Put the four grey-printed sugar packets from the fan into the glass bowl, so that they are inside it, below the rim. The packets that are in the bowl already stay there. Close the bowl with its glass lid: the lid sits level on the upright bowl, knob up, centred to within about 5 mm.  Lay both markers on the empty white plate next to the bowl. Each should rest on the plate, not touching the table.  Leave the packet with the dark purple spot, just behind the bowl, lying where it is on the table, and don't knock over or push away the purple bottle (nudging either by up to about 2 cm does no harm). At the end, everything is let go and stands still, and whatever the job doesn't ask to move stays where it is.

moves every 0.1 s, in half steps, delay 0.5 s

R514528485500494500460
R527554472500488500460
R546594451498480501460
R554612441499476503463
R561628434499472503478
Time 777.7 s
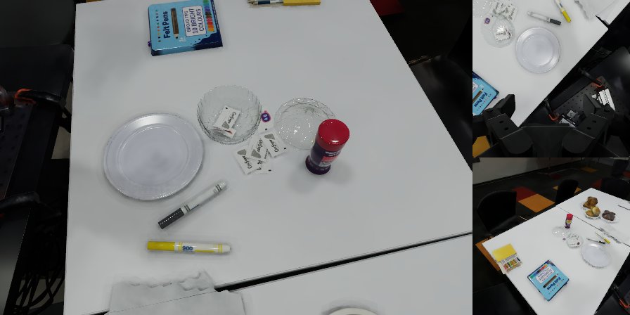C562 R439543323503600501438502422085

R560628435501472502487
R558630436501474502500
R558630436501474504500
R558630436501474504500
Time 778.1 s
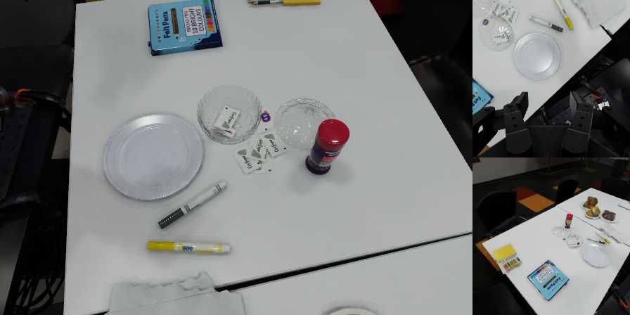C562 R446556315503600500447501416045

R558628436499472503500
R557630434499474503500
R555628435499474503500
R555628435499474503500
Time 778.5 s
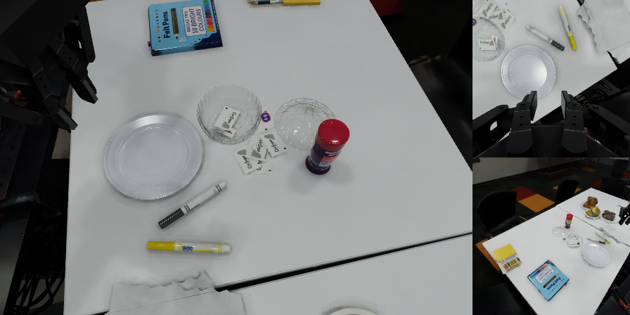C562 R458578303502600500462501408032

R556626437501472502500
R547604448501478502500
R537582458501482502500
R517540479499492503500
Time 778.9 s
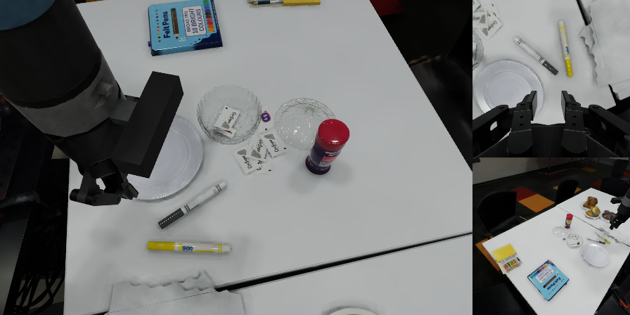C562 R468598292501600500476500403032

R506520491
hold
hold
hold
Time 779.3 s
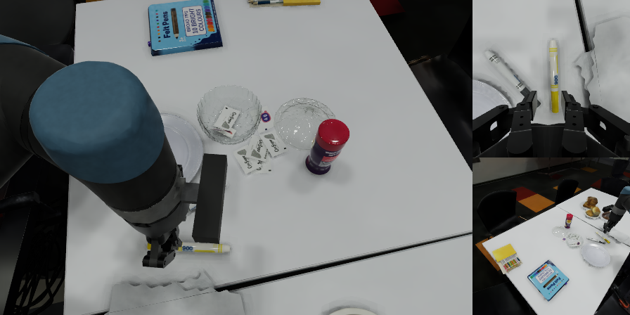C562 R478620281501600500492500400032

R497502502
hold
hold
R498524501
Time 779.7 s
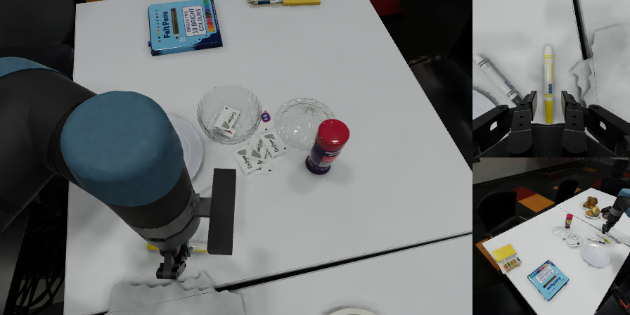C562 R479622280500600500494500400032

R498546501
R498556501
R497550502500502500500
R498542504
R499538503
R498522501
R498510501
R498502501500500500472
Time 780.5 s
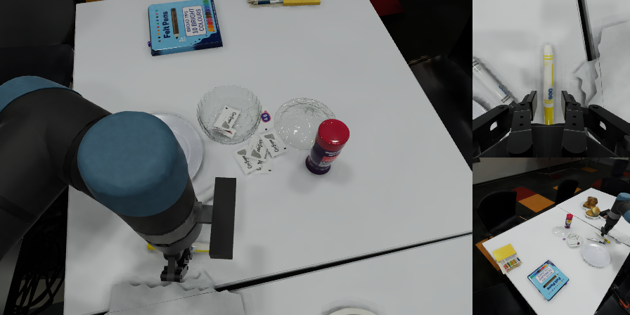C562 R479630280500600500494500400032

R500500500500500500472
R500500500500500500473
R500500500500500500488
R500500500500500500490
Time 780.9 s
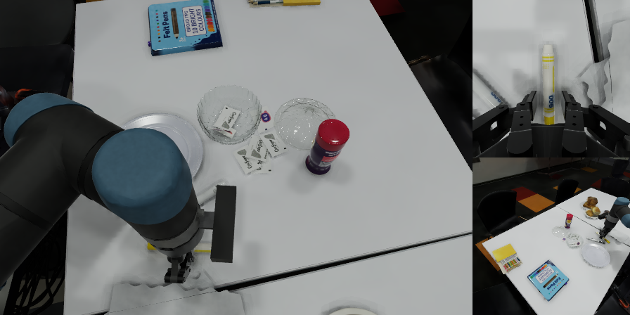C562 R479635280500600500493500400032

R500500500500500500490
R500500500500500500490
hold
R496472508
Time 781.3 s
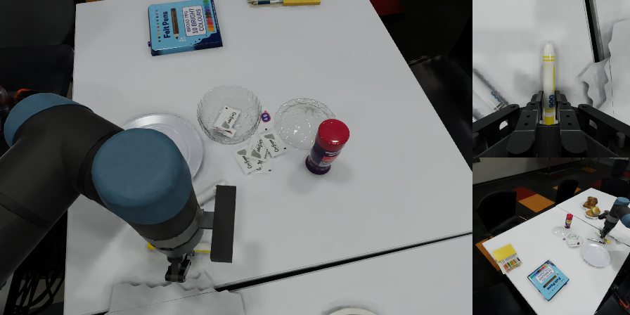C562 R479635280500600500493500400014

R494444516
R478438559
R463452598
R451476631
R451486633
R451496633
R448496633
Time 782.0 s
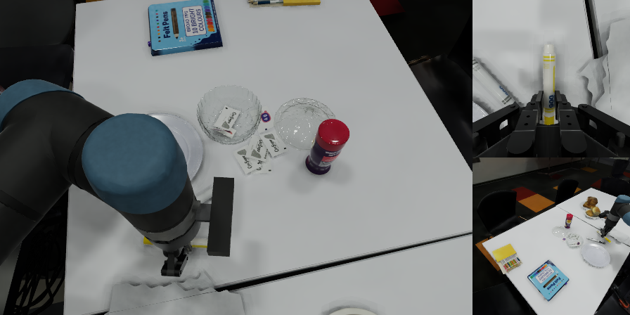C562 R478629282499600500493500400014

R451500631
R454506627
R472522583
R485536542
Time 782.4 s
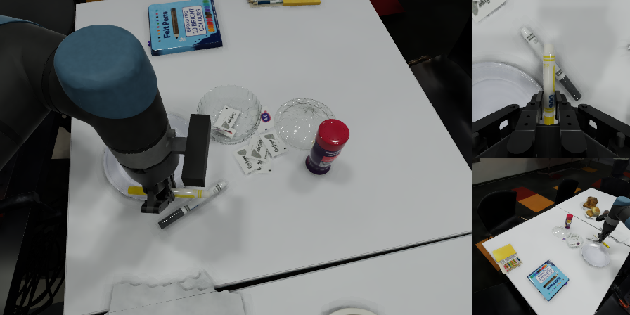C562 R468625307499600500493500400014

R497538507
R498530504
R500516500
R500508500
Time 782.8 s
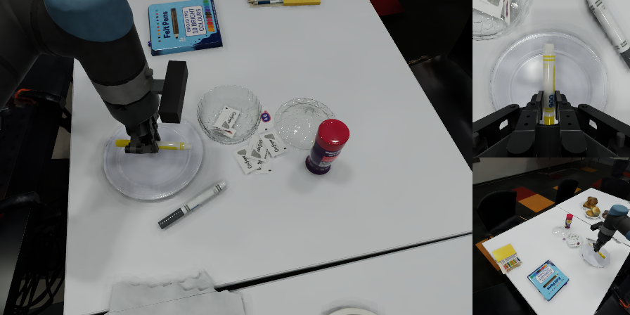C562 R460627329499600500493500400014

R500500500500500500518
R500500500500500500518
R500500500500500500518
R500500500502500499509
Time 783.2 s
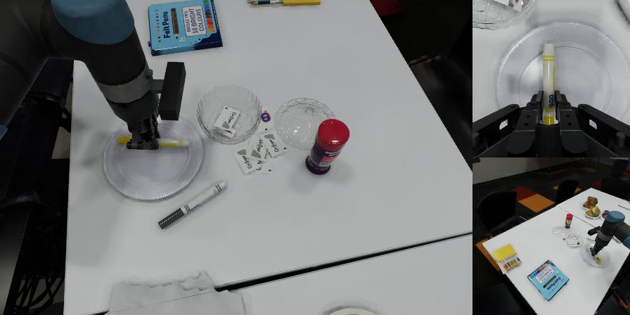C562 R460633330500600500493500400014

hold
hold
hold
hold
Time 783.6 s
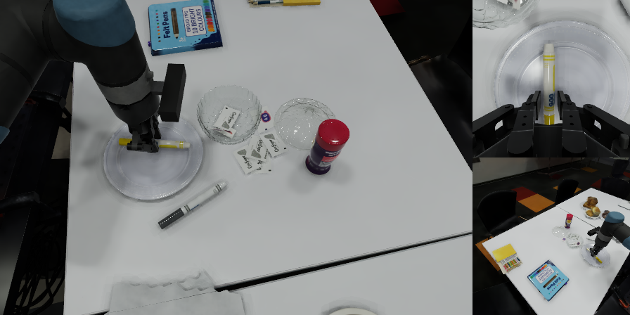C562 R460633330500600500493500400032

hold
hold
hold
hold
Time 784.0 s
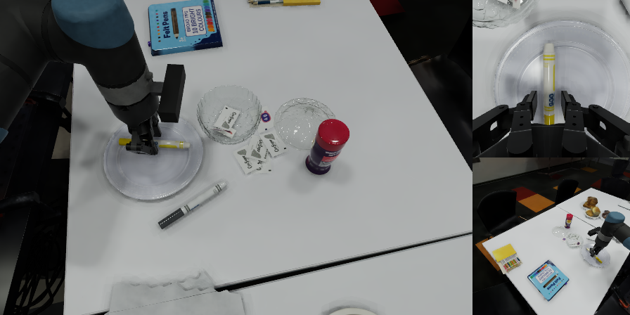C562 R460633330500600500493500400032

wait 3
R506468491500490500500
R512438482500482500500
R540434438499456498500
R564454403499438498500
R584480372500424500500
R584492372498428501500
R569504392498442501500
R554504417500454500500
R527504457501476502500
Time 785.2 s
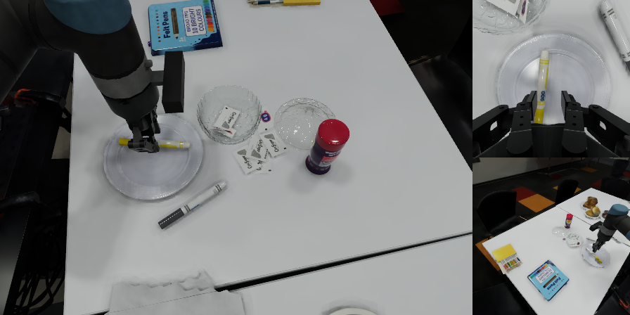C562 R466623321500600500516500401032

R510504483501490502500
R497504499
R500504500
R498504501
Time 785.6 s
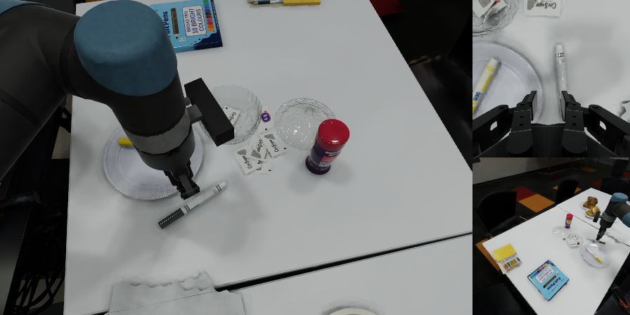C562 R479622301501600500552499415032

R498504501
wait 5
R500522500
R499544503
R499556503
R499550503
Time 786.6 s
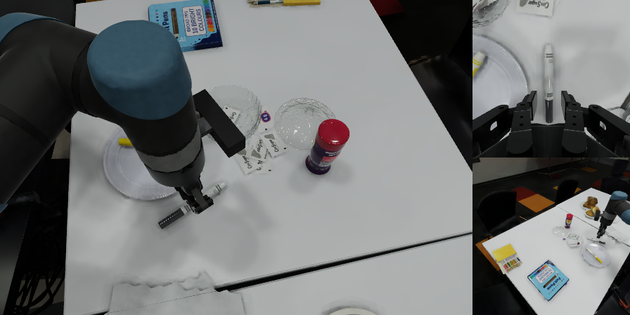C562 R480622299500600500556500417032

R498542501
R498536501
R498522501
R498510501
R498502501500500500472
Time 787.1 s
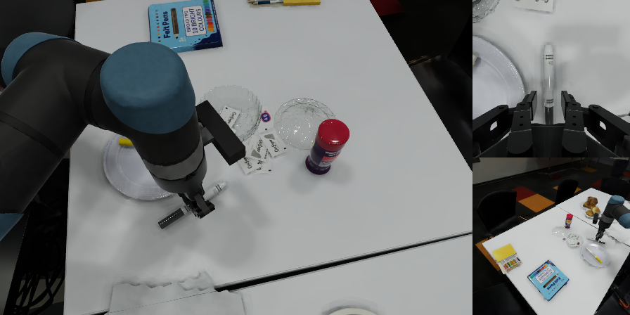C562 R480630299500600500556500417032

R498500501500500500472
R498500501500500500473
R500500500500500500488
R500500500500500500491
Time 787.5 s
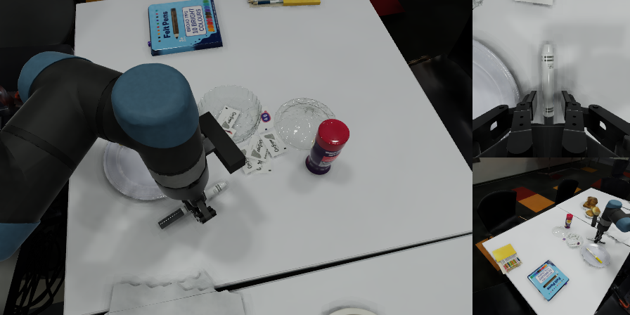C562 R480635299500600500556500417032

R500500500500500500491
R498500501500500500491
hold
hold
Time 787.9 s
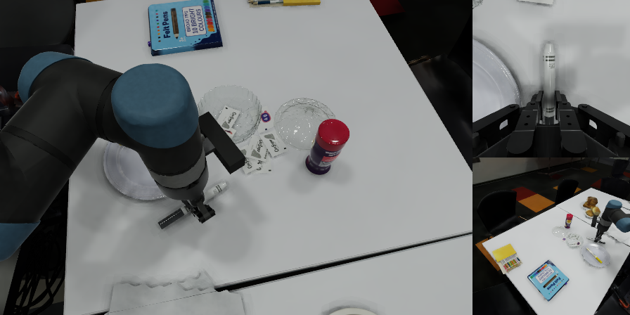C562 R480635299500600500556500417014

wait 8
R496476505500508500490
R491450508500514500490
R468440532500536500490
R447446551500552500490
R426470575499564498490
R417484584499562498490
R424506577499558498490
R437512563500556500490
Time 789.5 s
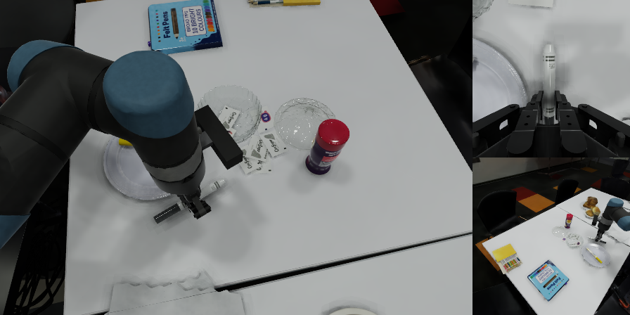C562 R478629301500600500549500413014

R469526533499538498490
R490530514499520498490
R504530499
R502526499
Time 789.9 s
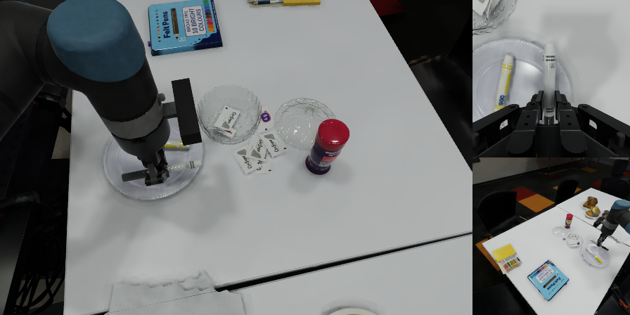C562 R463626315499600500511500401014

R502514499
R503506498
R502500499500500500518
R503498498500500500518
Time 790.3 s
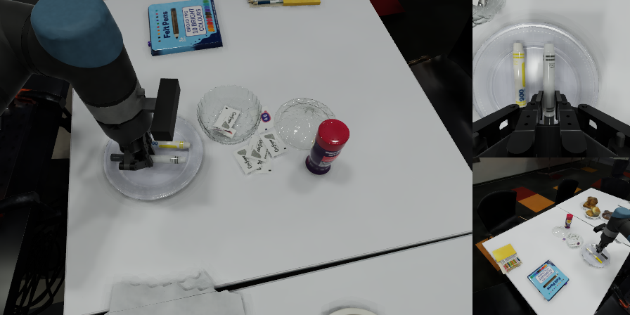C562 R459631320500600500494500400014

R503498498500500500518
R504498499502500499509
hold
hold
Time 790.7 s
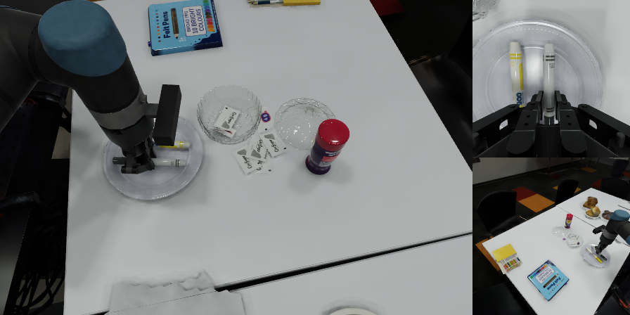C562 R459633320500600500494500400014

hold
hold
hold
hold
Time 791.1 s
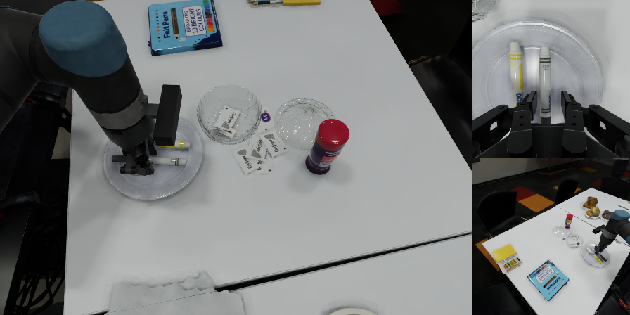C562 R459633320500600500494500400032

hold
hold
hold
hold
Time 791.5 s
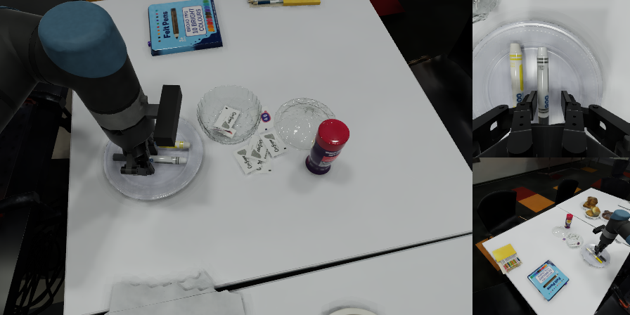C562 R459633320500600500494500400032

hold
R502472499500506500500
R503446501500510500500
R537420504500526500500
R568416511500538500500
R609442517499550498468
R623474520499550498468
R634500522498550501469
R632502523499548503484
R632504523501548502500
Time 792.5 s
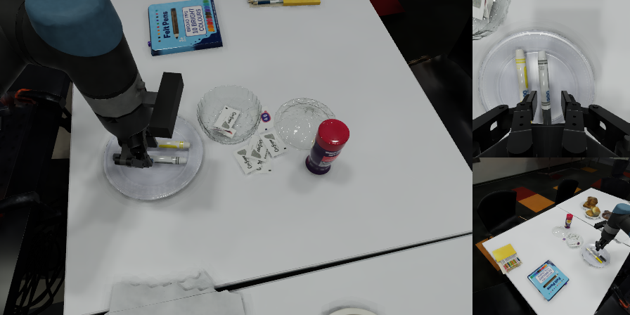C562 R465621320500600501480501402032

R631506521500548500500
R627508522500544500500
R620510522499538503499
R585514517501534502499
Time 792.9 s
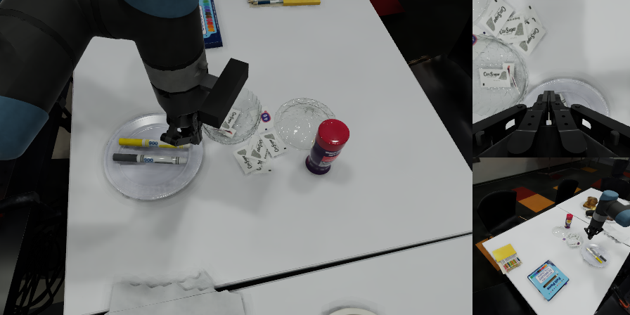C562 R485617323500600500454500411001

R555516513501536502499
R519514506500524500499
R509510506498510501499
R498508504
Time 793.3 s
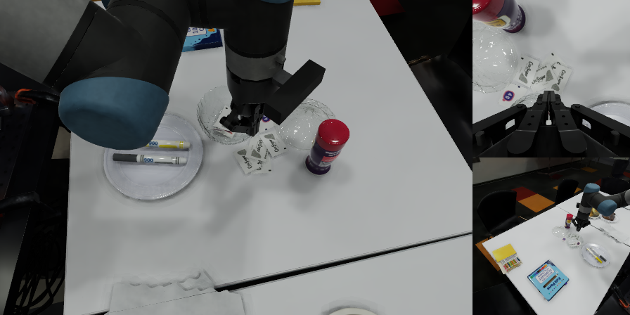C562 R512617327501600500429500430001

R498508504
R497508502
R497508502
R498506501
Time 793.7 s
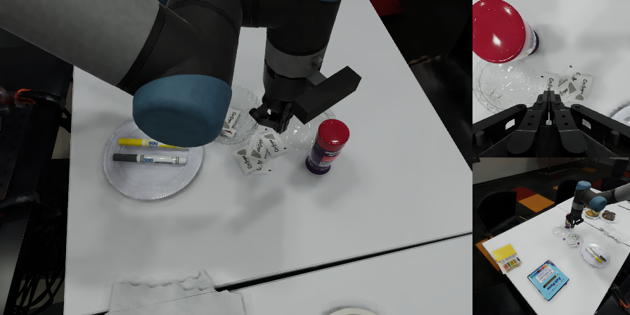C562 R519618328501600500418501442001

R498504501
hold
hold
hold
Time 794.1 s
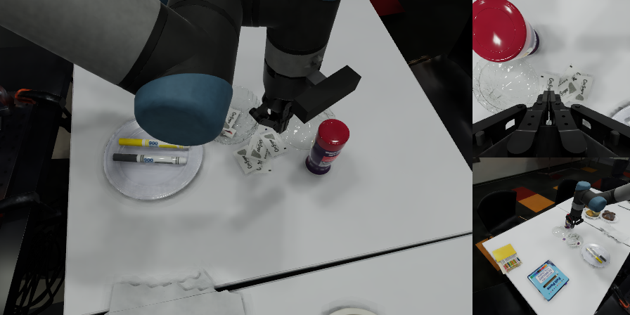C562 R519618328500600500419500442001

hold
R498532501
R498562501
R498582501
R497578499
R497556499
R497536499
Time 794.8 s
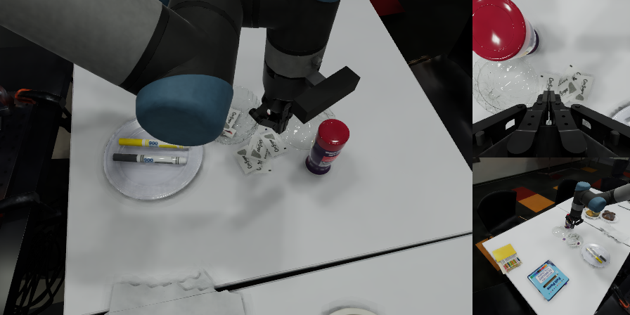C562 R519620329500600500419500442001

R500514500
R500506500
R490502490
R481502479
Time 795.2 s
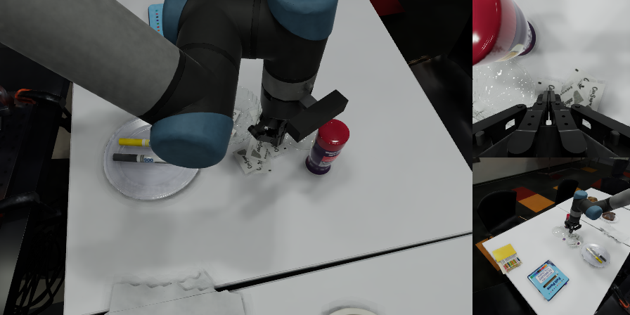C562 R519634329500600500419500442001

R475502471
R474502469
R473502468
R470502467
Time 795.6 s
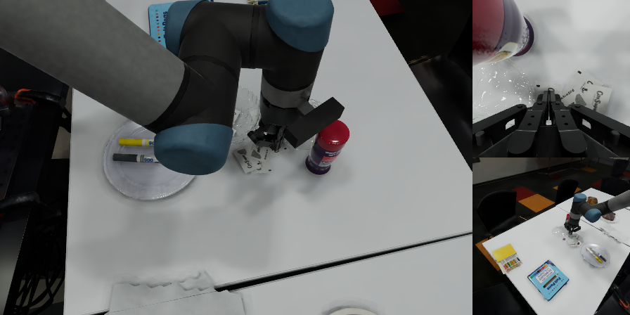C562 R519635329500600500419500442001

R471502469
R471502469
R479502480
R486502487
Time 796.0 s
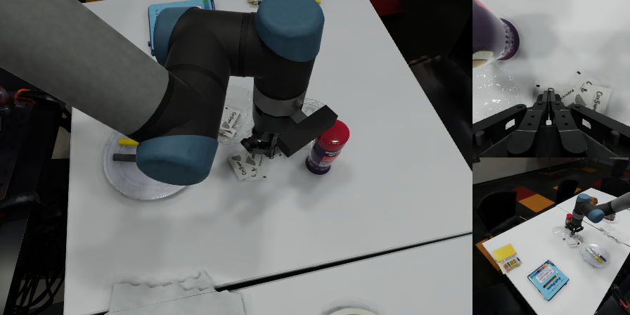C562 R515635324501600500419500442001

R495494496
R495486496
R497474502497512507540
R501464504494524512540
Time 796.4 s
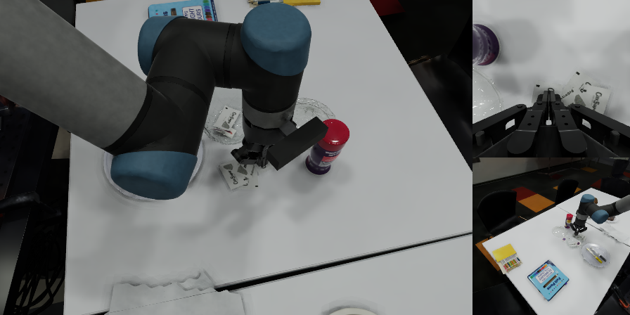C562 R511635320501600500419500442001

R506460508493530515540
R509460506492526513533
R508472504495516506520
R506482501497506502507
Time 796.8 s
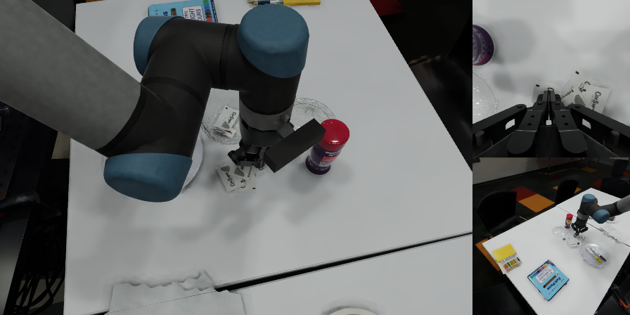C562 R510634319500600500418499442001

R504492499
R504490499
R504492499
R503492501
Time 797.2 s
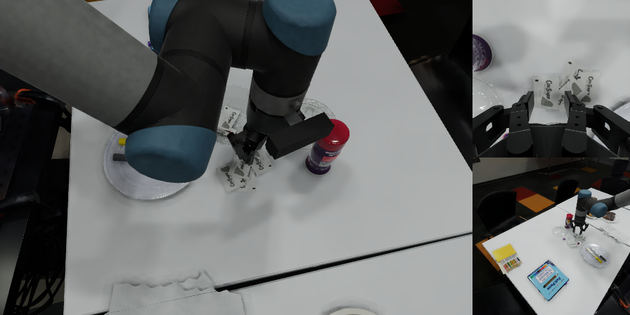C562 R511628321490599496410489457047

R503494501
R502496499
hold
hold
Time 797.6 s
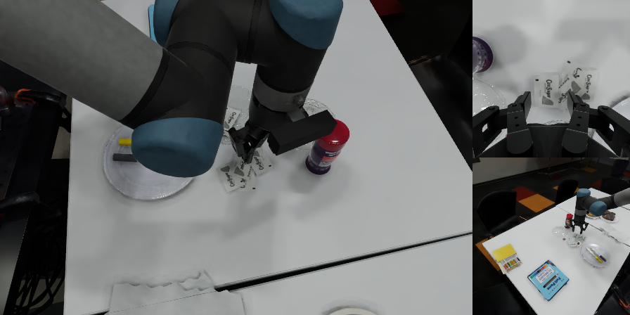C562 R511628321490599495410489457047

hold
R500524500500498500500
R500548500500494500500
R499552498
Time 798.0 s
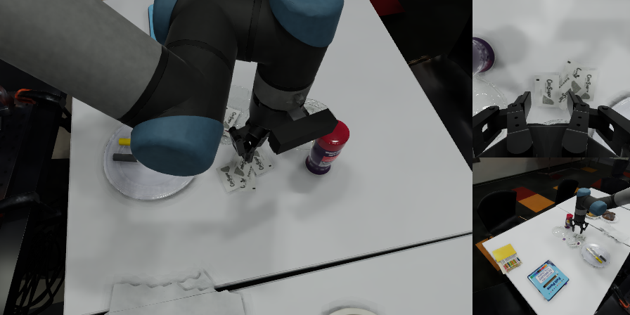C562 R511627321490599495410489457047

R497538499
R496522501
R496516501
R493510500
R493510500
R494510499
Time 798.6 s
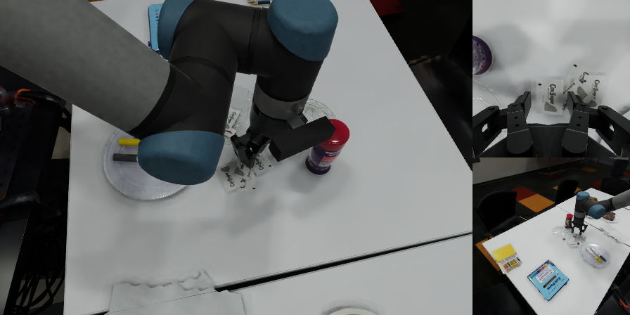C562 R512633320491599495411490455047

R497508499
R497506499
hold
hold
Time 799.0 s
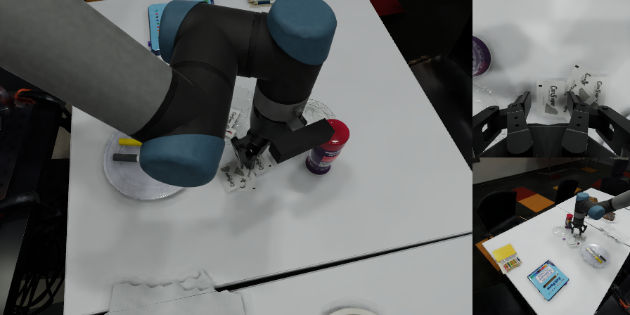C562 R511634320491599495411490455047

R500502500500502500500
R500502500500504500500
hold
hold
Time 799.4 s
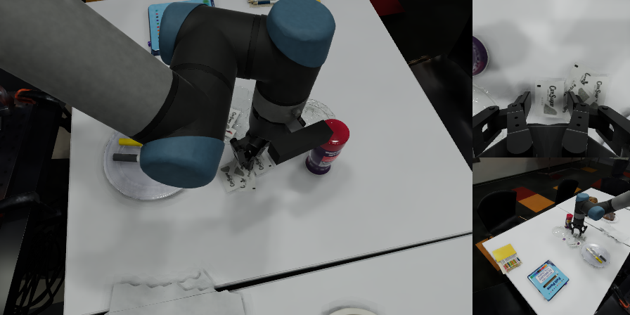C562 R511635320490599495411489455047

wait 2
R500498500500504500500
R500498500500506500500
R500498500499506498489
R500498500499502498489
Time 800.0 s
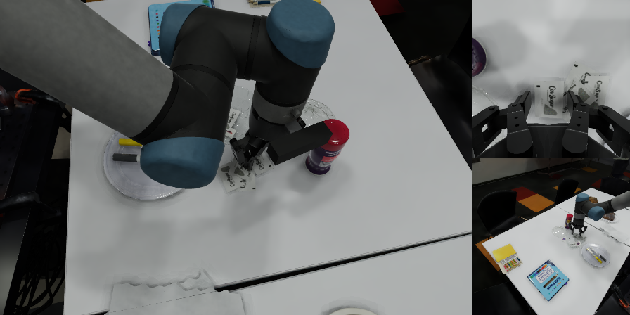C562 R511635320490599495411489456047

R500498500500502500490
hold
R501472494500498500500
R506448491502494499500
R504406495
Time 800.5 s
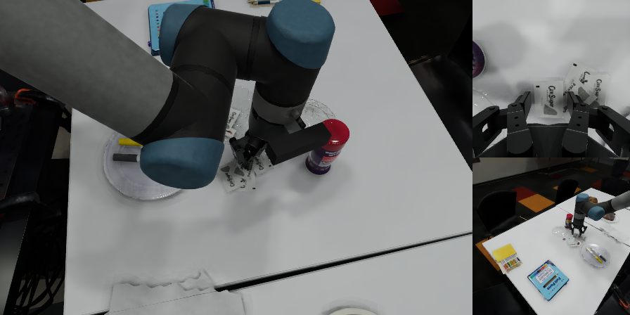C562 R511635320491599495410490458037

R501384502
R475398541502500492500
R453430576504500488500
R432478605507500485500
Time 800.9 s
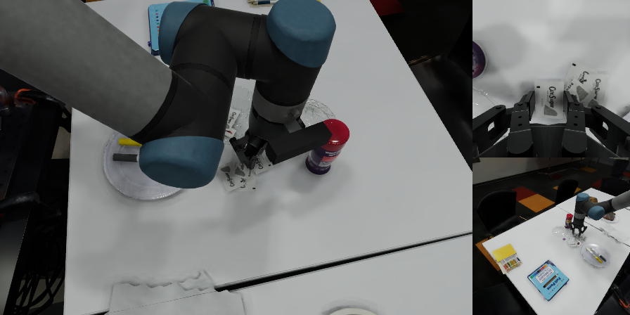C562 R511632320490599495410489457036

R431500608505500487500
R450548578503500491500
R472576548503500493500
R493578515
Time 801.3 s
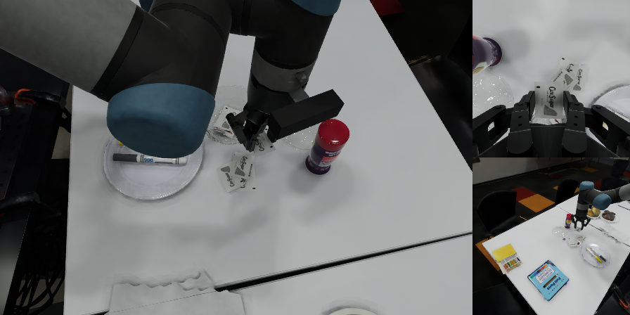C562 R507616325493600497410493456036

R497560509
R499530503
R499514503
hold
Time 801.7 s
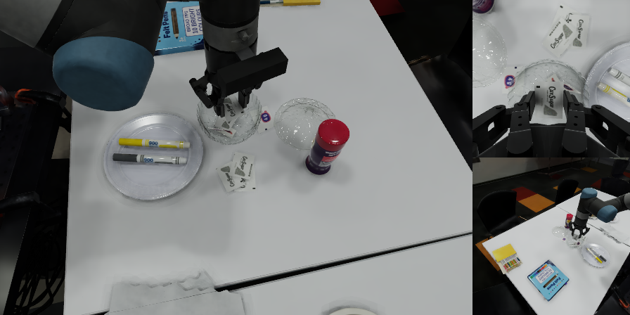C562 R498622340499600500410499456036

hold
hold
R499500503500500500513
R498500501500500500513
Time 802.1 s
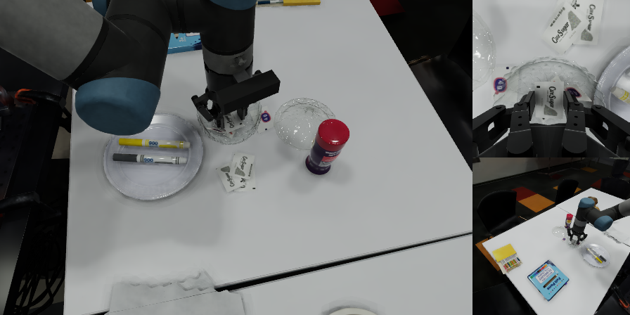C562 R497630341500600500410500456036

R498500501500500500512
hold
hold
hold
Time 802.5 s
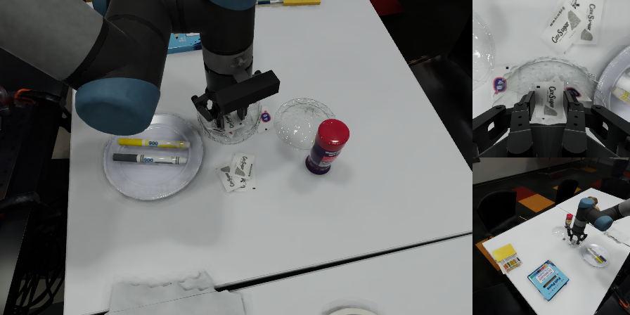C562 R497630341500600500410500456037

hold
hold
hold
hold
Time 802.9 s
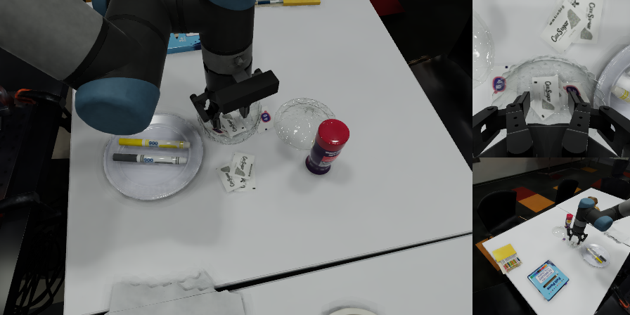C562 R497630341500600500410500456049

R502468496500506500500
R502438492500512500500
R506424467499532503500
R511432446499548503500
R519458414499568503500
R521478400499576503500
R520510402499578506500
R517530415499574506500
R510552444499548503500
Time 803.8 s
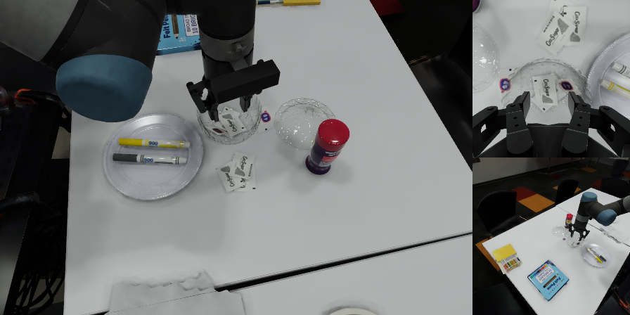C562 R497620336498600500404498472049

R508562465500526500500
R504544488
R501522494
R499504498
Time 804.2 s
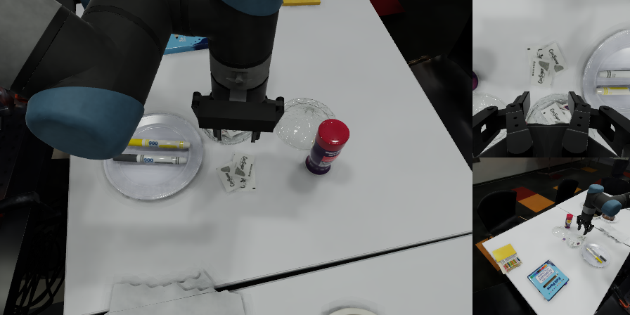C562 R500618322496600501401496513049

R499504498
R499504498
hold
hold
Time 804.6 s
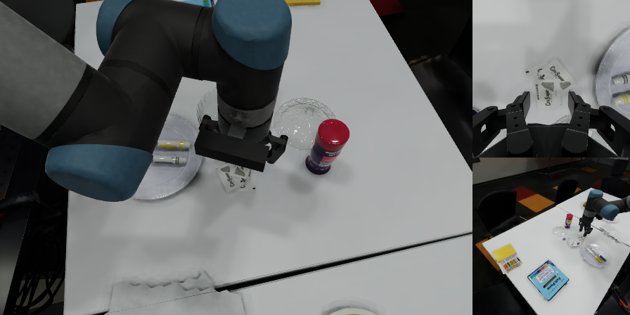C562 R502626316496600501404496529049

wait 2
R500524500500488500500
R502548499500476500500
R502550499500480500500
R500536500498492501500
R498514501
R498508501
hold
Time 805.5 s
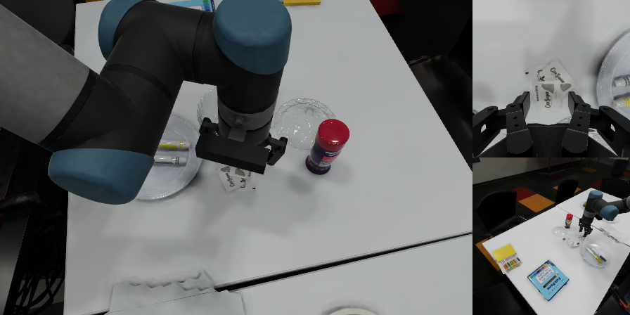C562 R502630316496600501403496523049

hold
hold
hold
R500498500500504500500
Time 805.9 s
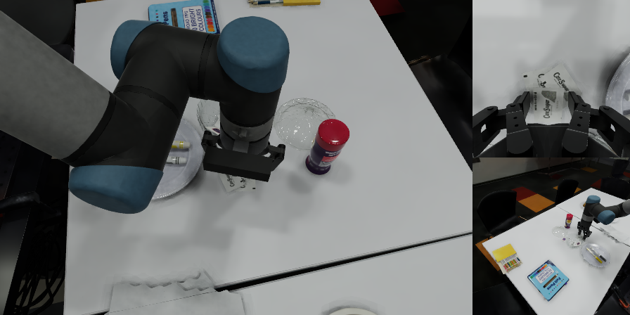C562 R502635316496600501402495520049

hold
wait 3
R502498499500502500500
R502498499500506500500
R502498499500504500489
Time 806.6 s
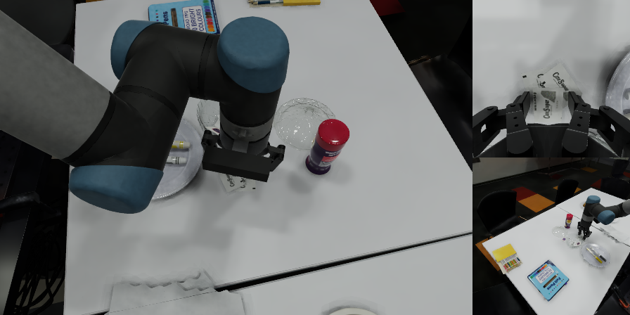C562 R501635316495600501402495521049

R502498499502504499489
R502498499502500499489
hold
R501474494500498500500
R501448487500496500500
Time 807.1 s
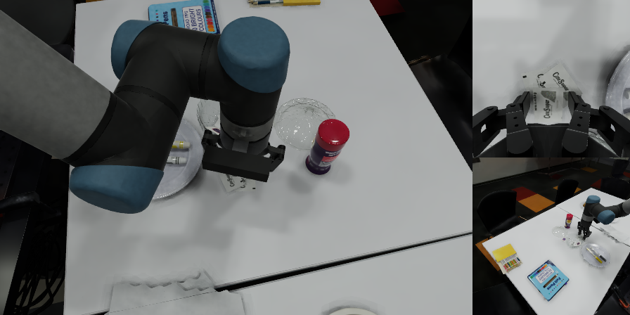C562 R501635316495600501403495523049

R503406486
R502384489
R491402540498500497500
R481436586498500494500
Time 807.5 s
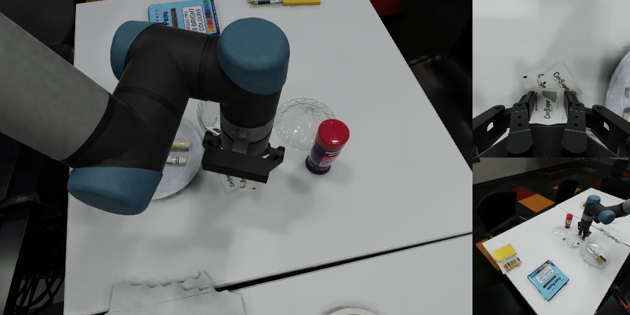C562 R502635315496600501403495523038

R471484624498500494500
R471504627500500493500
R477552594
R485584556
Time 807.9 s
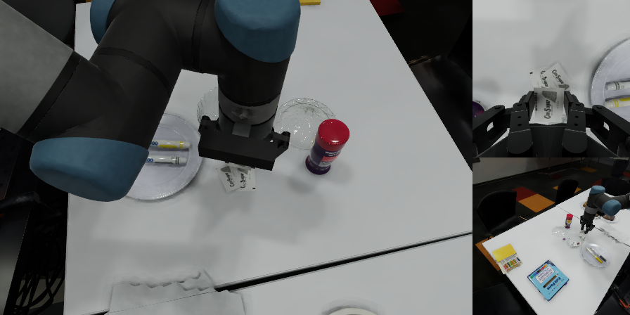C562 R502619314495600501402495521038

R494588519
R495570511
R497536502
R497520502
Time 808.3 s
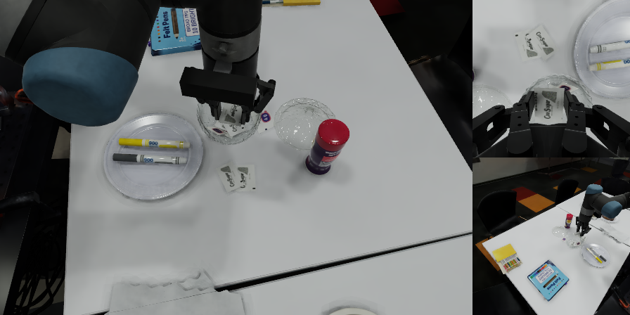C562 R497616336500600500402500521038

R495506503
R495506503
R496506501
R496506501
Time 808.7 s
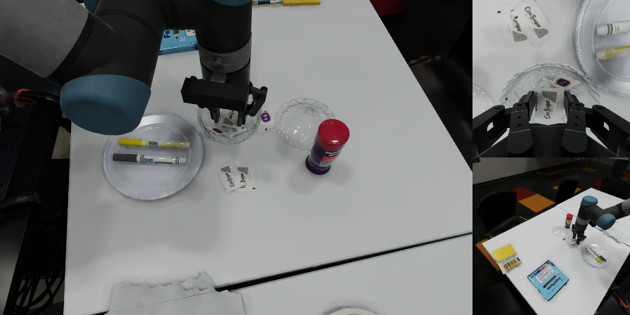C562 R496629339501600500402500521038

R497504502
R498504501
hold
hold
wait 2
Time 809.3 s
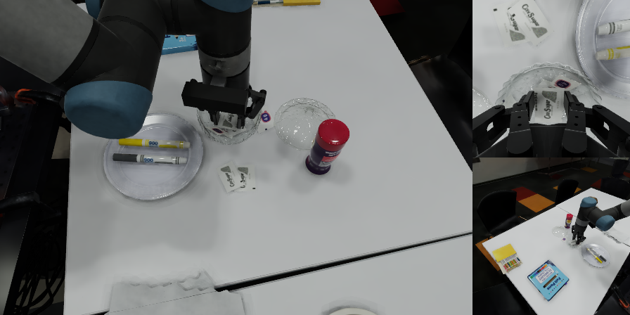C562 R496629339500600500402500521038

R500500500500500500511
R500500500500500500511
R500500500500500500511
hold
hold
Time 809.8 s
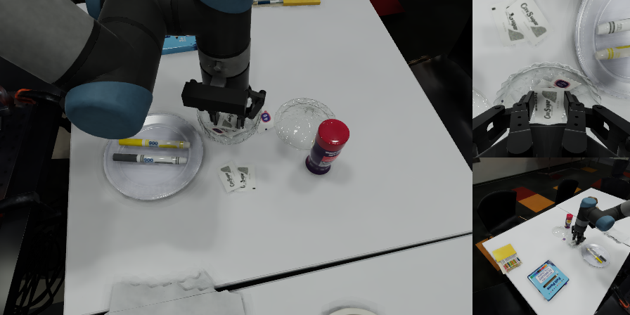C562 R496629339500600500402500521038

hold
hold
hold
hold
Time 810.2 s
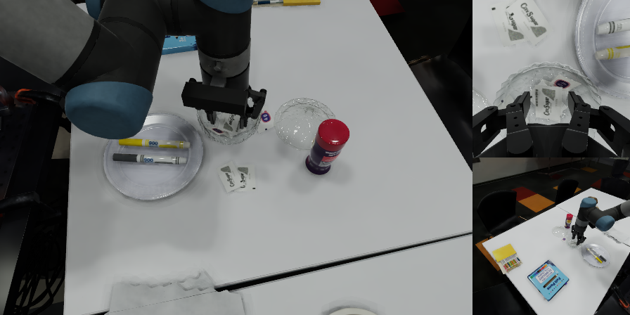C562 R496629339500600500402500521049

hold
R501468497500496500500
R499438496499492498500
R502414467499474496495
R505414441501460494495
R508444399500438493495
R508472381500426493500
R507520383499428491500
R506544403500440493500
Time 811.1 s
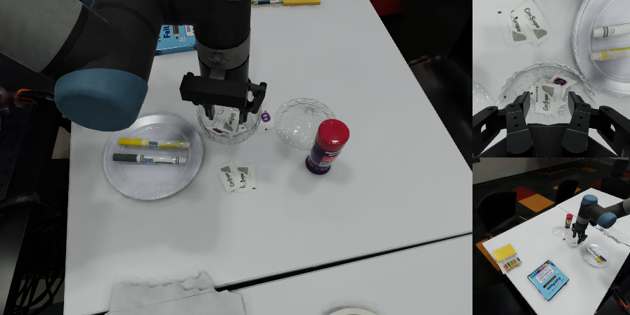C562 R495623338500600500402500518049

R504564446501466494500
R501566473501482497500
R499542496
R498518497
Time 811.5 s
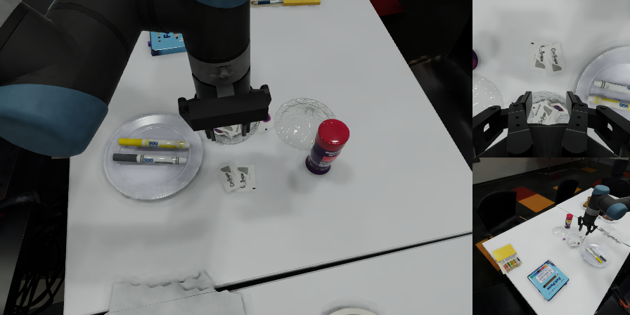C562 R497616318504600502404504474044

hold
hold
hold
hold
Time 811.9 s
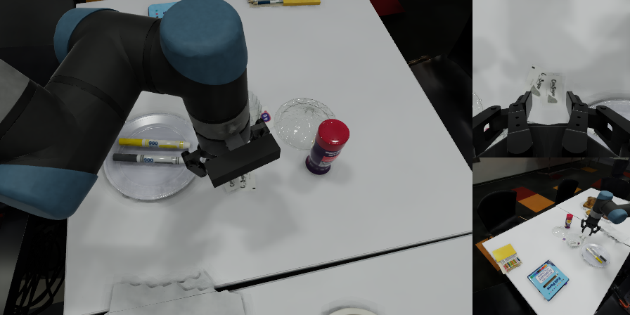C562 R497627311506600503409507459044

R502522499
R502546499500496500500
R500550500
R500536500
R498516501
R498510501
hold
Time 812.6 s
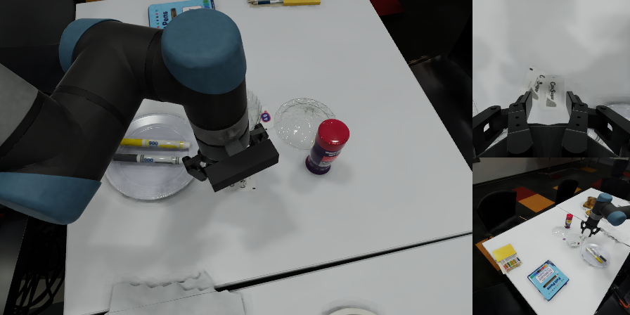C562 R497629311506600503409507459044

hold
hold
R500502500500502500500
R500502500500504500500
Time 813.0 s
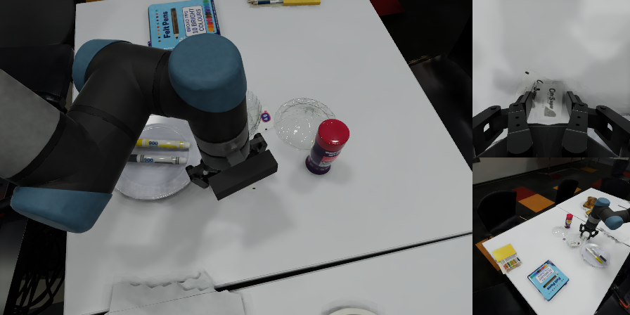C562 R497635311506600503410507457044

R500502500500504500489
R500500500500502500489
R500500500500502500489
hold
R499474498498498501500
R498448494498494501500
R501406504
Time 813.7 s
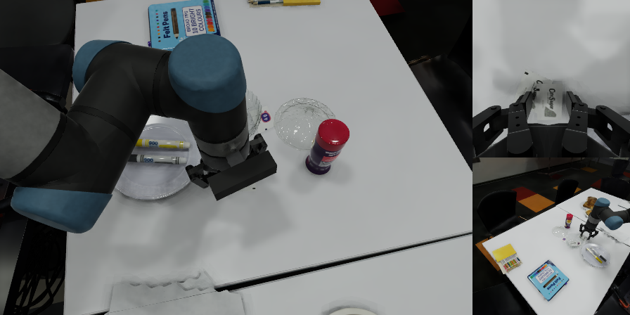C562 R497635311506600503409507459034

R504386517500500500500
R507402563499502503500
R506438598498500504500
R506478629496500505500
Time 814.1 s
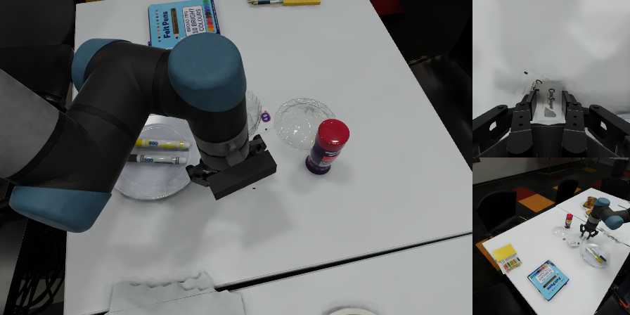C562 R497633311506600503409506458033

R506492629496500505500
R508534599
R505566564
R504574527
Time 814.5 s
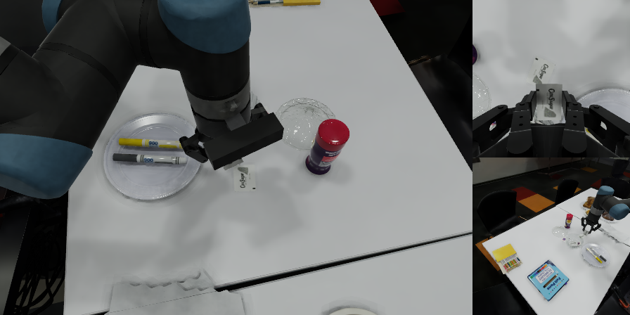C562 R497617320503600502410503457033

R501556512
R501528502
R500514500
hold
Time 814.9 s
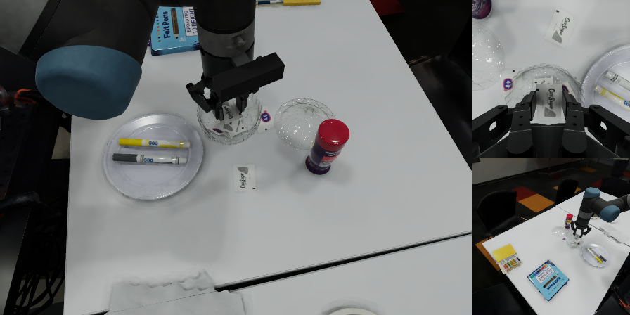C562 R497619337500600501410501457033

hold
hold
hold
R500498500498500501516
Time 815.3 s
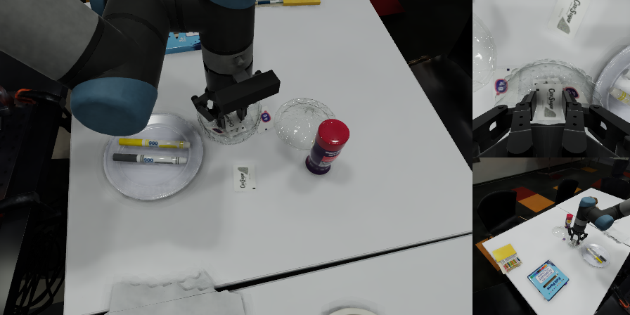C562 R497629340501600501410501457033

R500498500498500501516
R501498502498500501516
hold
hold
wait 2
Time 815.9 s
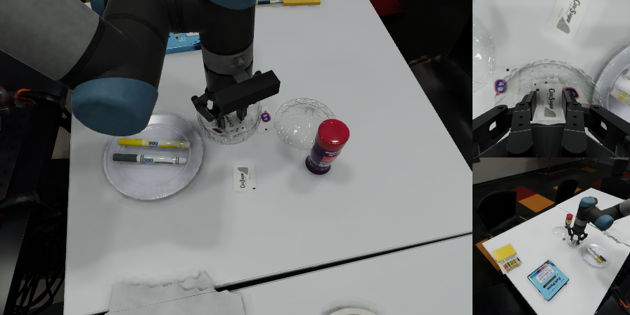C562 R497629340500600500410500457046

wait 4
R501476497500502500500
R501452494500504500500
R508428463502520499500
R515422434502532499500
R523446396502544499500
R527474384499546498500
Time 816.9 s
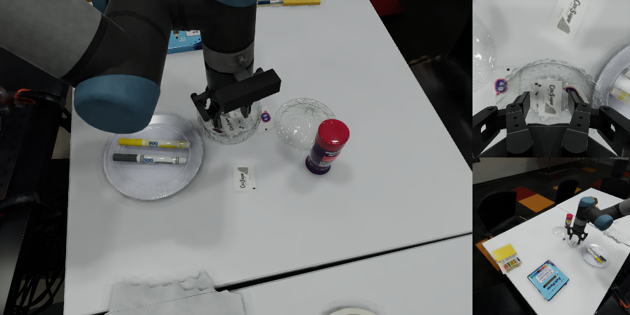C562 R497628340500600500410500457049

R525522388499544498500
R520552406499540498500
R512568443500524500500
R507560471500512500500
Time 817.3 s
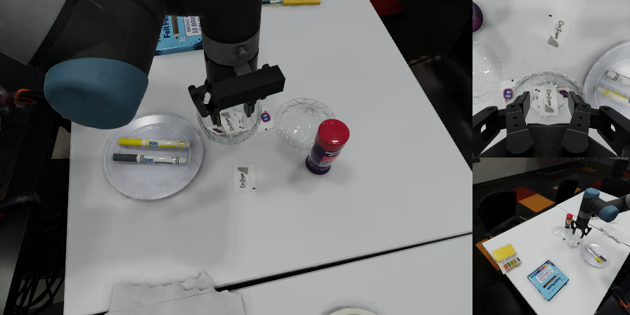C562 R499616330499600500404500472049

R501534494
R501514497
hold
hold
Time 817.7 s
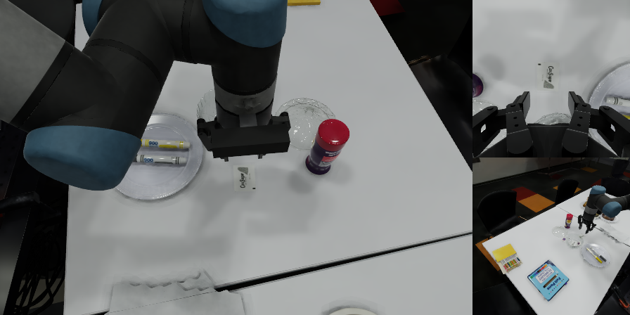C562 R503622314500600500400500495049

R499524498
R499550498500496500500
R499552498
R497536499
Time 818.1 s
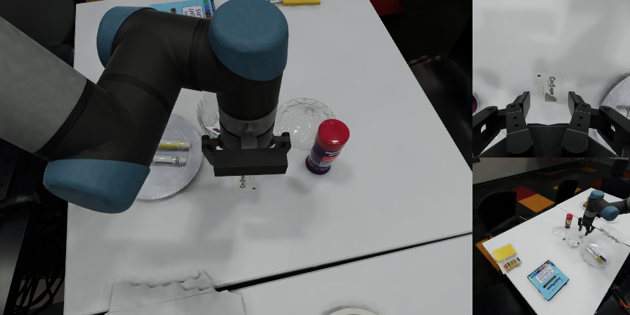C562 R503628312500600500400500498049

R497514499
R497508499
R497504499
R497502499
hold
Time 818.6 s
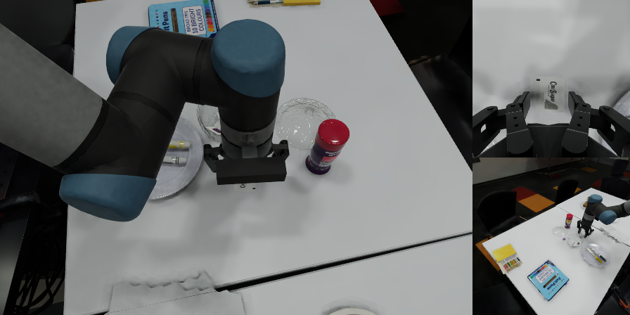C562 R504635312500600500400500496049

R499500498500504500500
hold
hold
hold
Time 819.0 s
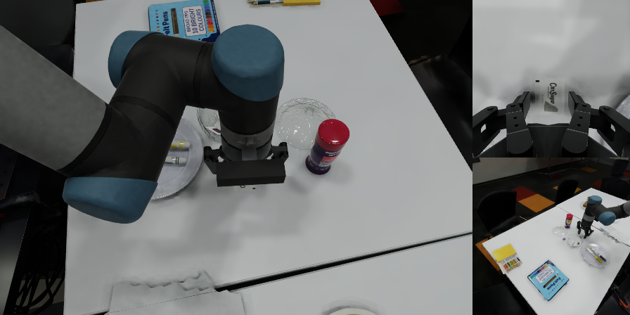C562 R503636312500600500400500496049

hold
hold
R500500500500504500500
R500500500500508500500
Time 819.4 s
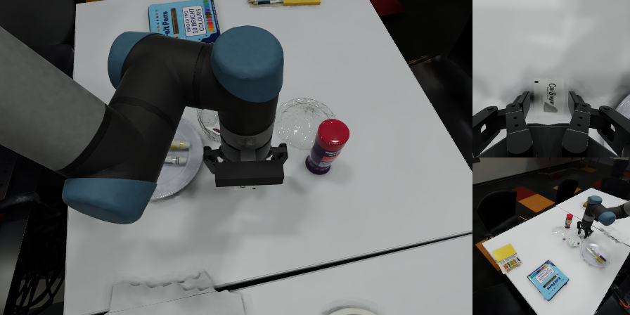C562 R503636312500600500400500497049

R500500500500506500489
R500500500500502500489
R500500500500500500489
hold
R500466500500498500500
R500434500500494500500
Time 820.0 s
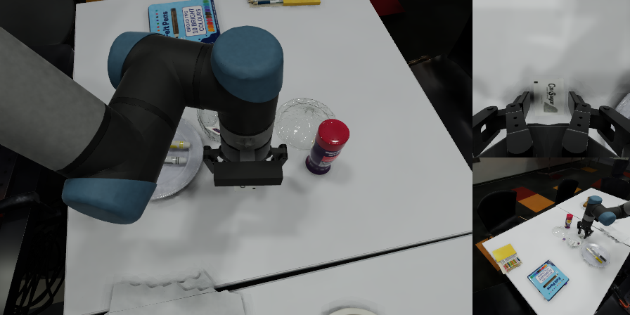C562 R503636312500600500400500500049

R494398531
R490388560
R482418607
R474460632
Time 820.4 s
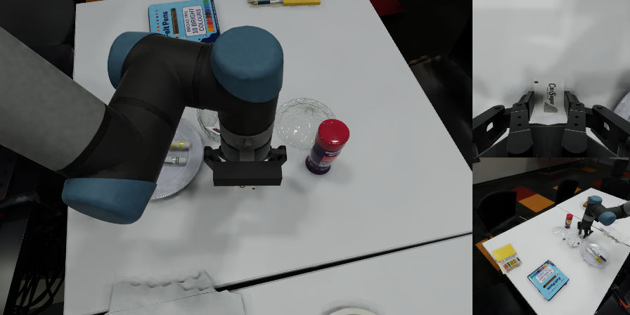C562 R503635312500600500400500501038

R473518630
R478546610
R489564561
R495562528
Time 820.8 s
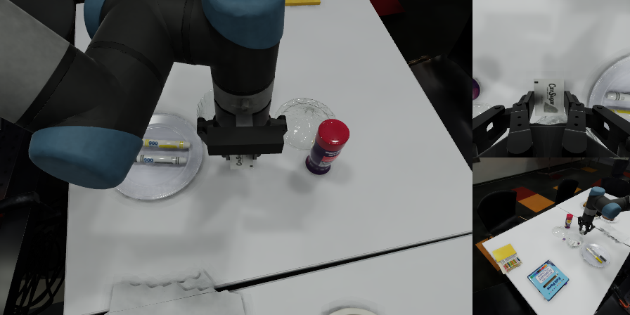C562 R501617321500600500400500498038

R499538503
R498518501
hold
hold
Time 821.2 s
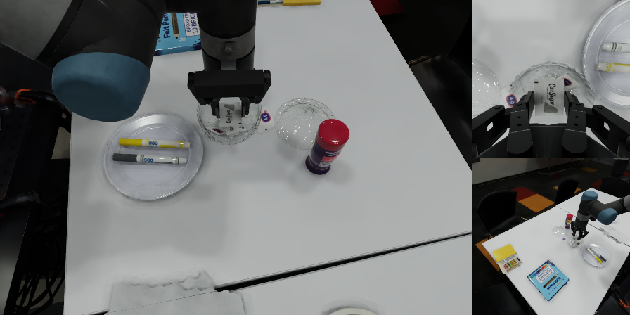C562 R497624342500600500400500498038

hold
hold
R501500502500500500511
R501500502500500500511
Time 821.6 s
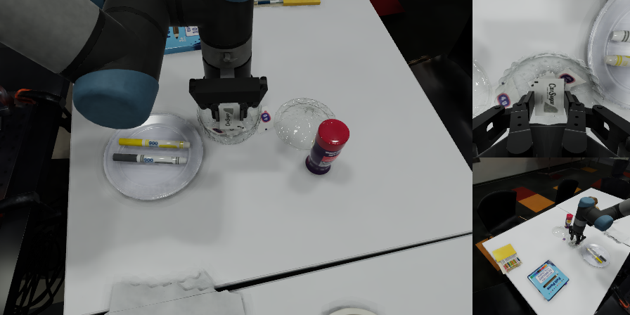C562 R497628342500600500400500498038

R501500502500500500510
hold
hold
hold
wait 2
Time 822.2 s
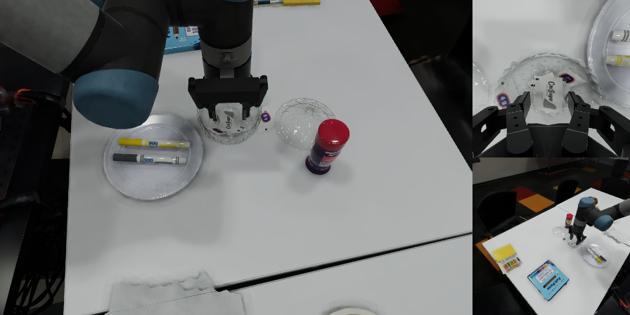C562 R497628342500600500400500498049

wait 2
R502470499500502500500
R502442499500506500500
R532410497500518500483
R562400499500530500483
R607426497502542499484
R627462498501548497500
R641492497501550497500
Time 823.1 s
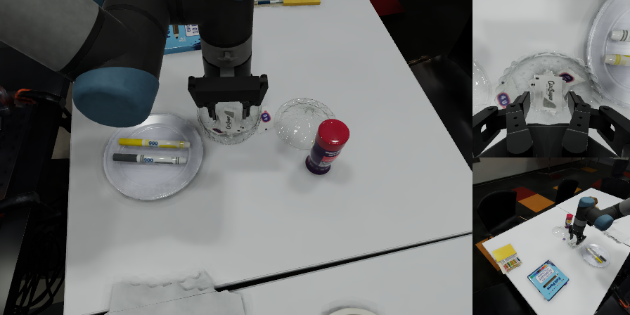C562 R497626342500600500400500499049

R639496497500548500500
R608498498500538500500
R584498498500530500500
R539500500500514500500
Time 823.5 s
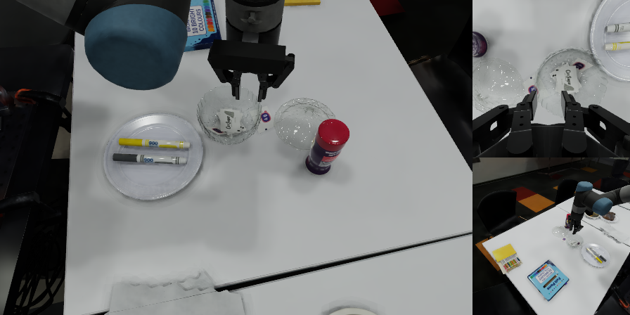C562 R512612341500600500402499522032

R517500500
hold
hold
hold
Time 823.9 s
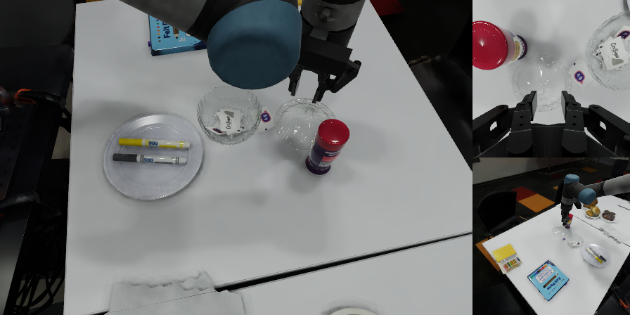C562 R532611341500600500410500545032

R500524500
R500548500
R498558501
R498552501
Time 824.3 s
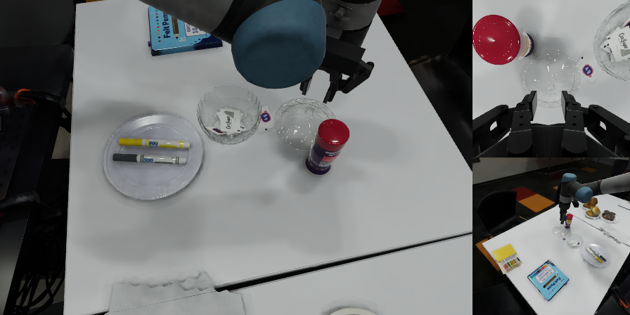C562 R536611341500600500412500548032

R498544501
R498542501
R498526501
R498514501
R498504501500500500472
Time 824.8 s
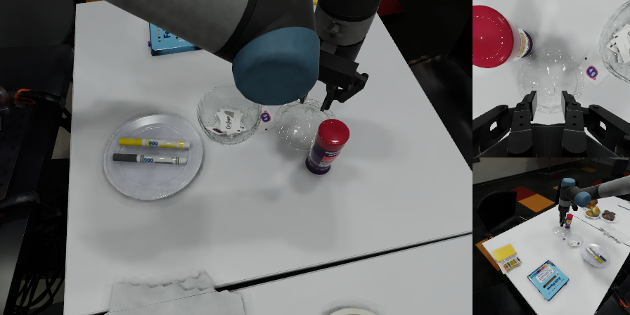C562 R536619341500600500412500548032

R498502501500500500472
R498502501500500500473
R500502500500500500488
R500502500500500500491
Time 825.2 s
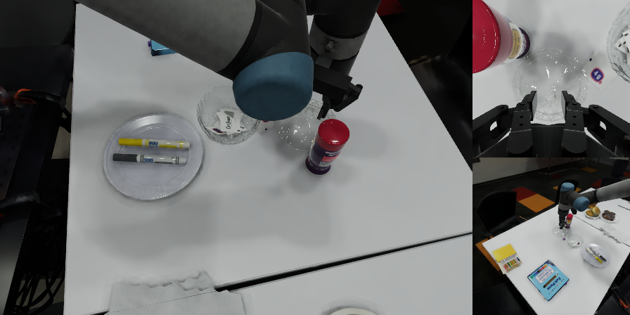C562 R536624341500600500412500548032

R500502500500500500491
R498502501500500500491
hold
R498478508
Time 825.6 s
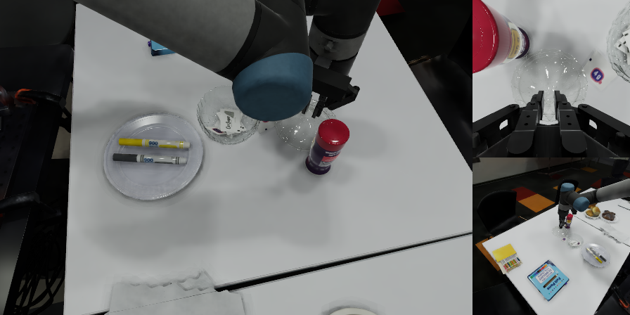C562 R536624341500600500412500548014

R498456518
R488418518
R482396510
R436410498
R396442494
R362474490
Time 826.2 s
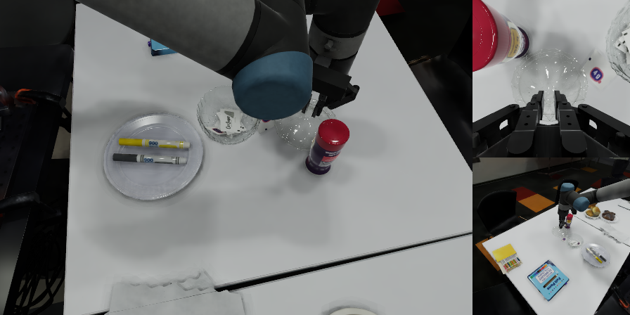C562 R535623342500600500412500548014

R366480488
R376490489
R387492488
R433500490
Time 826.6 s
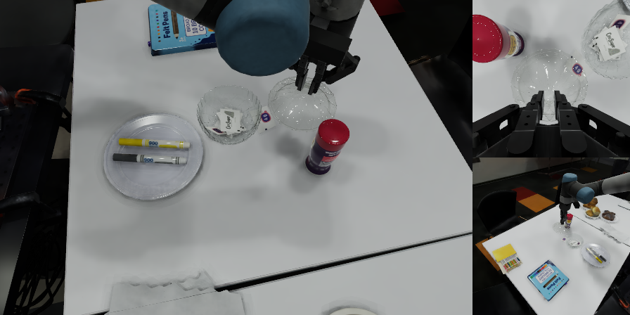C562 R524609344499600500412499548014

R469508494
R499512498
R499516498
R501508497
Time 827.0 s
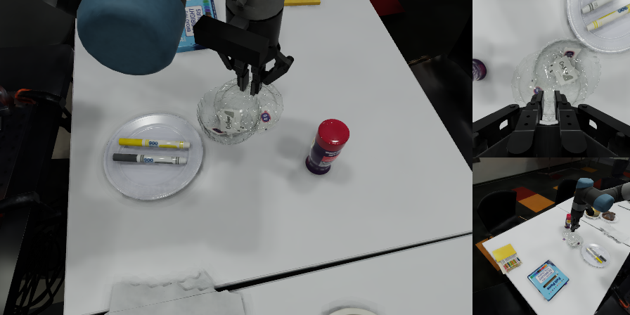C562 R501608342499600500412499548014

R501504497
R501498497500500500518
R502498499500500500518
R502496499500500500518
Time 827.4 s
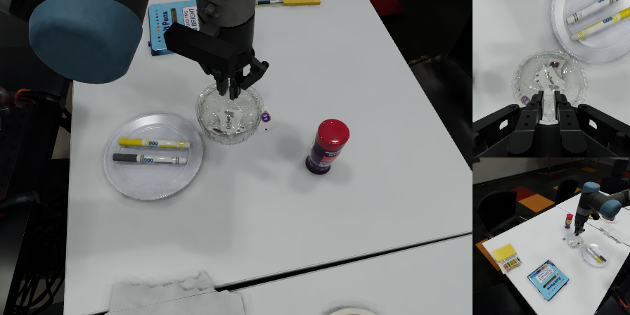C562 R497611342500600500412500548014

R503496498500500500509
R503496498
R503496498
hold
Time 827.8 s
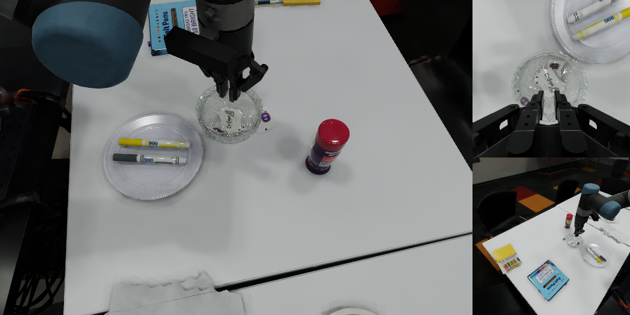C562 R497611342500600500412499548023

hold
hold
R500470500
R500442500
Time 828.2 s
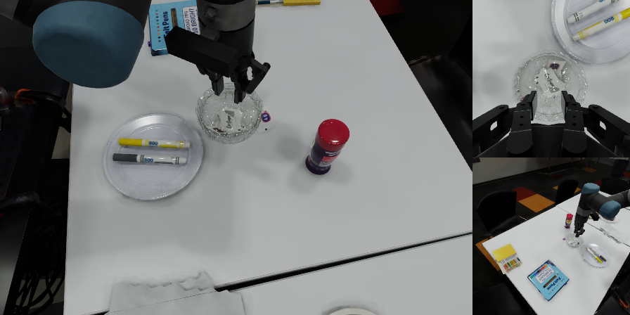C562 R497611341499600500412499548032

R500400500
R502378499
R502388499
R502414499
R500458500
R500480500
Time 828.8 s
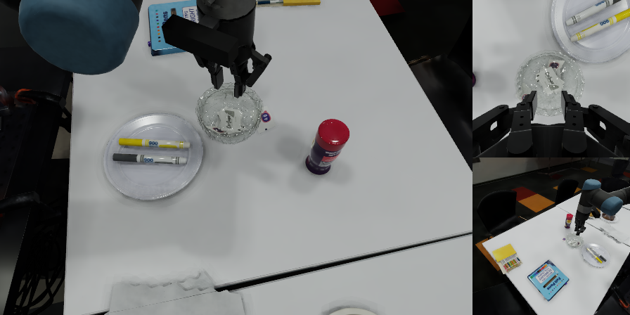C562 R497603341499600500412499548032

hold
hold
hold
hold
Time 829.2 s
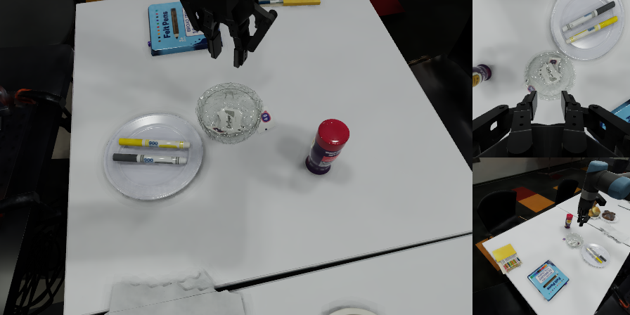C562 R497586341499600500412499548032

hold
hold
hold
hold
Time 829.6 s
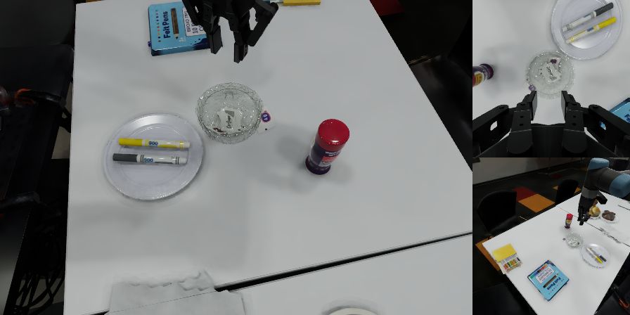C562 R497586341499600500412499548032

hold
hold
hold
hold
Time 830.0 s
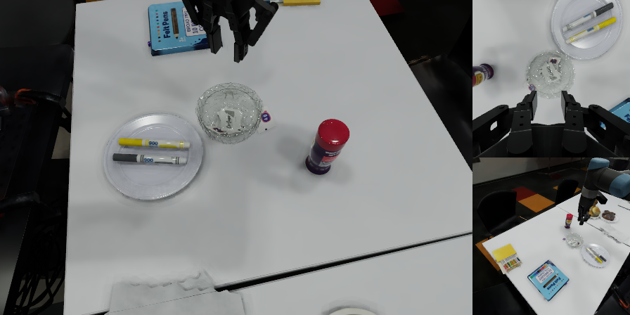C562 R497586341500600500412500548032

hold
hold
hold
hold
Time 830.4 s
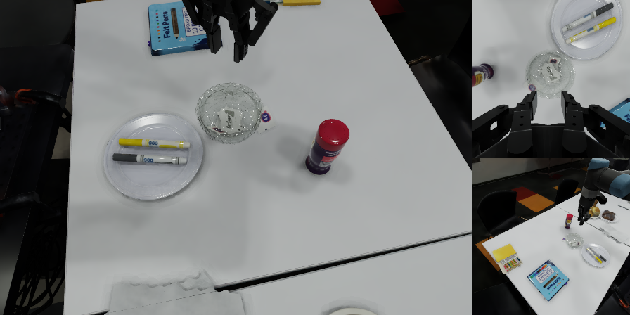C562 R497586341500600500412500548032

done
